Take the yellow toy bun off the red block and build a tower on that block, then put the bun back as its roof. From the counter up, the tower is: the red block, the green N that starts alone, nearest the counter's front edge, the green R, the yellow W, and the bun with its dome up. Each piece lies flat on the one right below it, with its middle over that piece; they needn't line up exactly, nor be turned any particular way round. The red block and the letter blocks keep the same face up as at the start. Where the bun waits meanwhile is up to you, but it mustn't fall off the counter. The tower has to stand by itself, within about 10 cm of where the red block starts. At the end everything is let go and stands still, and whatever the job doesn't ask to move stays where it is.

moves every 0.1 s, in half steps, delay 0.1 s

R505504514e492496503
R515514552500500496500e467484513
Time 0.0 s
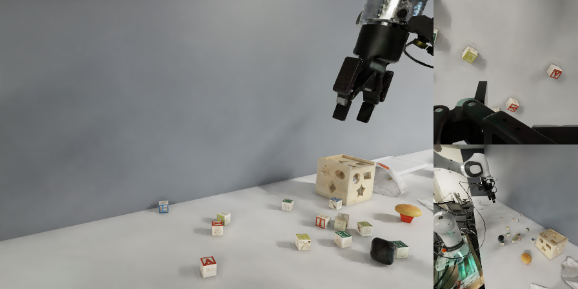C512 R560522383476597509423487438087e660459292

R538532610503502490500e431468530
R572554679503502484500e392452558
R615578738502500478500e362442598
R593564691500498482500e389452592
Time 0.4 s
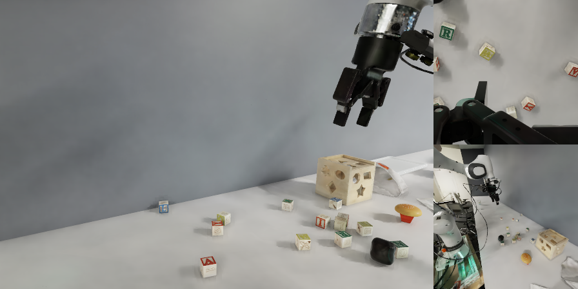C512 R567527396480597511421491439087e653456295

R625582708496498482500e390458628
R667602716494496479500e401468658
R637576669497496484500e428480628
R685600676493496483500e442492655
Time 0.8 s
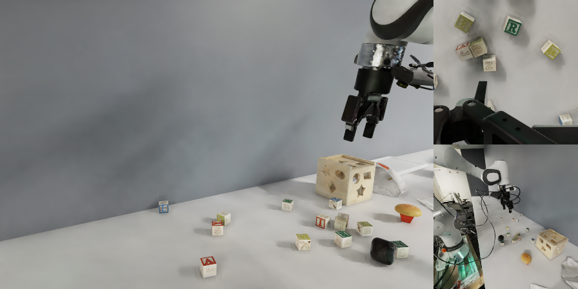C512 R587540424489599509420497440087e638450309

R718620665491494485500e464506671
R671590624493494487500e480508635
R699606613491494489500e499518644
R698606593491494491500e515528638
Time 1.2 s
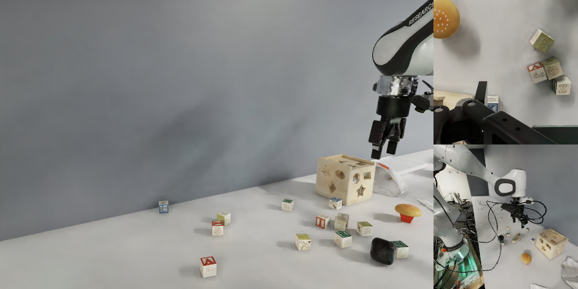C512 R617557444495600504420499440087e633450329

R694602576493494491500e525532625
R657580557495494493500e523528599
R595548539496494496500e516520564
R537516530500494498500
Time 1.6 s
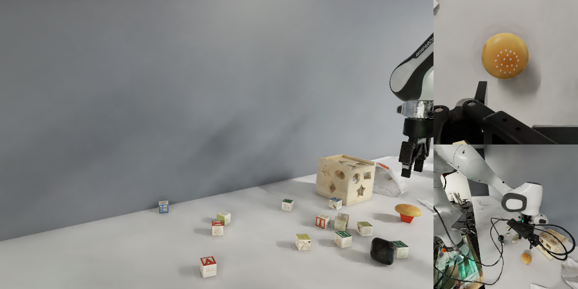C512 R644572452498600499421498439087e635453345

R504494522502494498500
R494486520502496498500
R499486514
R505490511
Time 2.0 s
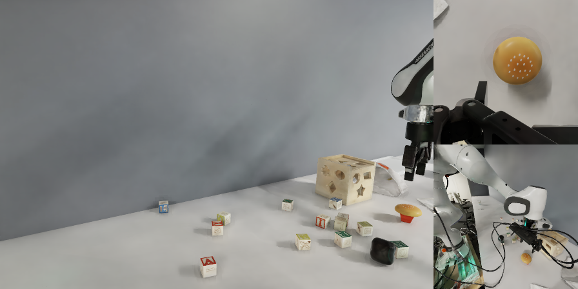C512 R646574454498600499421498438087e636454348

R507492507
R508496503
R504498500
hold
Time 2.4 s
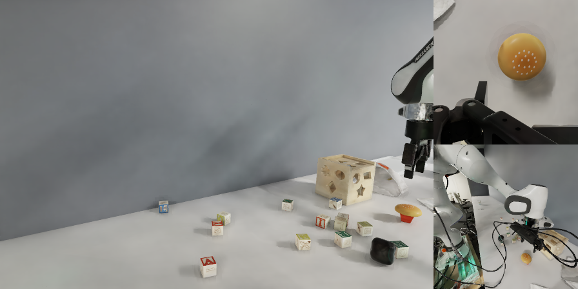C512 R647572456499600500422499438087e636454348

hold
hold
hold
hold
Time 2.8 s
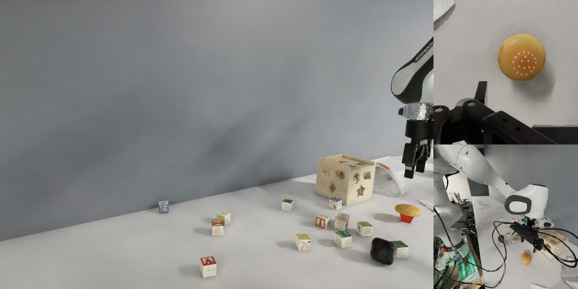C512 R646572455499600499422499438087e636454349

hold
hold
R498536504e500508518
R495614506502500502500e496526560
R498686504e491548600
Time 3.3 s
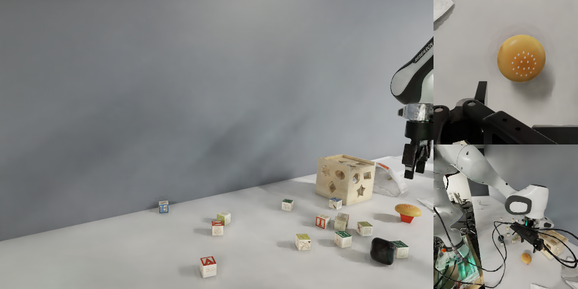C512 R647574455499600499422499438087e636455351

R500702498502500500500e486554607
R500654496e487544581
R500582500
R497522506506500501500
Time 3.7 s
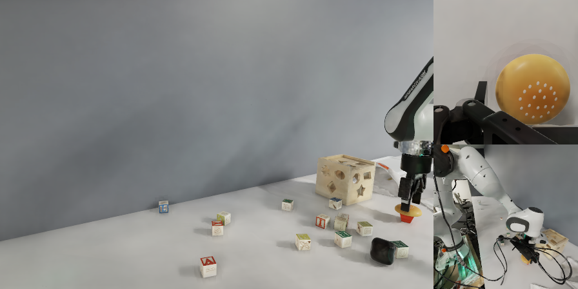C512 R647600454500600496422497437087e635461363

R497488512508500501500
R497480512510500501500
R495482506508500503500
R494488499506502503500
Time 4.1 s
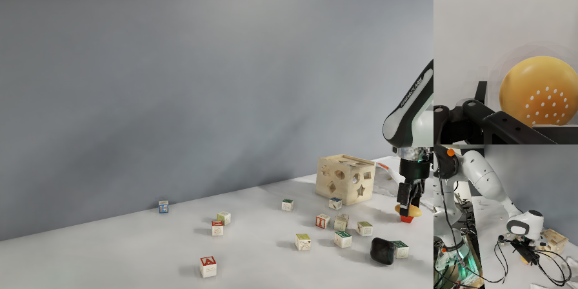C512 R647601456500600498422499437087e635463365

R497492494
R497498490
R499502490
R499502492
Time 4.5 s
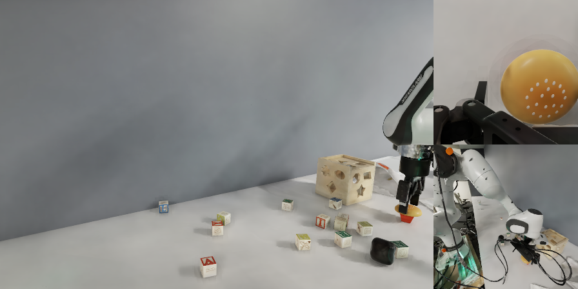C512 R647600456499600500422499438087e634462364

R500502496
hold
hold
hold
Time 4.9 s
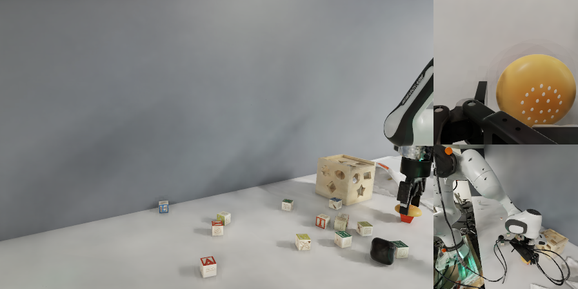C512 R647600455499600500422499438087e634462364

R500500502500500500460
R500500502500500500460
R500500502500500500460
R500500502500500500460
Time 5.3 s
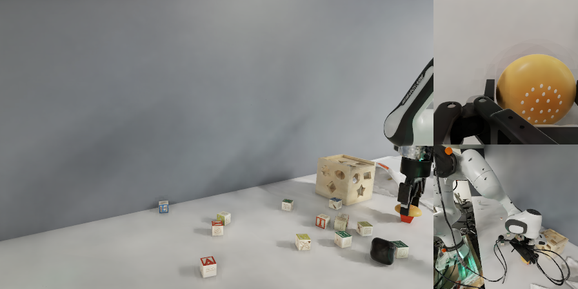C512 R647600455499600500422499438074e634462364

R500500502500500500460
R500500502500500500460
R500500502500500500460
hold
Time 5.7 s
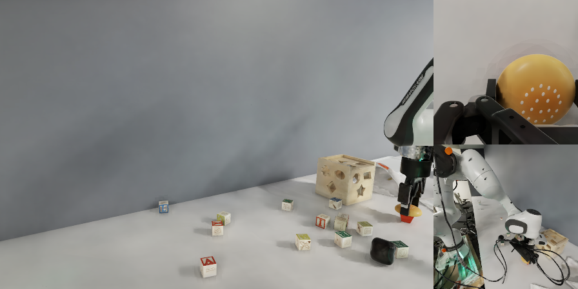C512 R647600455499600500422499438073e634461363

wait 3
R500486500
R498470500
R484460482
R469456465
R452464437
R439474416
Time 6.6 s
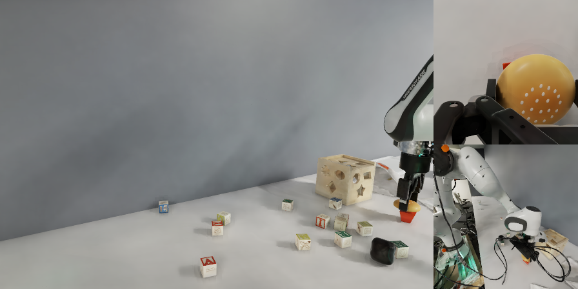C512 R645596455499600502422500437073e634460360

R440482410
R438492408
R440498408
R456500430
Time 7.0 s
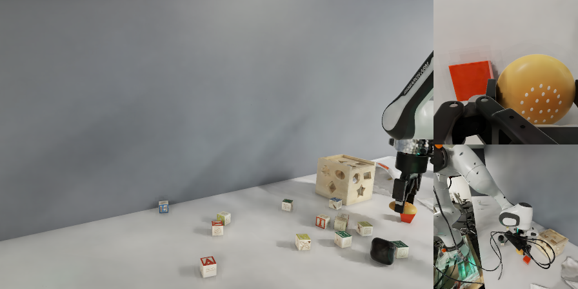C512 R635594445498600500422498437073e633456353

R462510436
R467516443
R478516456
R481524464
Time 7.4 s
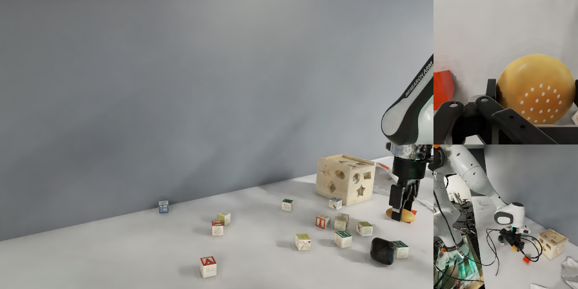C512 R628596436497600499422497437073e632454348

R486528473
R490530477
R493532483
R497534490
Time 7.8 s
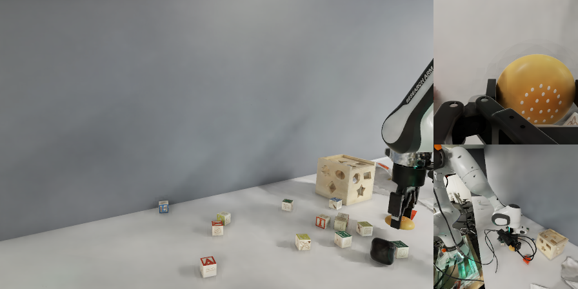C512 R626600432498600500422498437073e631454348

R498534496
R498530498
R498528500
R498528502
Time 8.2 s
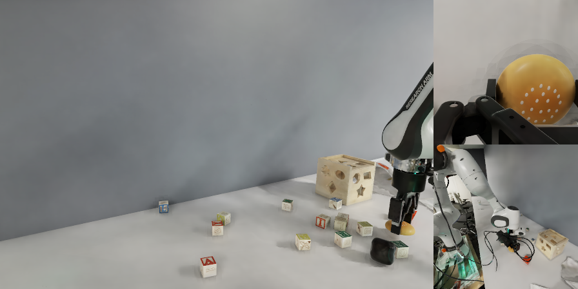C512 R626603431498600500422498437073e631455350

R498524502
R498524502
R498522502
R498518502
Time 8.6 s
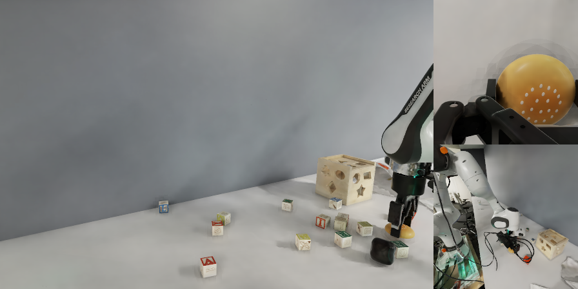C512 R626605431498600500422499437073e630455351

R498516502
R498512502
R496510502
R496510502
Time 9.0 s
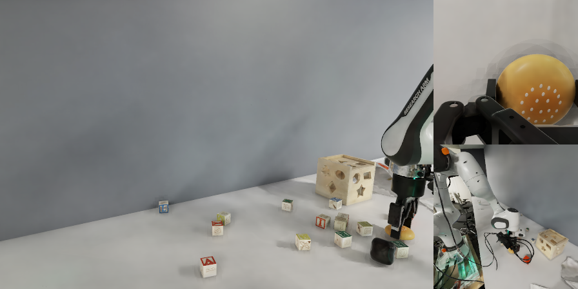C512 R626606431498600500422499437073e630456352

R496510502
R498510502
R500508502
R502504502
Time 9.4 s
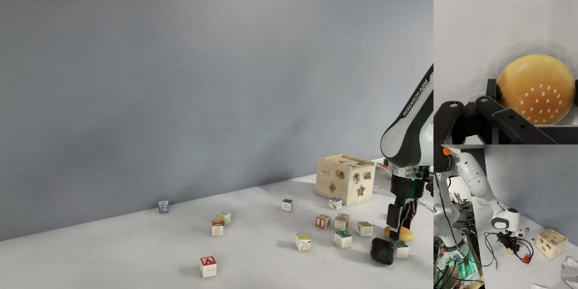C512 R625606431499600500422499438073e630456353

R502500504
R502498504
R502498504
hold
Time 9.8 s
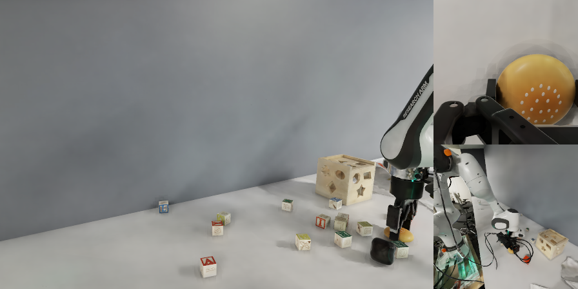C512 R625607431499600500422499438073e630456353

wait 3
R502502500
R502504500
R502506500500498500515
R502504500500498500515
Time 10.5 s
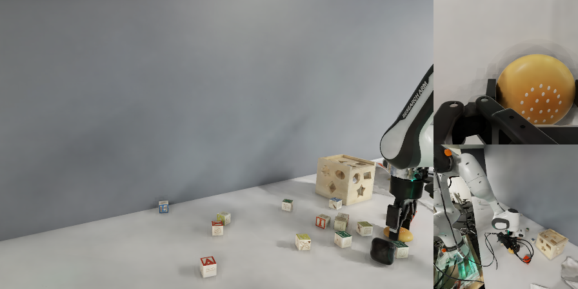C512 R625607431499600500422499438072e630456354

R500502500500498500515
R500500500500500500509
R500474500500496500500
R500448500
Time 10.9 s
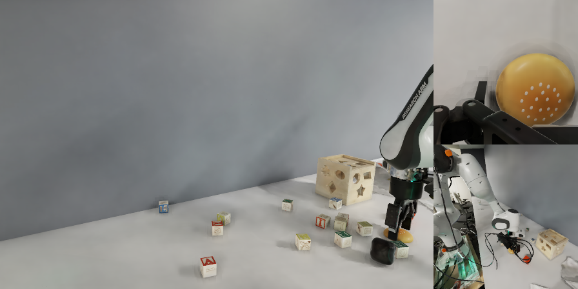C512 R625607431500600500422499438087e630456354

R499422494500478500500
R495402484500464500500
R492398473498452502500
R487404465498446502500
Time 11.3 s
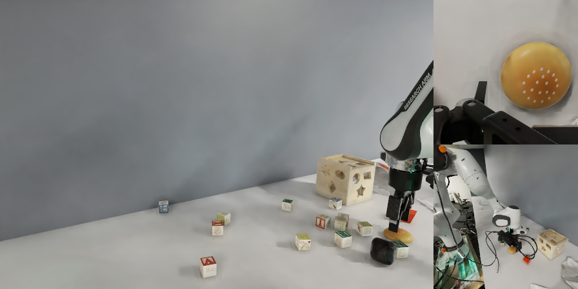C512 R625600433500600500428500430087e631454349

R482418454498444502500
R479430446498442502500
R474444435498440502500
R472452431498440500500
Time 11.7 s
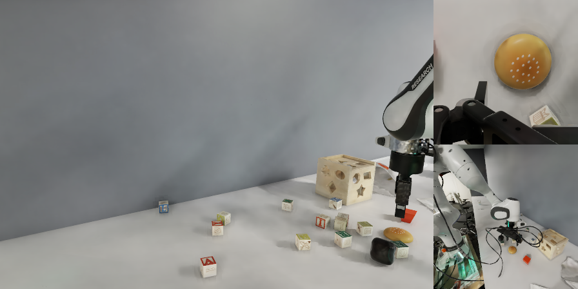C512 R623588430500600500452500412087e632451338

R469462427498440500500
R467468425498442502500
R465476420498442502465
R469480423500446502465
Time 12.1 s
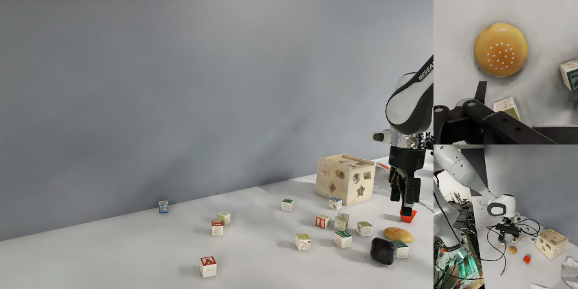C512 R618585425500600500475500403086e633450331

R476484434500456502467
R480486438500464502477
R483488446500472502487
R484490450500476502500
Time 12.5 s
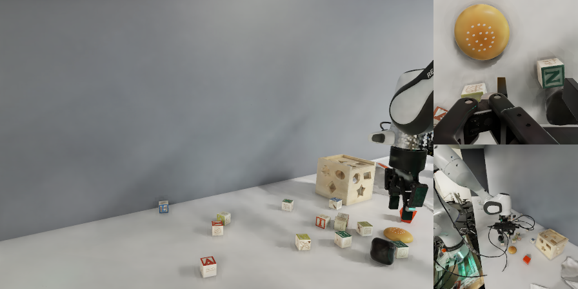C512 R614584418500600500495500400054e634449324

R486490455500478500500
R488490459500482500500
R488490461500484502500
R490492461500486502500
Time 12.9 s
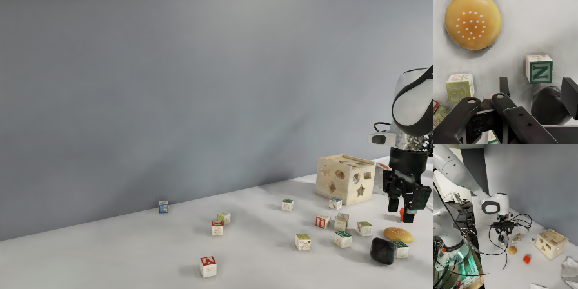C512 R612584414501600500504500400052e635449321

R489492463500486502500
R493492467500488502500
R495492471500492502500
R496492476500494502500
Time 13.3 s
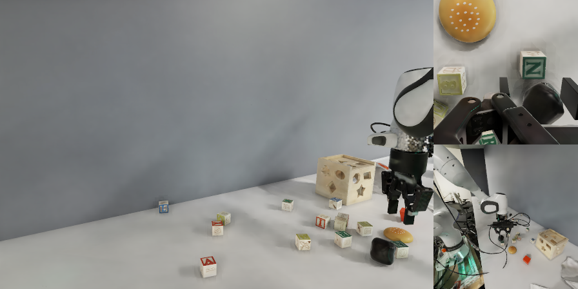C512 R611584412501600500508500400052e635449320

R498492478
R498492480
R498492480
R498492482
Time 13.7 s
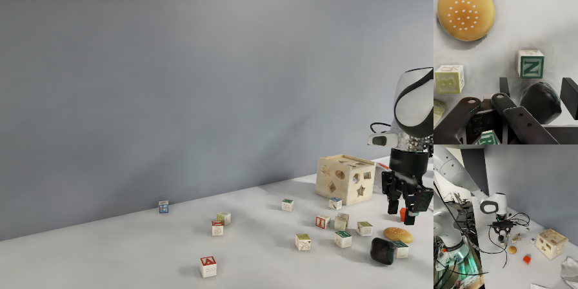C512 R611584412500600500509500400052e635449319

R499492486
R499494490
R498498496
hold
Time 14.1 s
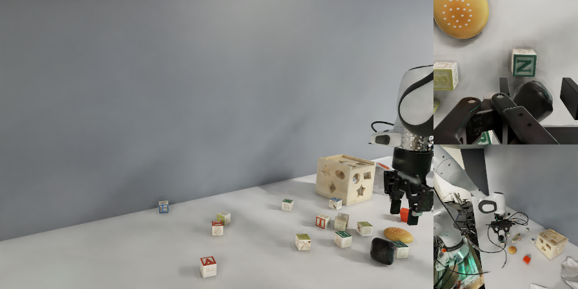C512 R611583409500600500511500401052e636449316

R498502502
R498504504
R498504504
R498504504
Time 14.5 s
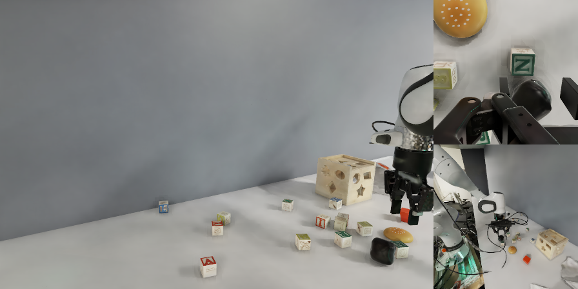C512 R611582409500600500511500401052e637449315

R500504504
R500502504
R500502504
R500502504
R500502504
R500502504
R499500506
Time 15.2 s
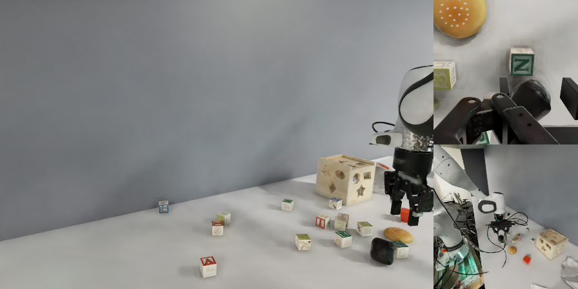C512 R611583409500600499510500401052e636449315

R499498506
R500498504
hold
hold
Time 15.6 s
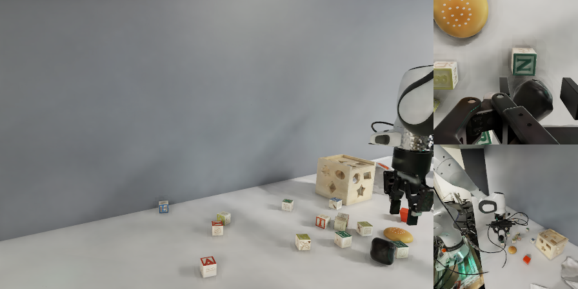C512 R611583410500600500510500401052e636449317

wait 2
R498514500e499500514
R494546503500500502500e495500550
R493588505e487502593
R499624506e474508630
R510638501e463514641
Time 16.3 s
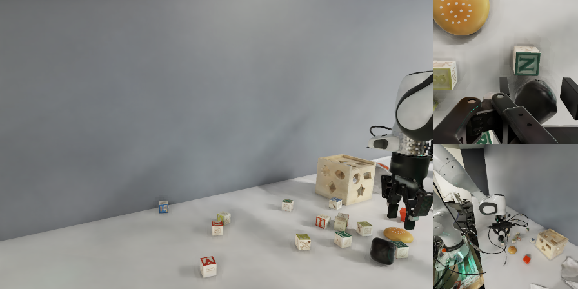C512 R609590410498600499511499401052e635449324

R516618499500502496500e461516621
R514578499e471514580
R508538503
R503510508
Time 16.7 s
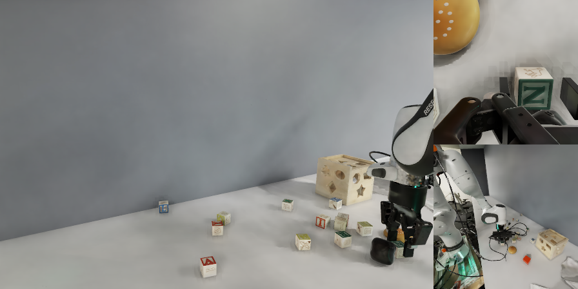C512 R611604409499600497510497400052e631451337

R499496510
R499494510
R499496506
hold
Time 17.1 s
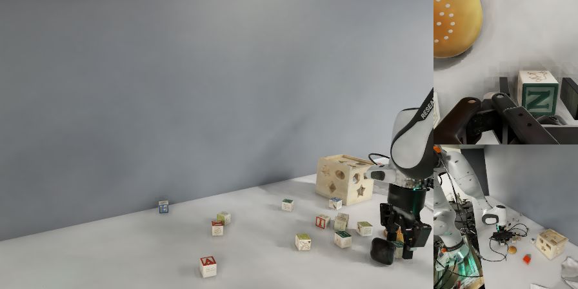C512 R611605410499600498510498400052e630451339

hold
hold
R501500494
R501500494
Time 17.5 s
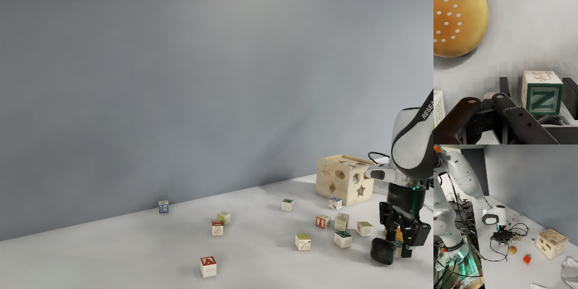C512 R611605411500600499510499401052e630451339

R501500494
R500498496
hold
hold
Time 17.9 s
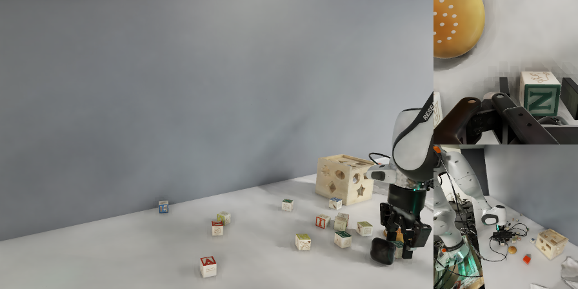C512 R612605410500600499510499400052e630451339

hold
hold
hold
hold
hold
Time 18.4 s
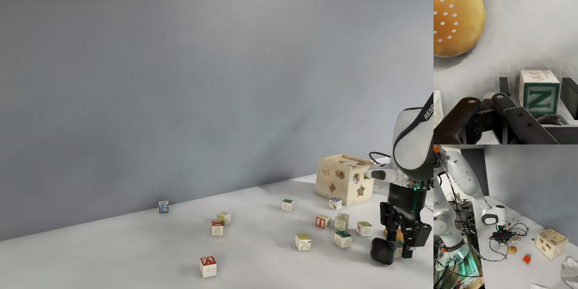C512 R611604410499600500510500400052e631451339

hold
hold
R500502500500500500460
R500502500500500500460
R500500500500500500460
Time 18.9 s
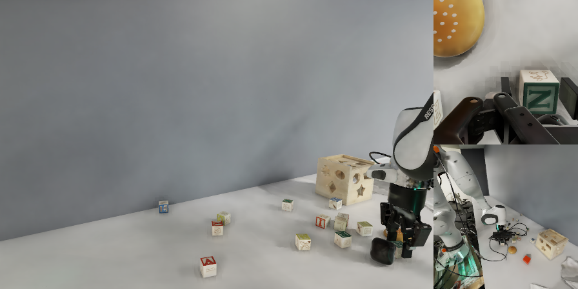C512 R611604410499600500510500400045e631451338

R500500500500500500460
R500500500500500500470
R500500500500500498470
R500500500500500498470
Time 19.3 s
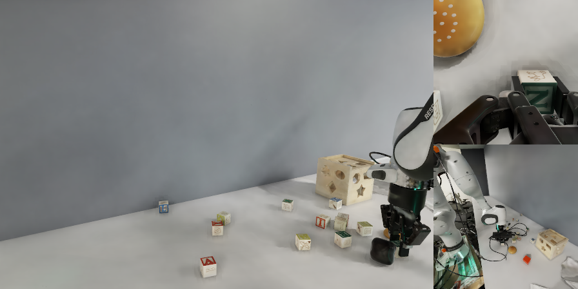C512 R611604410499600500510500400030e631451338

hold
hold
hold
hold
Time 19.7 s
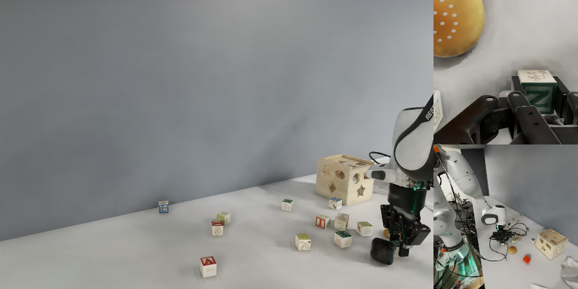C512 R611604410500600500510500400030e631451338

R500480500
R502460500
R505436507
R511420511
R520416524
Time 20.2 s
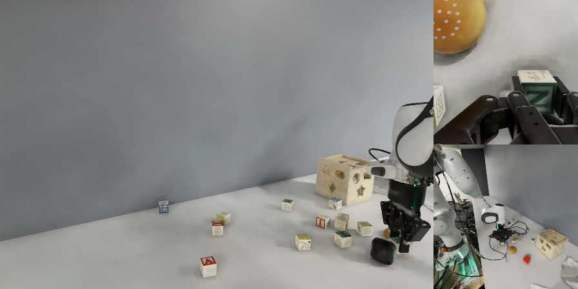C512 R611601410500600500510500400030e633450335

R527418533
R538432546
R547444557
R556460569
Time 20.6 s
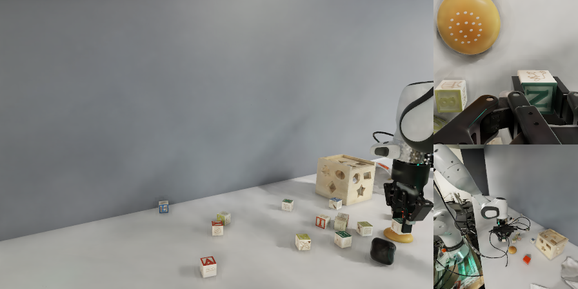C512 R614590415500600501508501400030e638449327

R561472578496496500490
R548484565494494499490
R550498569494496499490
R547506575494496499490
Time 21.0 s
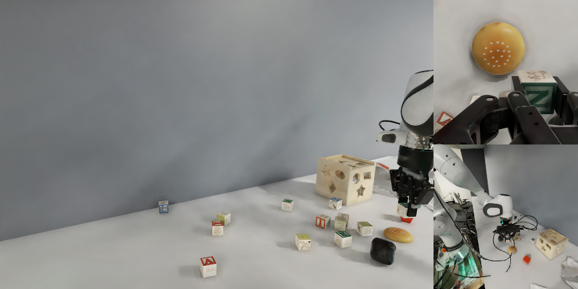C512 R623584424500600502508502400030e638450328

R549510579494496499490
R554512585492496499490
R556512590492496499490
R558512594492496501490
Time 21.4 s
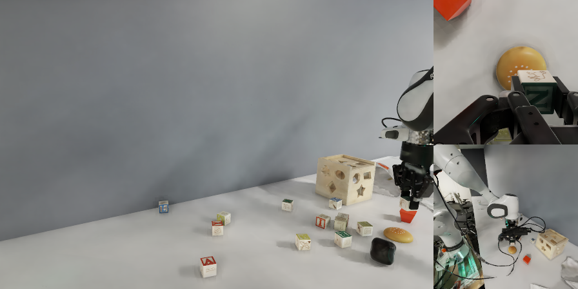C512 R630583433500600502509502400030e637450334

R554514591494496501490
R548514585494496501490
R540514572494496499490
R529514559494496499490
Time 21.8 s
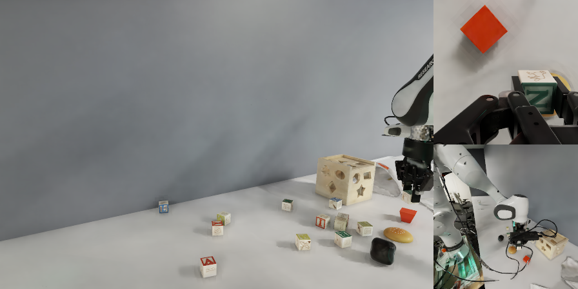C512 R639583445500600502508502400030e634452344

R521514550494496501490
R516512544494496503490
R515512537494496503490
R513510535496496502490
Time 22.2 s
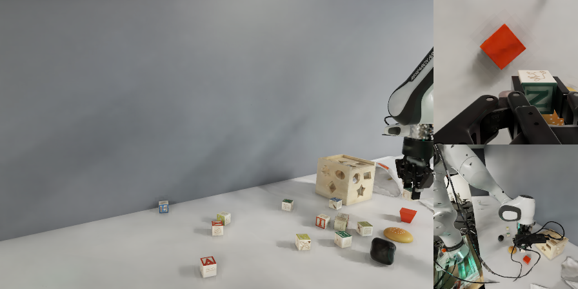C512 R642584449501600501509501400030e632454348

R509510529
R508512527496496504490
R508512527496498504490
R508512527496498504490
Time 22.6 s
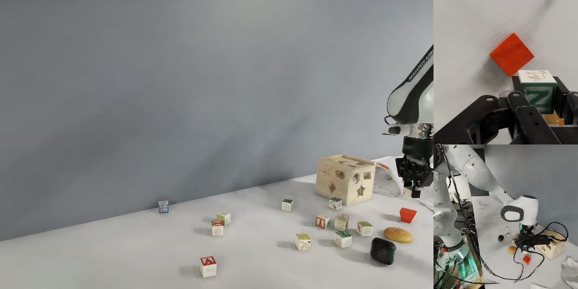C512 R644584452501600501509501400030e632455351

R504510522496496504490
R500510518496496504490
R497510516496496504490
R497510514496496504490
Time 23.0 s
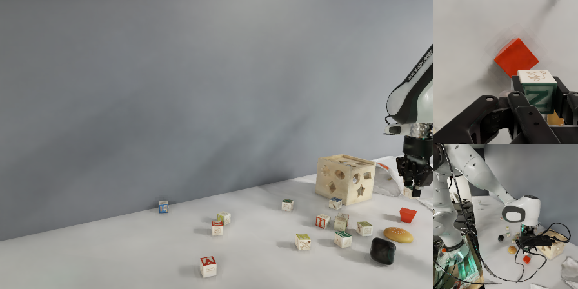C512 R645584453501600501508501400030e631456352

R497512512496496504490
R497512512496496504490
R497510512
R499508510
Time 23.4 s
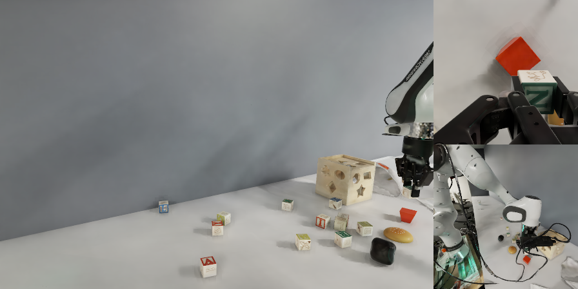C512 R645585454500600500510500400030e631456353

R499504506
hold
hold
R498496498
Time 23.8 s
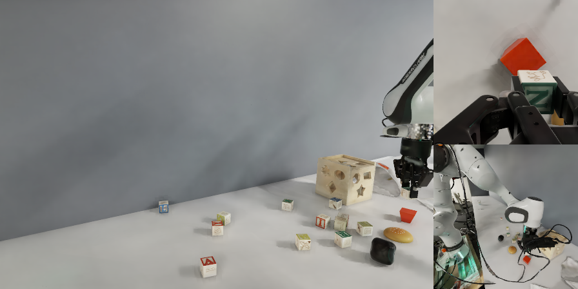C512 R645586455500600499510499401030e630457355

R498496496
R498498496
R498498496
R498498496
R498498496
R498498496
R498498496
R498498496
R498498496
R498498496
R498498496
R498498496
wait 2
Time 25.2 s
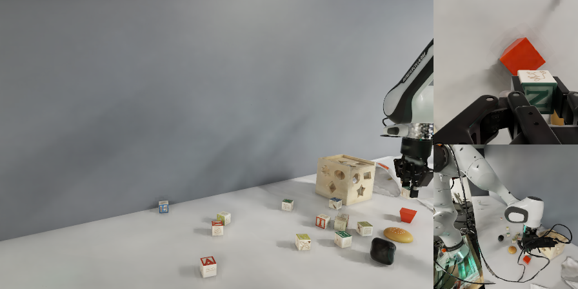C512 R645585455500600499510499401030e630457355

hold
hold
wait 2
R505522507e498508518
R517564512e496524548
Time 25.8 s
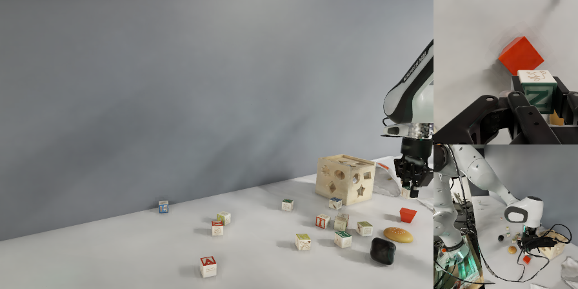C512 R645585455500600499510499401030e630457356

R523586514e496534562
R522580518e495532560
R518562520
R510536521
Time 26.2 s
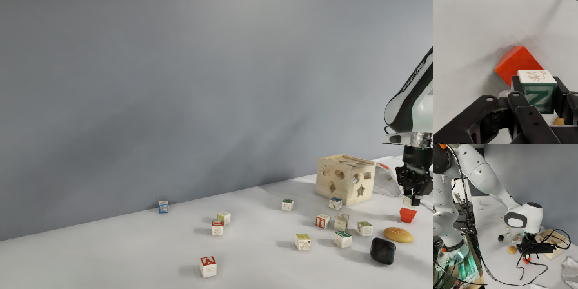C512 R647593454499600498510498400030e631459359

R504518522
R502508522
R504508522
R504510518
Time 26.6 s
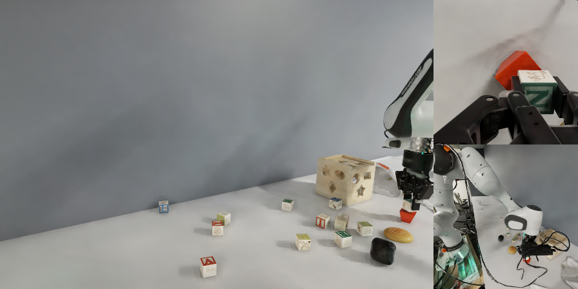C512 R647595454499600499510499401030e630460361

R505510514
R503510508
R504506504
hold
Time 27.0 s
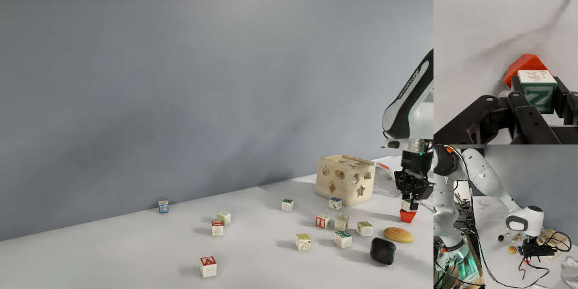C512 R647596457500600499510499401030e630461362

hold
R500496498
R498496498
R498496496
R498496496
R498496496
R498496496
R498496496
R498496496
R498496496
R498496496
R498498496
R498498496
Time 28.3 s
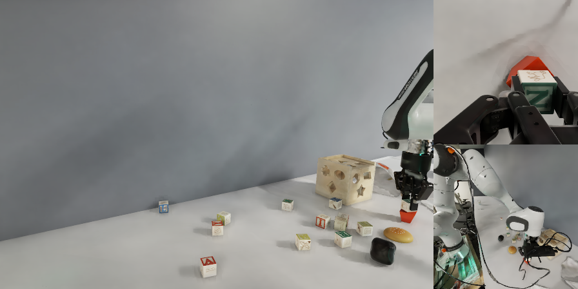C512 R648596457500600500510500401030e630461363

R498500496
R499500494
R499500494
R498504496
R500508496
R500508498500500500522
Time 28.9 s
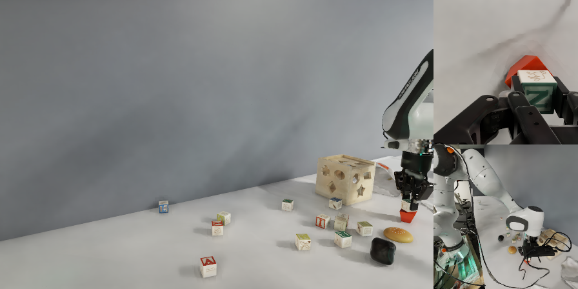C512 R647596457500600499510499401030e630461363

R500508500500500500522
R500504502500500500522
R500504504500500500515
R500478504500500500506
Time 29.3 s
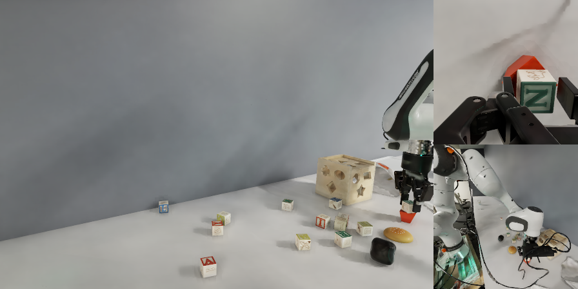C512 R647597456500600499510499401049e630461362

R500454504
R490436499
R483426492
R462432476498498498500
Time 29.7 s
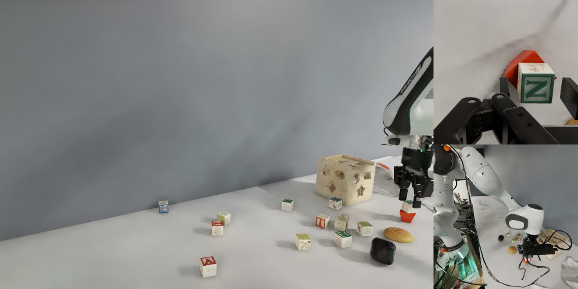C512 R646592456499600500510500401052e631459360

R443444465498496496500
R428464451496496496500
R419480442496494496500
R417488440496494496500
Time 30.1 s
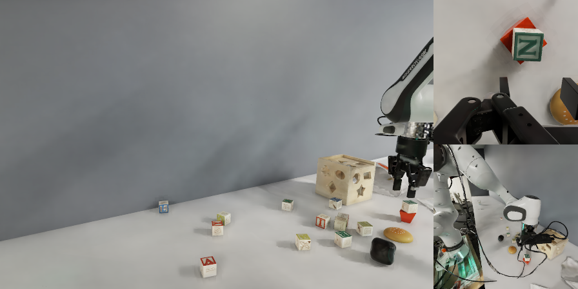C512 R636584452498600500514500401052e631455351

R419494440498494496500
R421494443498494496500
R421496445500494496500
R441496460503496494500
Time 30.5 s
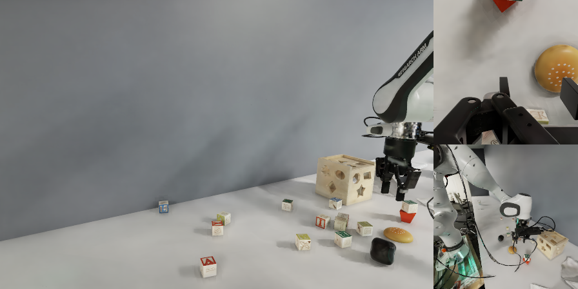C512 R624584445498600498518499402052e631453346

R441496462503496494500
R439496464505496494500
R429496461504494496500
R443498469504496496500
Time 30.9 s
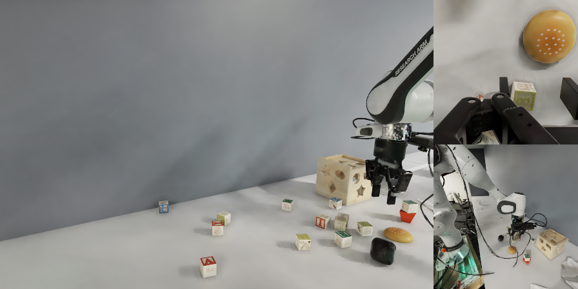C512 R612583438498600497522498403052e630452341

R439498468504496496500
R437498466505496494500
R427498463505494494500
R440496470504496496500
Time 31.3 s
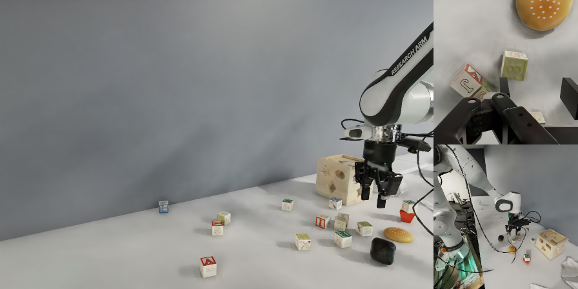C512 R604583432498600497525498403052e630451339

R438496470504496496500
R444496473506498497500
R446498475506498497500
R452498479506498497500
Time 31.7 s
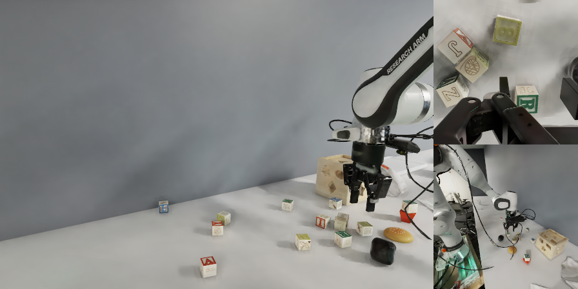C512 R594583427498600497528497404052e629451337

R461498484504500496500
R469498489504500496500
R475498492504502496500
R478498494504502496500
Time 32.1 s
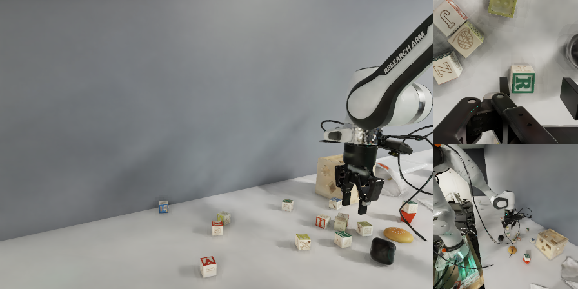C512 R587583423498600497530498405052e628450335

R482498496504502496500
R482498496504502496500
R484498497504502496500
R482498496
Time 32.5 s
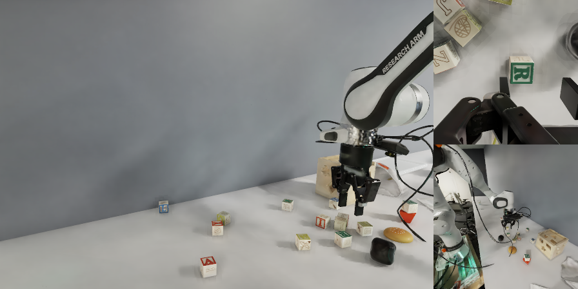C512 R584583422499600497530498405052e628450335

R488498499
R492498501504502496500
R498498504504502496500
R499498506504502496500
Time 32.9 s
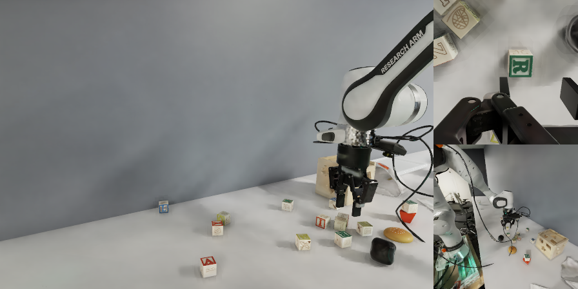C512 R582583420499600497530498405052e628450335

R499498506
R500500504
hold
hold
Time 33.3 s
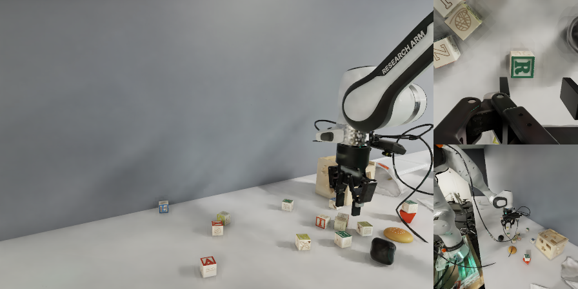C512 R582583421500600499530499405052e628450335

hold
hold
R498528504e488504519
R493588505e460518561
R496646504500498500500e435534600
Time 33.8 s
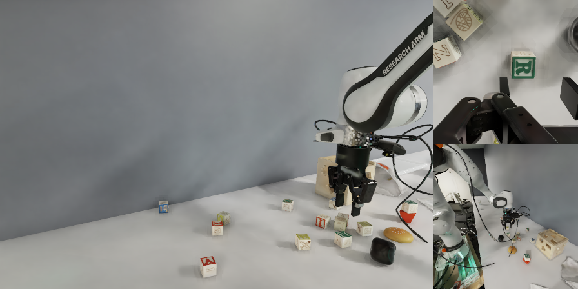C512 R582584421500600500530500405052e626451337

R498662502e425542612
R500630502e437538595
R497580506
R493536511
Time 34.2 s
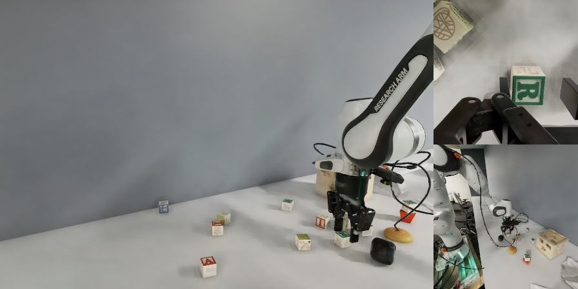C512 R583602420501600500530500405052e621454345

R491510515
R491500515
R493502513
R495504510
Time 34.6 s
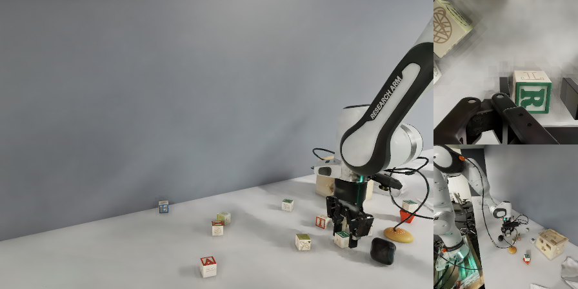C512 R582604421500600501530501405052e619455348

R498508504
R500510500
R502508498
R502504498
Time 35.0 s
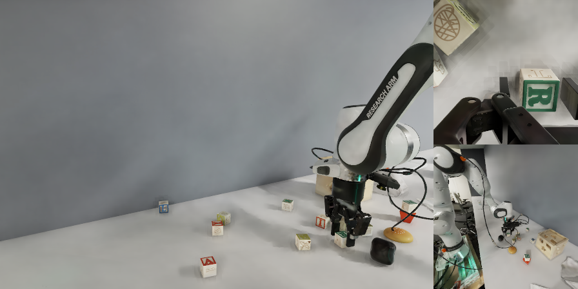C512 R581604422499600500530500405052e618456349

hold
hold
R502496498
R502496498
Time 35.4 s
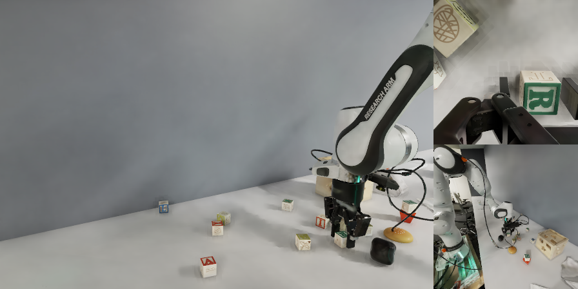C512 R582605422500600499531499405052e618456350

hold
hold
hold
hold
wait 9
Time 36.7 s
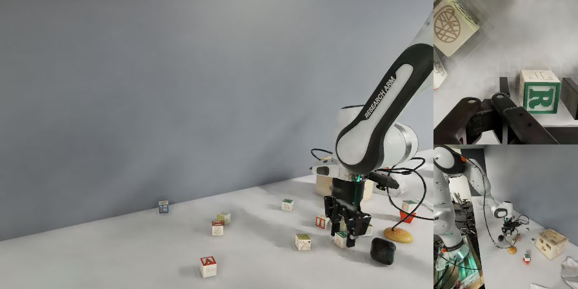C512 R582605422500600499530499405052e618456349

hold
R500502496500500500460
R500502498500500500460
R500500498500500500460
R500500500500500500460
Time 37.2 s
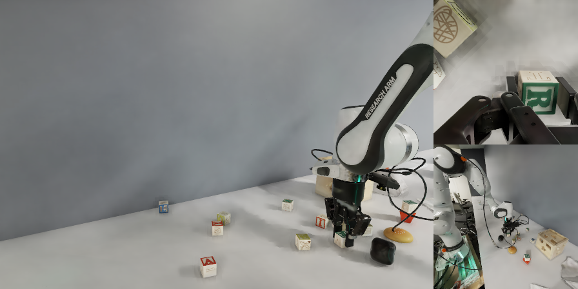C512 R582605421500600499530499405031e618456349

R500500500500500500470
R500500500500500500470
R500500502500500500470
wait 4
R500478502
R500456502
R504432504
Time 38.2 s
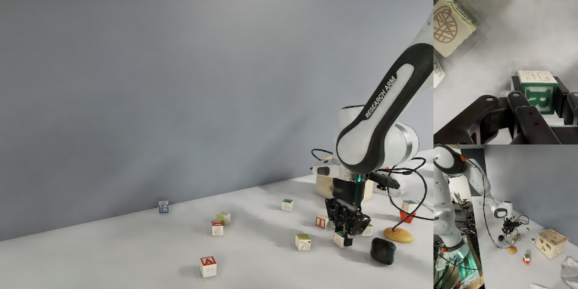C512 R582604421500600499530499405030e619455348

R509412507
R521408514
R530410519
R544422526
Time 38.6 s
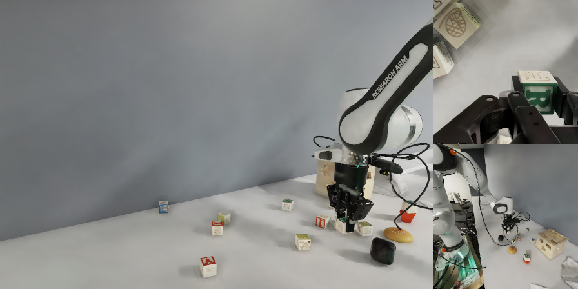C512 R582593422499600498530499405030e623453342

R555434531
R569450538
R578460545
R586474552
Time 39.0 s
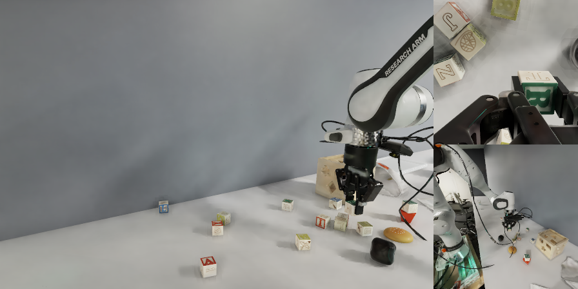C512 R591583425498600499530499405030e629451336

R591482555
R570490545
R570496547
R574500549
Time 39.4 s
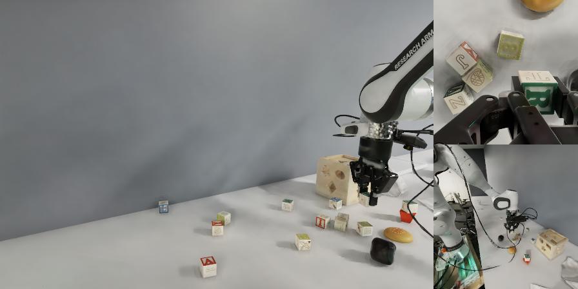C512 R601580430498600499530500404030e631450335

R583502556501498494490
R593504561501498494490
R596508565501498494490
R596510567499498494490
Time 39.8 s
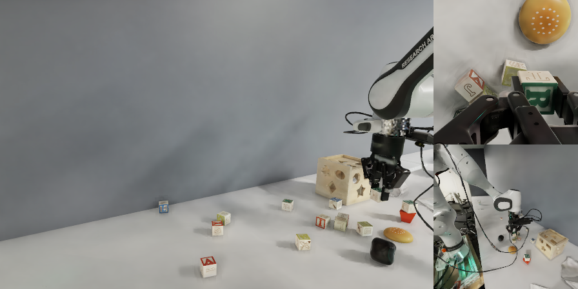C512 R611579435497600500530501405030e633451336

R569512555499500494490
R567512554
R569514557
R581512562
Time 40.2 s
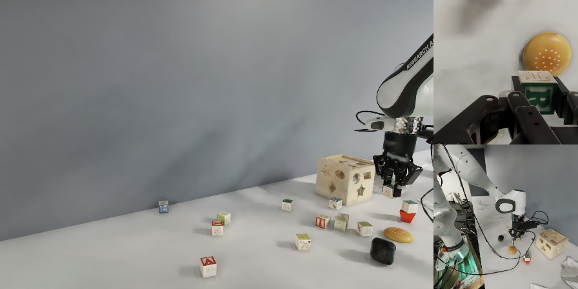C512 R623579441499600501530501405030e633451339

R563512552
R567514554
R571516557
R575518559
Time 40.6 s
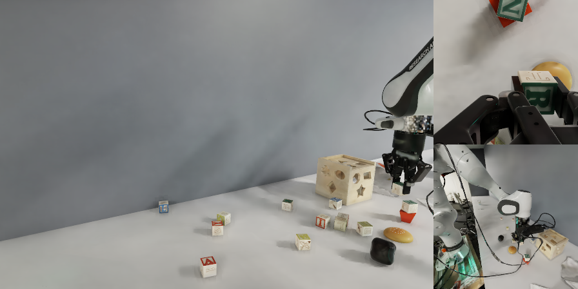C512 R632579447499600501530501405030e633452343

R577522557
R567528552
R556530547
R539526538
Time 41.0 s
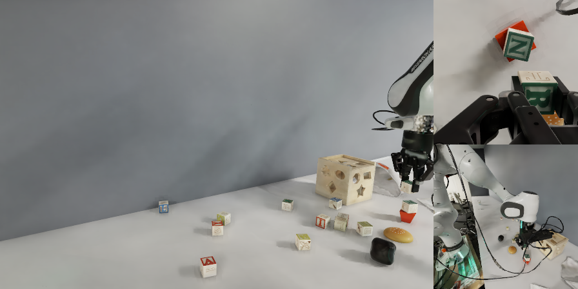C512 R642580452499600501530501405030e633454348

R527530533
R520532528
R518534526
R518530524
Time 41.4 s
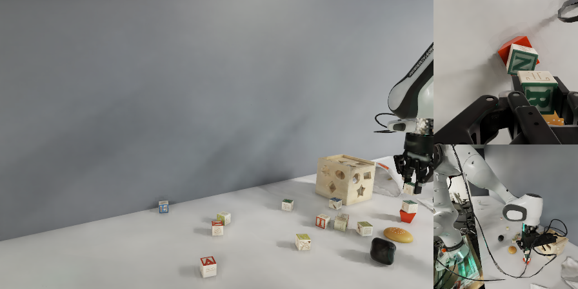C512 R645582454499600500531500405030e632455352

R516530524
R514532523
R512530523
R512530525
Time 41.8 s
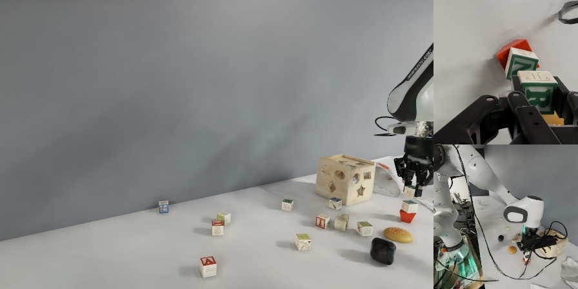C512 R646584454499600499531499405030e632456354

R512530525
R512526525
R512522525
R510518525
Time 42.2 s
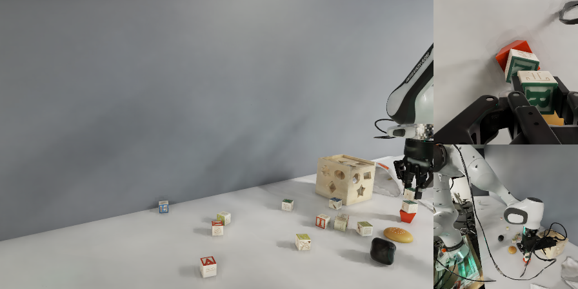C512 R646586454499600498531499405030e631457355

R510516525
R508516521
R505514514
R501508510
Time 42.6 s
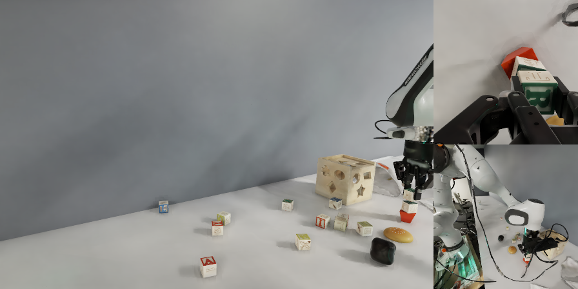C512 R648588456500600499530499405030e631458357

R500502504
hold
R498494498
R498494496
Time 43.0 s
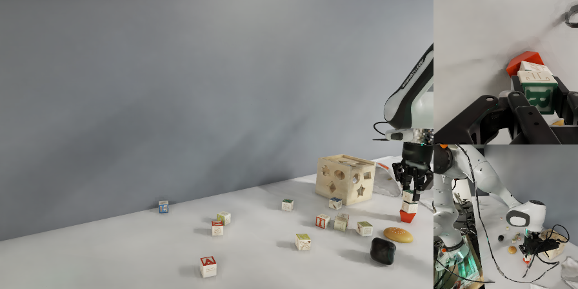C512 R648589457500600499530499405030e631459359

R498496496
R499496494
R499496494
R499496494
R499496494
R499496494
R499496494
R499498494
R499500494
R499500494
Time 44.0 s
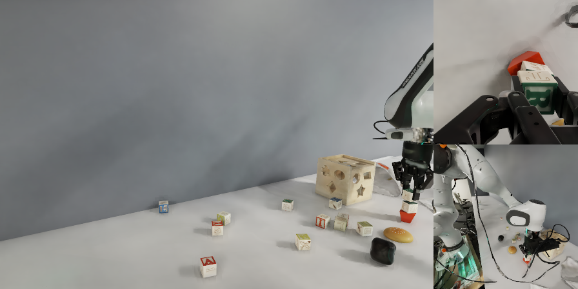C512 R648588458500600500530500405030e631459358

R499500494
hold
hold
hold
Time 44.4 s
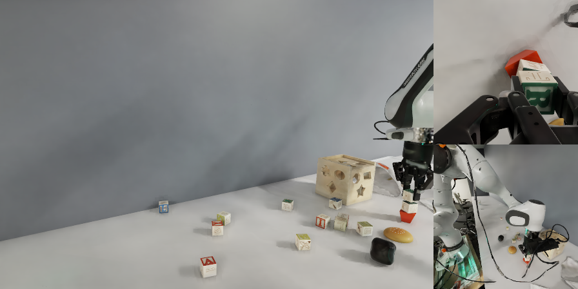C512 R648588457500600500530500405030e631458358

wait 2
R500504500
R500508500
R500508502498500500522
R500508502500500500522
R502506504500500500522
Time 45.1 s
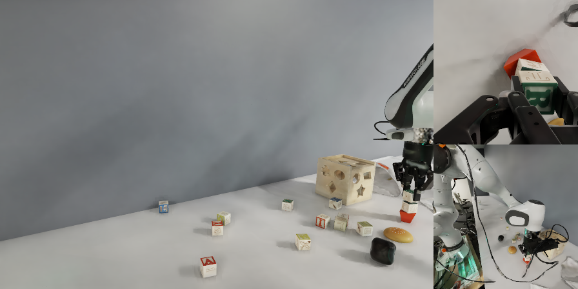C512 R647589456500600499530500405034e631458358

R502506504500500500515
R502484504500500500506
R502460504
R488446499
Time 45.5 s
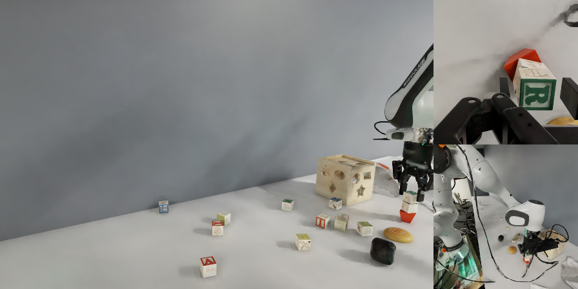C512 R647588456500600500530500405052e631458357

R477438492
R454446480498502498500
R431460470498506496500
R427474465498506496500
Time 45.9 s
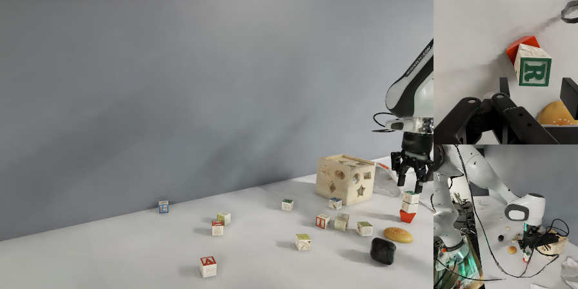C512 R643581456498600500531501405052e632456353

R421488459498508496500
R422494455498510496500
R420496452498510496500
R439496464498508496500
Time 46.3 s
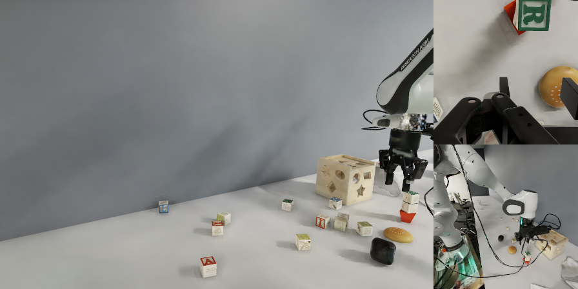C512 R631579451498600499528500404052e631454347

R439496466500510496500
R437496466501512494500
R427498461501512494500
R441498468503510494500
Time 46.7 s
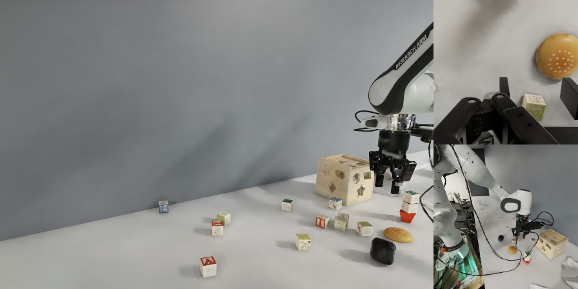C512 R620579446498600498524499403052e631453344

R437498468502510496500
R434498470502512496500
R425498467504512496500
R440500474504510496500
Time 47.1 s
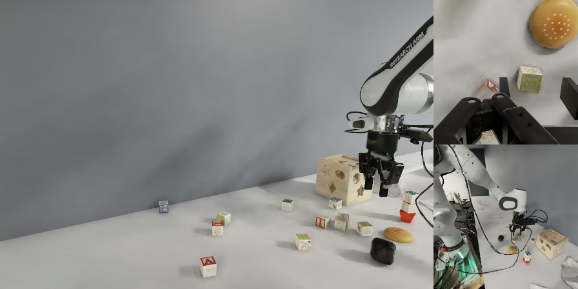C512 R609579440498600497521498402052e630452341

R436500474505510494500
R434502474504512496500
R424502473504514496500
R438502478504510496500
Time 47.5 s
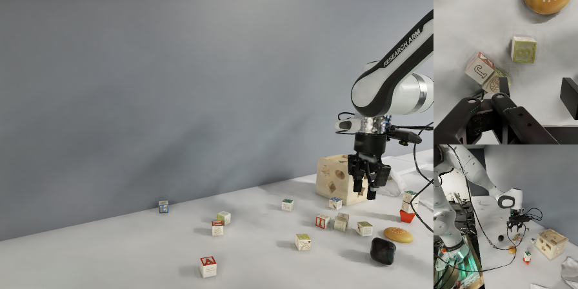C512 R598579435498600497516497401052e629451339

R436504478506510497500
R432506478506512497500
R422506473506514497500
R438506480506510497500
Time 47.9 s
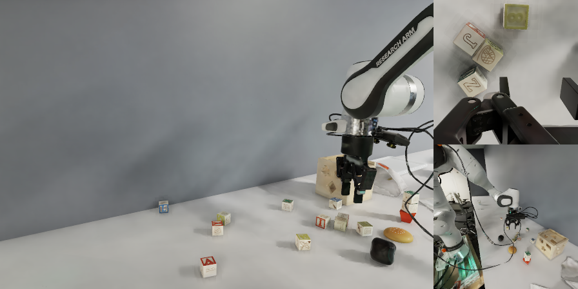C512 R588579431498600497512497401052e627451338

R434508480504510496500
R432510480504510496500
R422512477504512496500
R435512484504510496500
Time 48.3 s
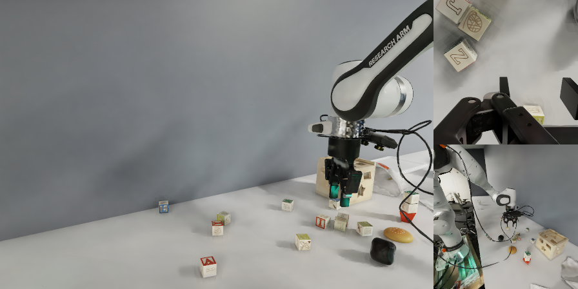C512 R577579426499600497508497400052e625451338

R433516484504508496500
R437518488504508496500
R438520492504508496500
R442520497504508498500
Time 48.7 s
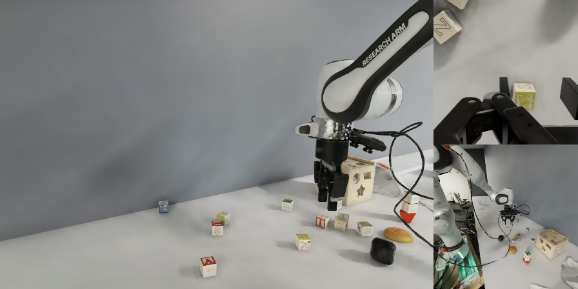C512 R568580420499600497506497400052e624451337

R448520501504506498500
R455518508504506498500
R459516510504506498500
R463514513504506498500
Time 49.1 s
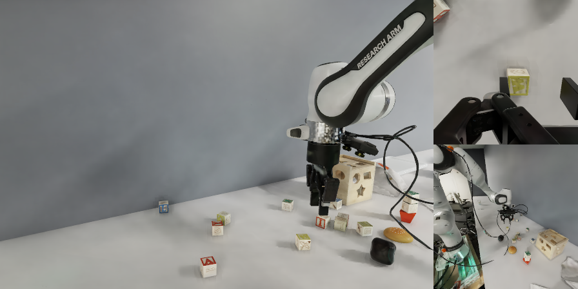C512 R562581417499600497504497400052e622452337

R467512513504506498500
R467512513504504496500
R467514513504504496500
R467514511504504496500
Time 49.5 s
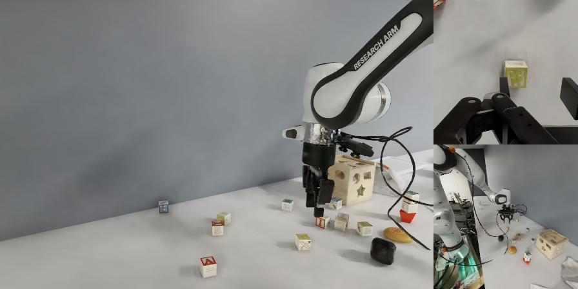C512 R558581416499600498503498400052e621452338

R473514514
R480512518
R484512521
R486510521
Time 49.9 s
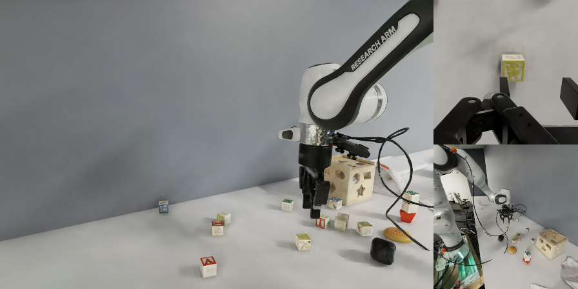C512 R557582415499600498502498400052e620452338

R488510521
R488510521
R488510517
R491510513
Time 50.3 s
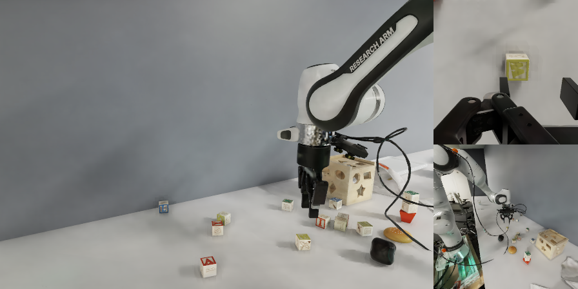C512 R556582417500600499502499400052e619452339

R495506508
R500502504
hold
R504496498
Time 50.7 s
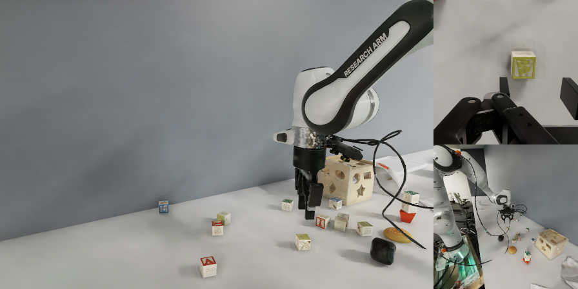C512 R555584418500600499501499400052e618453341

R502496498
R502496496
R502496496
R502496496
R502496496
R502496496
R502496496
R502496496
R502498496
R504498496
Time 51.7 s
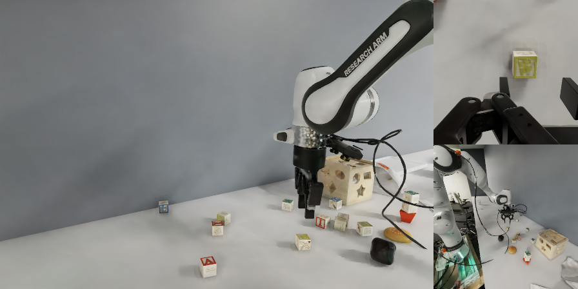C512 R555583418500600500501500400052e618453341

R505500494
R505502494
R504502496
hold
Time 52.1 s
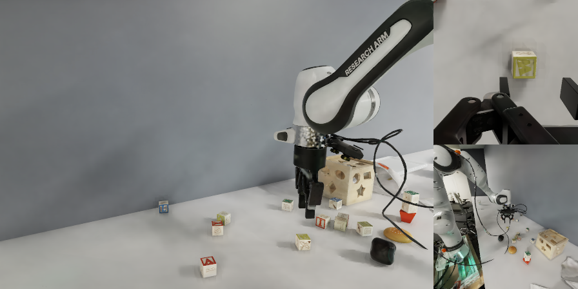C512 R555583418500600500501500400052e618453341

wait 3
R498526504e489506515
R495586506500498500500e461524549
R493646505e436544581
R493664505500496500500e427552592
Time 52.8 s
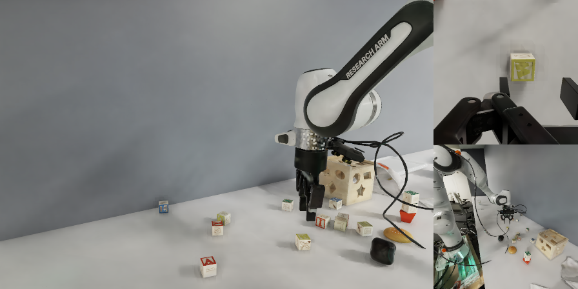C512 R555586417500600500501500400052e617454342

R493632507e439546579
R493582511
R491536515
R488508519
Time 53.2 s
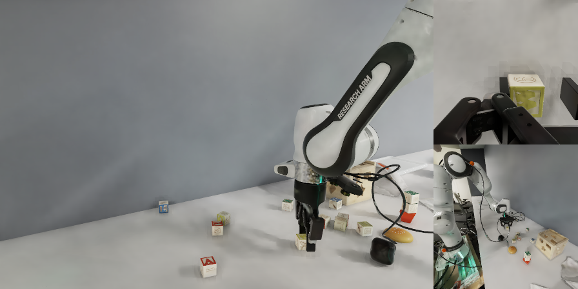C512 R556604415501600499502499400052e610458350

R488500519
R490502517
R493506513
R495508508
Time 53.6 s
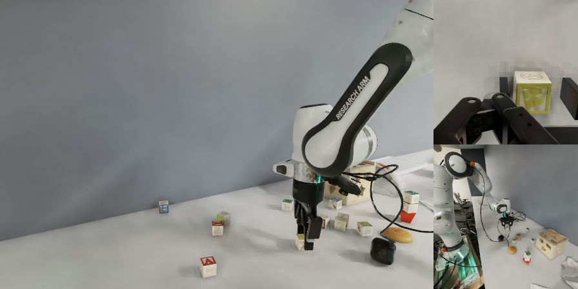C512 R555604417500600500502500400052e609459351

R496510504
R498510500
R498508500
hold
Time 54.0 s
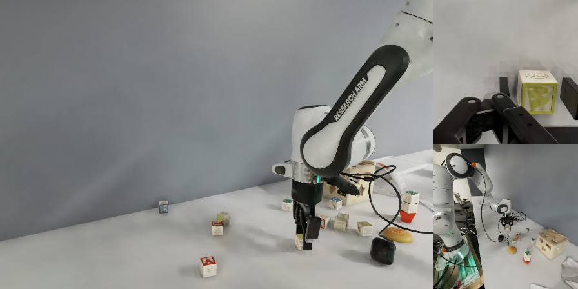C512 R555605418500600500503500400052e609459352

hold
hold
hold
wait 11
R502498498500500500460
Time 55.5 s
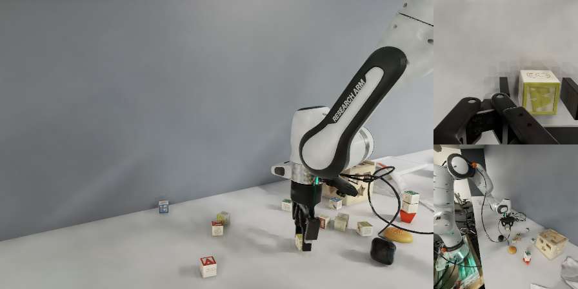C512 R554605418500600500503500400052e609460353

R502498498500500500460
R502498498500500500460
R502498498500500500460
R502498498500500500470
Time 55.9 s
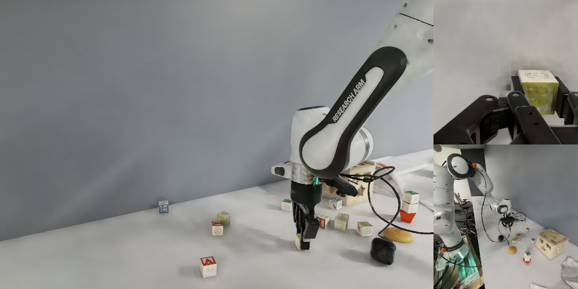C512 R554605418500600500503500400031e609460353

R502498498500500500470
R502498498500500500470
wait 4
R500476500
R500456500
R506424501
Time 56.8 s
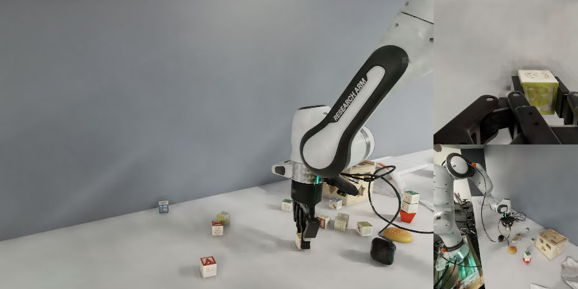C512 R554604418500600500503500400030e610459351

R512402499
R520392500
R526392500
R534404503
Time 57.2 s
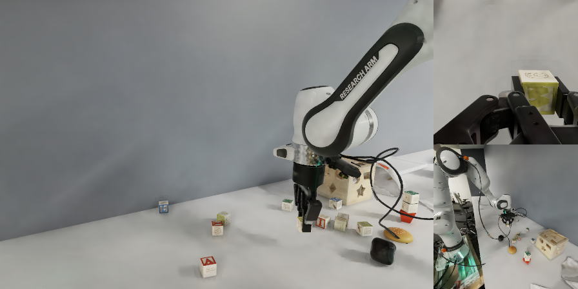C512 R555592420499600501503501400030e615455346

R540416506
R547432510
R553442513
R561456516494500499490
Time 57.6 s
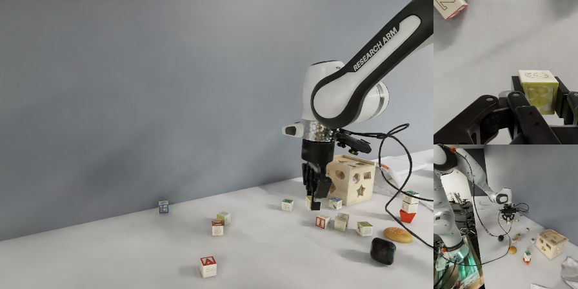C512 R561579422500600502503502400030e621452339

R567466518494500499490
R574478521
R580486523
R559492515
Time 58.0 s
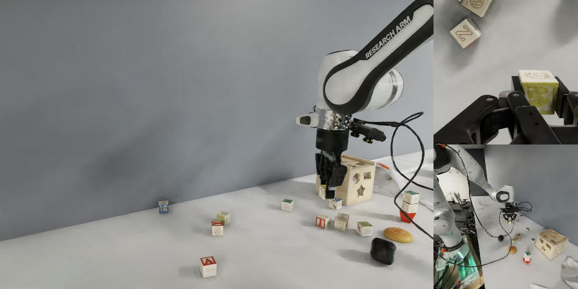C512 R572574426500600502503502400030e626451336

R561496516
R563496518
R574498525
R557498517
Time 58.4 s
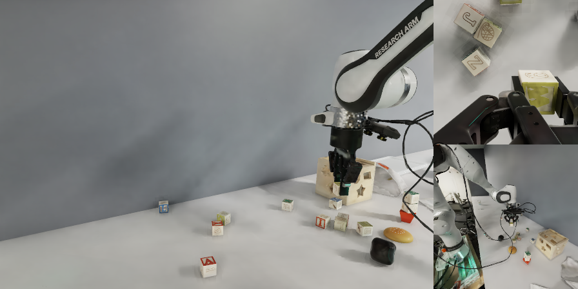C512 R584573431500600501503501400030e628450335

R562496520
R564496522
R576496527
R558496521
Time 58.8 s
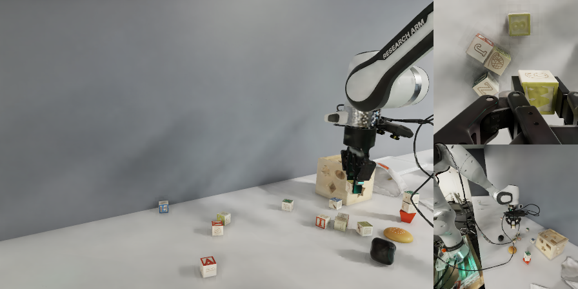C512 R593573434500600501503501400030e630450335

R562496524
R564496528
R573496533
R558496529
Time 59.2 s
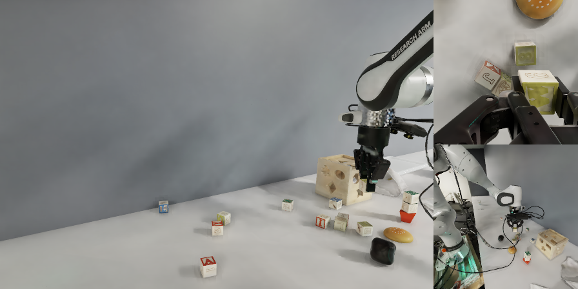C512 R604574437500600501503501400030e631450336

R561494536
R563496540
R572496547
R555500539
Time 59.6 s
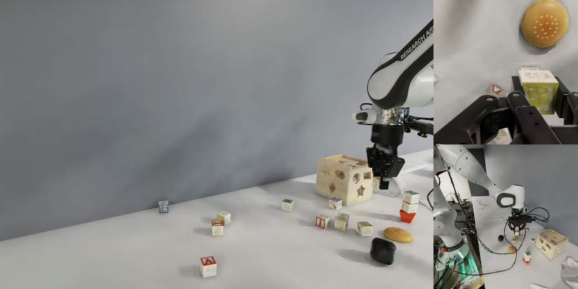C512 R614573441500600501503501400030e633451336

R558502542
R562506544494500499490
R572506551494500499490
R556506543494502501490
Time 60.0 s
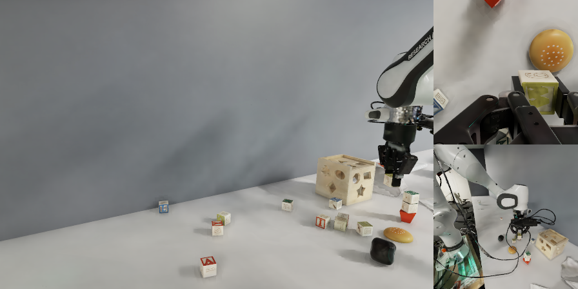C512 R625572445500600502504502400030e634451338

R558508546494502501490
R560510548494502501490
R566510550494502501490
R548510543494502501490
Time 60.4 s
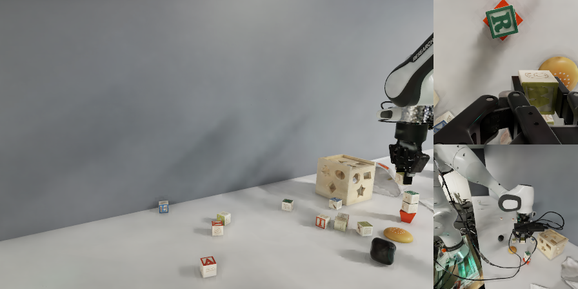C512 R637572449500600502503502400030e634452341

R545514540494500501490
R535518537494500501490
R533520537494500501490
R525516532494502501490
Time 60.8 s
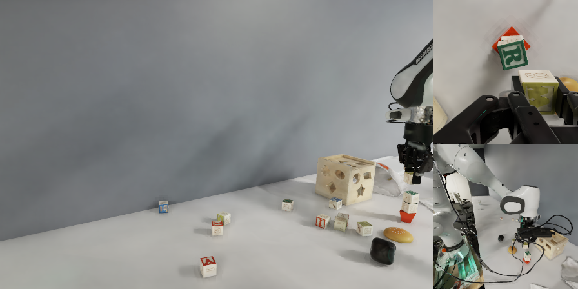C512 R644573452501600502503502400030e634453345

R517522530494502501490
R510524527
R506526525
R502524524
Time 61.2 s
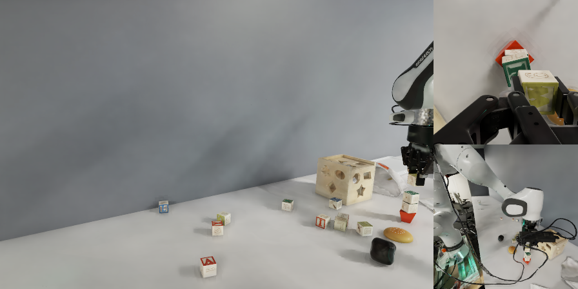C512 R647576454501600501503501400030e634454348

R500524524
R498524524
R498524524
R498524526
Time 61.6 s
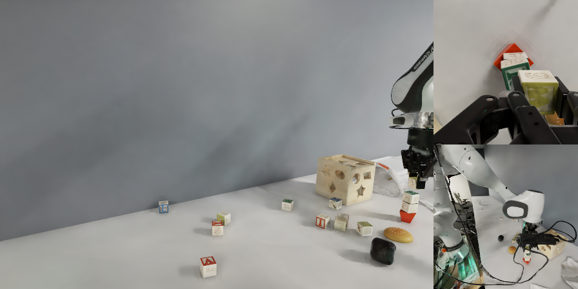C512 R648578453501600499503499400030e633455350

R498524526
R498520526
R498516526
R496512526
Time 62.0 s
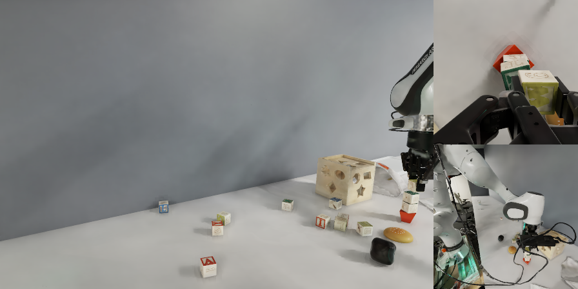C512 R648580453501600499503499400030e633455351

R496510526
R498508524
R498506518
R499504510
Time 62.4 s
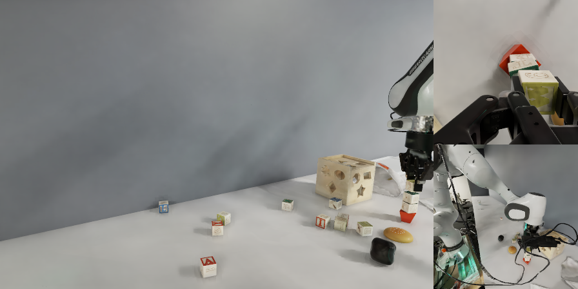C512 R648581456500600499503499400030e632456353

R498502504
hold
R496496496
R498496496
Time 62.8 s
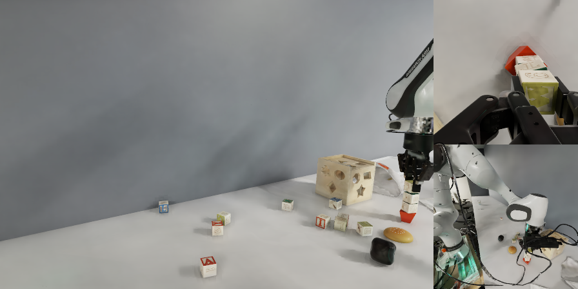C512 R648581457500600499503499400030e632457355

R499496494
R499496494
R499496494
R499496494
R499496494
R499496494
R499496494
R499498494
R499498494
R499500494
R499502494
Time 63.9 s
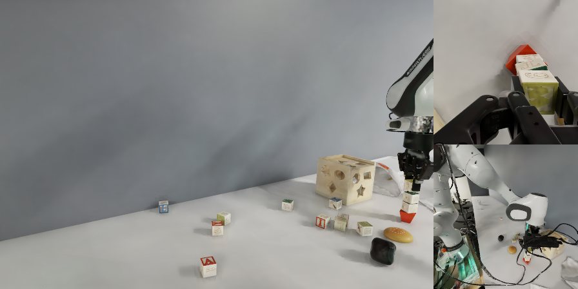C512 R648581457500600499503499400030e632457354

R500502496
R500500496
hold
hold
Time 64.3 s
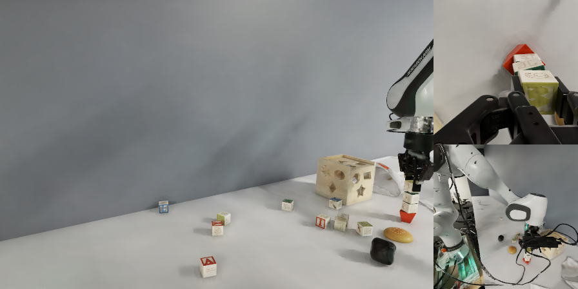C512 R647581457500600499503499400030e632456354

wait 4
R500504500
R500506500
R500508500500500500522
R500506502500500500522
R502506504500500500522
R502504504500500500515
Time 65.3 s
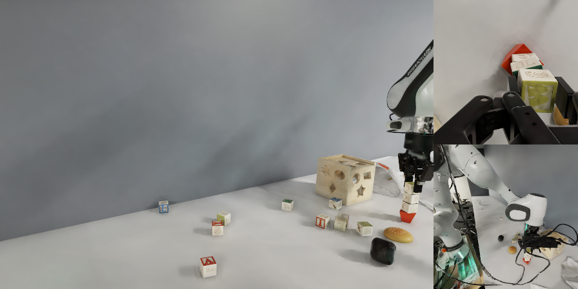C512 R647581456500600499503499400042e632456354

R502480504500500500506
R500456504
R491440493500500500535
R482428482500500498535
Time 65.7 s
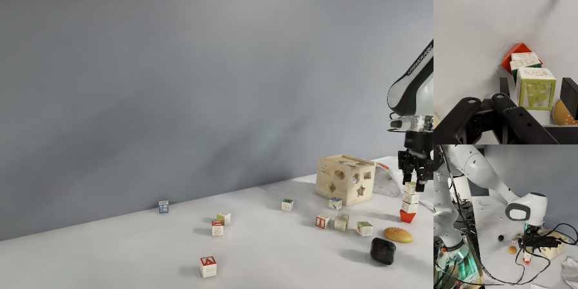C512 R647580456499600499503499400053e632456353

R463440460500500498533
R447458443500500498523
R449478441500502498514
R446500433500502498505
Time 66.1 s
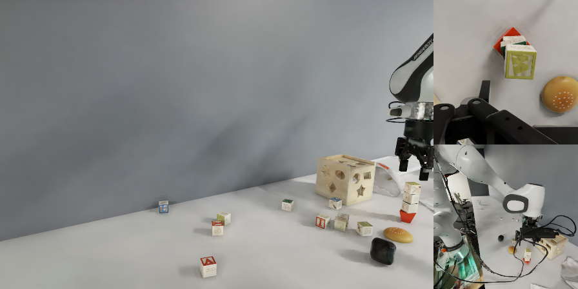C512 R643571452498600499504499400085e634453345

R444514429
R455516440
R455526446504502496500
R460530454506502497500
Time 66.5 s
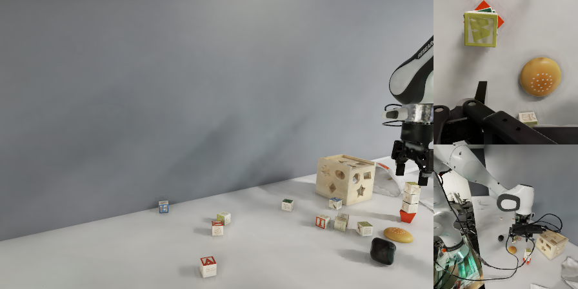C512 R635573442498600497504497400087e635451338

R461534460506502497500
R469530469506504497500
R474526478506504497500
R479520484506504499500
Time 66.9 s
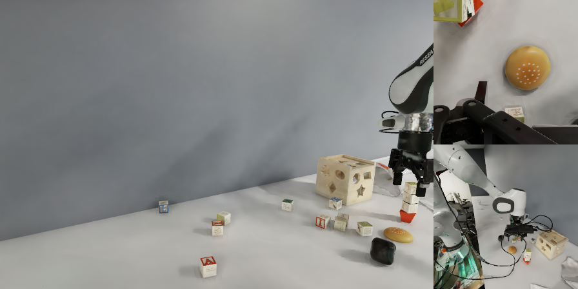C512 R630578436499600497504497400087e635450335

R483516488506502499500
R485514493506502499500
R486512495506502499500
R486512497506502499500
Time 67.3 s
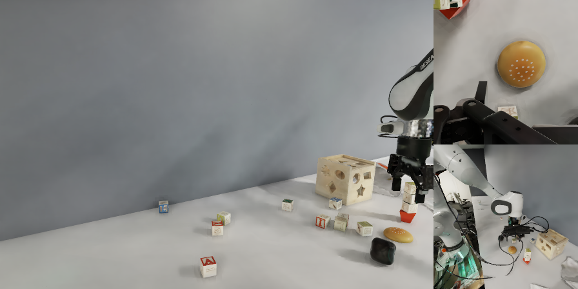C512 R627581433499600497504497400087e635450335

R486512497506504499500
R486512497506504499500
R488508499506504499500
R492504503506502499500
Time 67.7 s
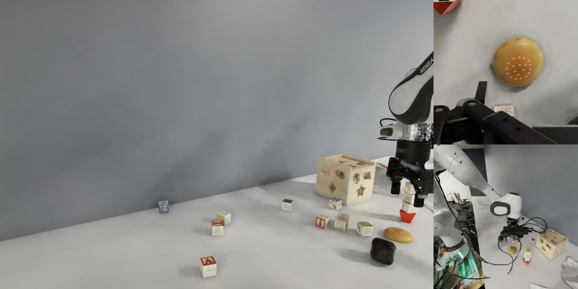C512 R626583431499600497504497400087e635450335

R493500505506502499500
R495498508506502499500
R495498508504502498500
R495498508
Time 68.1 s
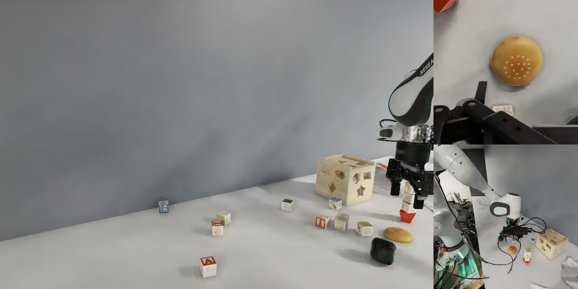C512 R626583431499600497504497400087e635450335

R497498506
hold
hold
hold
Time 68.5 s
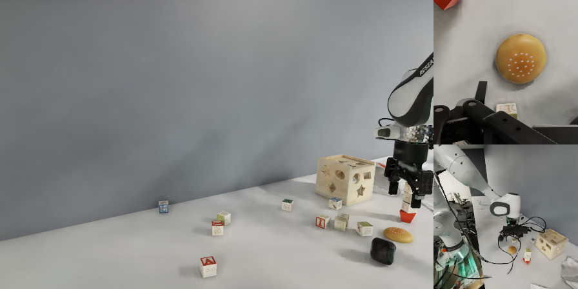C512 R625583432499600499503499400087e635450335

hold
hold
hold
hold
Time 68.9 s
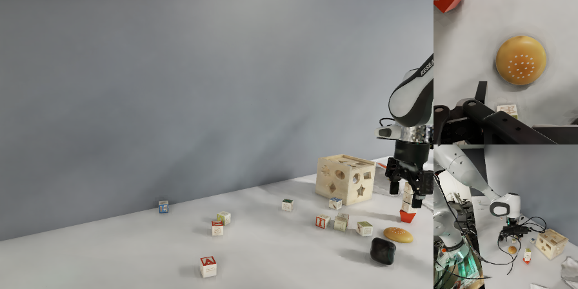C512 R625583432500600499503499400087e635450335

hold
R498530504e488504525
R499600510500500498500e468520581
R499668506e453540636
R502690500e453552656
R504654500e464546631
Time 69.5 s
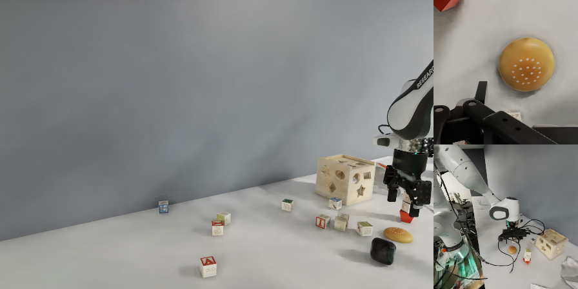C512 R625592432500600502503502400087e633452340

R504596504
R503544514
R498512520
R498502520
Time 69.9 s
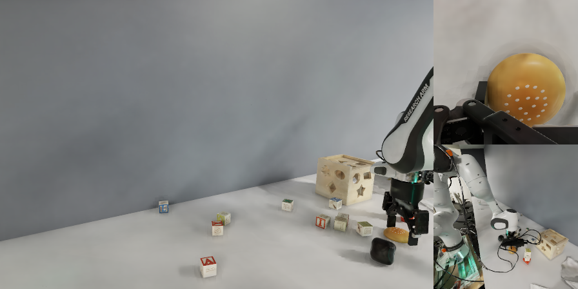C512 R625608430502600500502499400087e629456353

R499504514
R499506508
R502510502
R500510500
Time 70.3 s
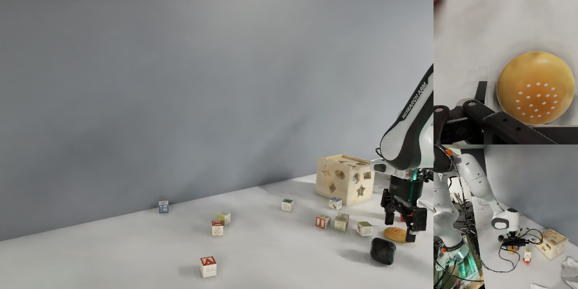C512 R625607432500600501503501400087e629456354

R500508498
R498504498
hold
hold
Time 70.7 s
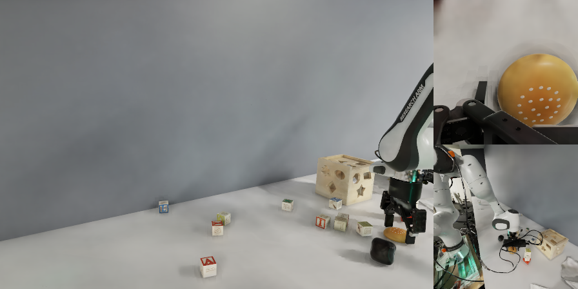C512 R625608432500600499503499400087e629457355

hold
hold
hold
hold
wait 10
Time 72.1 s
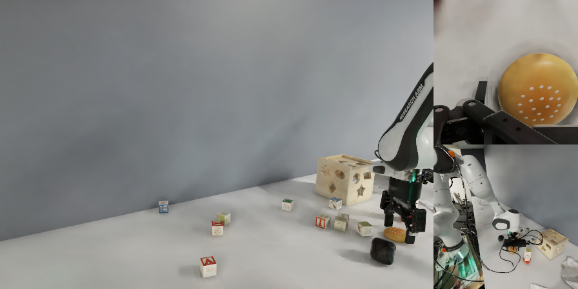C512 R625608432500600499503499400087e629457355

hold
hold
hold
R500502498500500502460
R500502498500500502460
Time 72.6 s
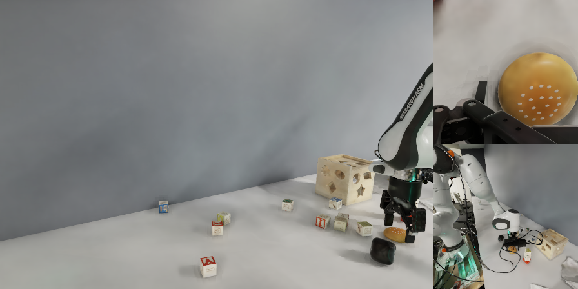C512 R625608432500600499503499400086e629457355

R500502498500500500460
R500500498500498500460
R502502498500498500460
R502502498500498500460
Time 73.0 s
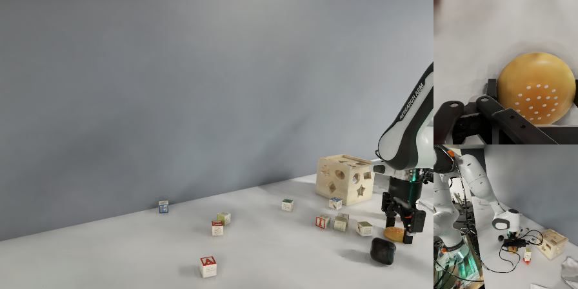C512 R625608432500600499502499400072e629457355

R502502500500498500460
R502500500
R502500500
R502502500
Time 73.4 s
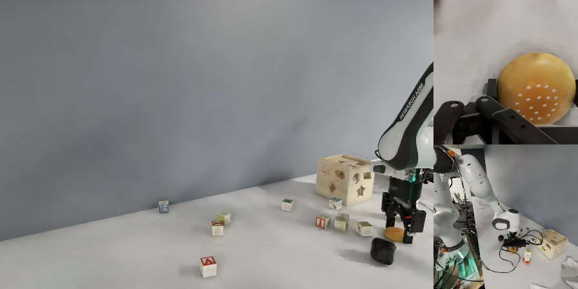C512 R625608432500600499503499400072e629457355

R502502500
R500480500
R502458500
R502420502
R504388504
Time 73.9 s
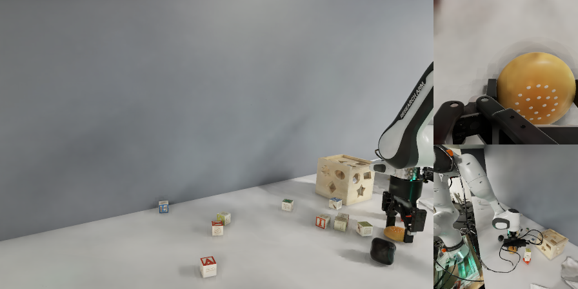C512 R625606432500600498503498400072e629456353

R507368511
R511360515
R518368522
R524380524
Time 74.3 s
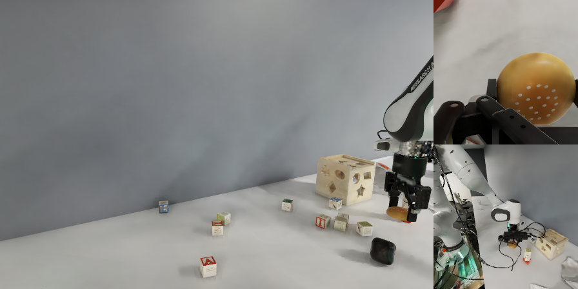C512 R625590432498600498504498400072e632452341

R529400531
R535416537
R542434546
R547446553
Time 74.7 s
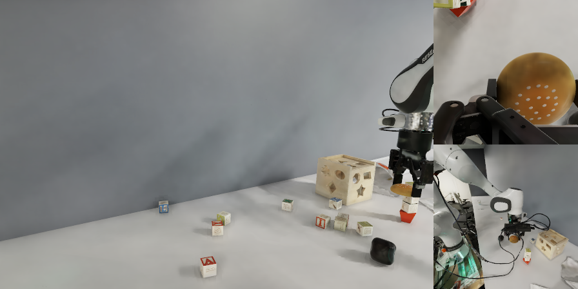C512 R628575435497600499503499400072e635450332

R555462561
R560474566
R567490578499500494490
R572504587499500494490
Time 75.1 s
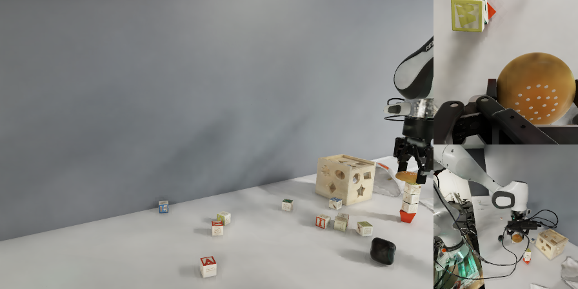C512 R635568441497600500503500400072e636450333

R565512584499500494490
R557520580
R544524570
R536524564
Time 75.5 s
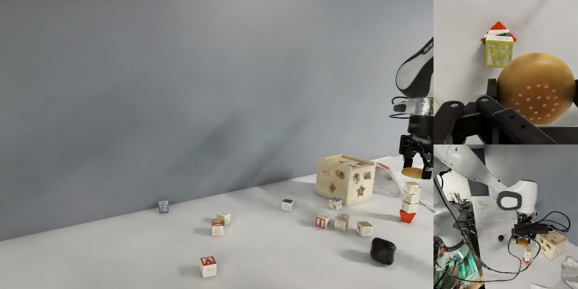C512 R643568448499600501504501400072e635451339

R525520553
R520522544
R515524537
R513524535
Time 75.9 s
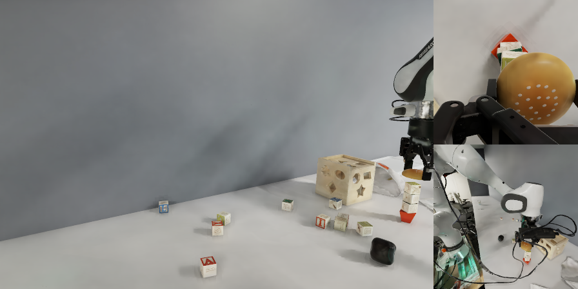C512 R646571452499600500504500400072e635453345

R511522533
R511522533
R509524531
R509522531
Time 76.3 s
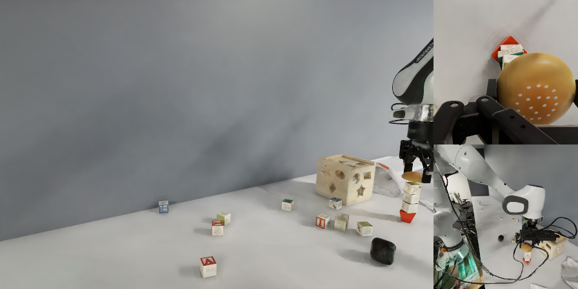C512 R646573453499600498504498400072e635453347

R509522531
R509522531
R509518531
R507516531
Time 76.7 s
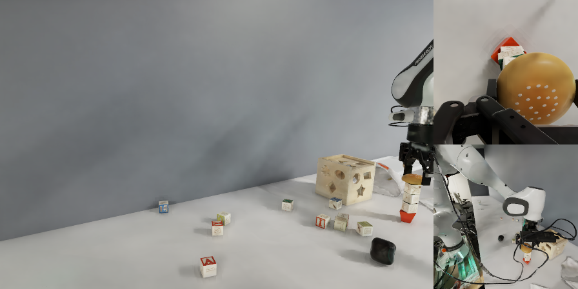C512 R647575453499600498504498400072e634454348

R507512531
R507510531
R507510529
R507510529
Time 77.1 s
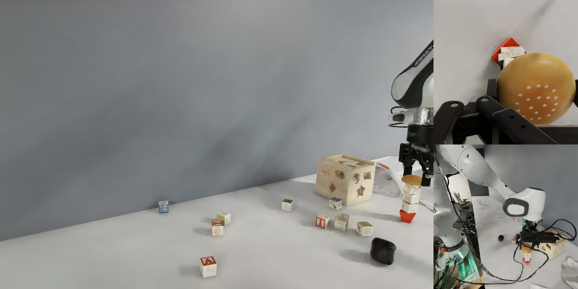C512 R647575453499600498504498400072e634454349

R508510527
R504508520
R501504512
R497500506
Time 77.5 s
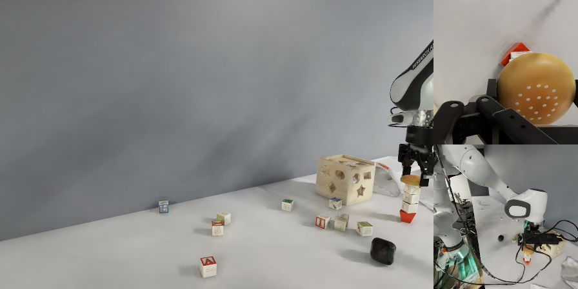C512 R648577457500600500503500400072e634455351

R496498500
R496496496
R498496496
R501496494
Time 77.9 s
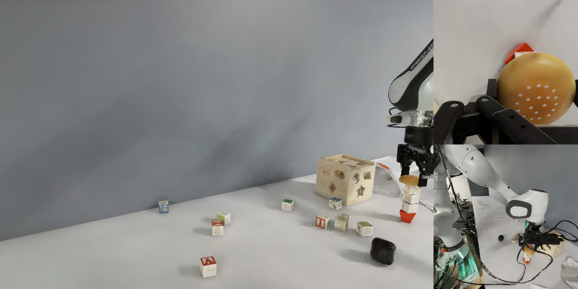C512 R648577457500600500503500400072e634455352

R501496494
R499496494
R499496494
R498496496
R498496496
R499496494
R499498494
R499500494
R499500494
R499502494
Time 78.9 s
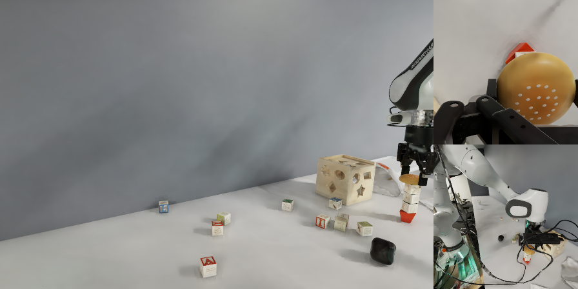C512 R648576457500600500503500400072e634455352

R499502494
hold
hold
R500502500
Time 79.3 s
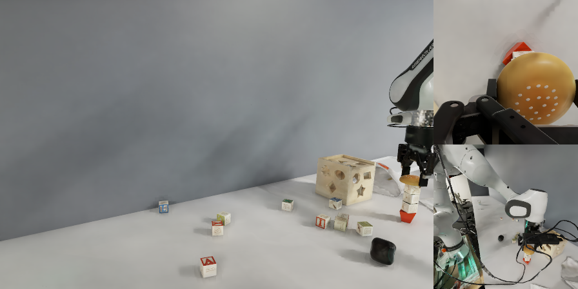C512 R647577456500600500503500400072e634455351

R500506502
R500506502500502500516
R500508502500502500515
R502506504500502500515
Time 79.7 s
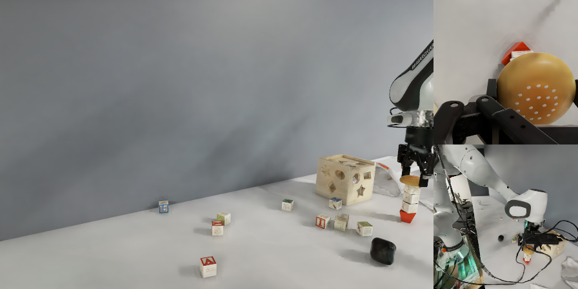C512 R647577456500600499503499400077e634455351

R502504504500502500510
R502486504
R502470504
R502436504
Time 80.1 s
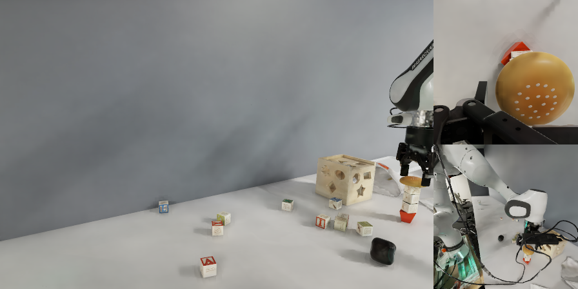C512 R647577456500600500503500400087e634455351

R502408502
R502394502
R504394502
R508412503
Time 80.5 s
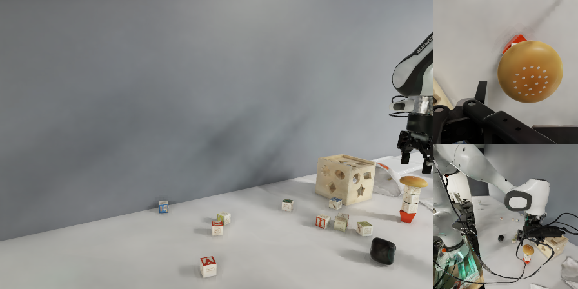C512 R647566456498600501503501400087e635453346

R510432503
R510462503497500494500
R510484503497500494500
R510496503495502493500
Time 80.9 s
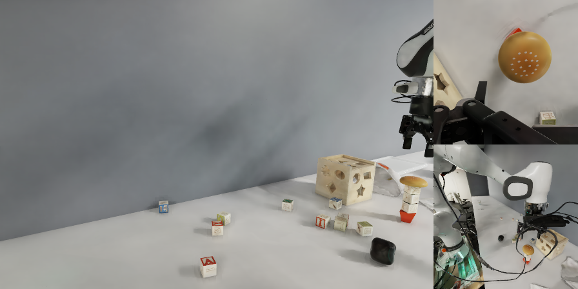C512 R646555456497600501503502400087e636452341

R510500505495502493500
R510500505495502493500
R511500507497500494500
R509500509497500494500
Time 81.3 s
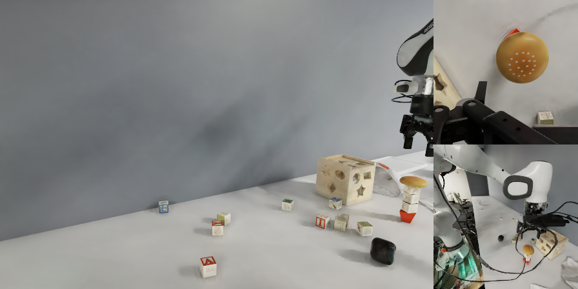C512 R647555455498600500503501400087e636452341

R505502509
R503504508
R499506506
R500504504
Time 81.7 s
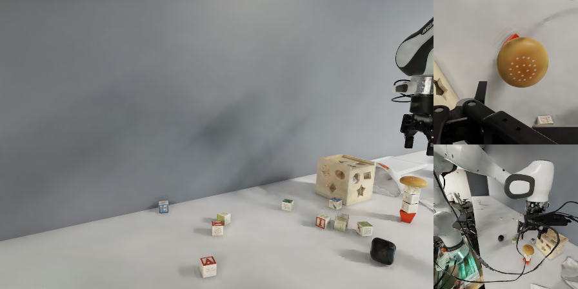C512 R648555456500600499503499400087e635452342

hold
hold
hold
hold
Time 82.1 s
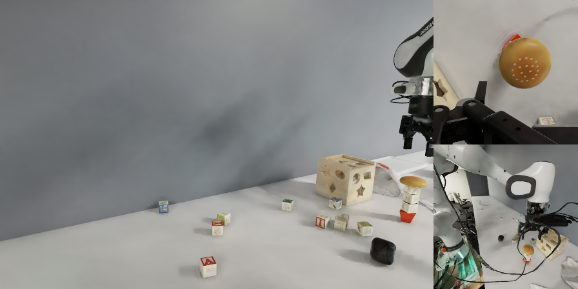C512 R648555457500600499503499400087e635452343

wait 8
R498498498
hold
hold
hold
hold
hold
hold
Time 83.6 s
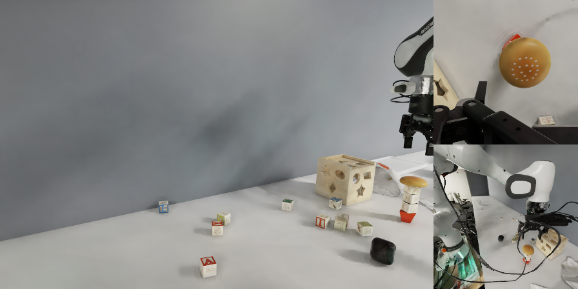C512 R648555457500600499503499400087e635452343

hold
hold
hold
hold
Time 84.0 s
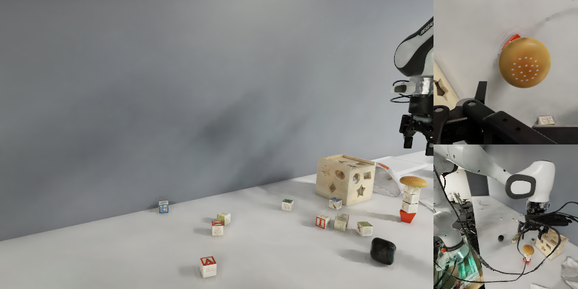C512 R648555457500600499503499400087e635452343

hold
hold
hold
hold
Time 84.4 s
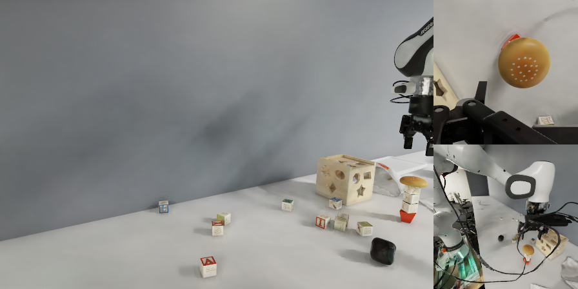C512 R648555457500600499503499400087e635452343

done
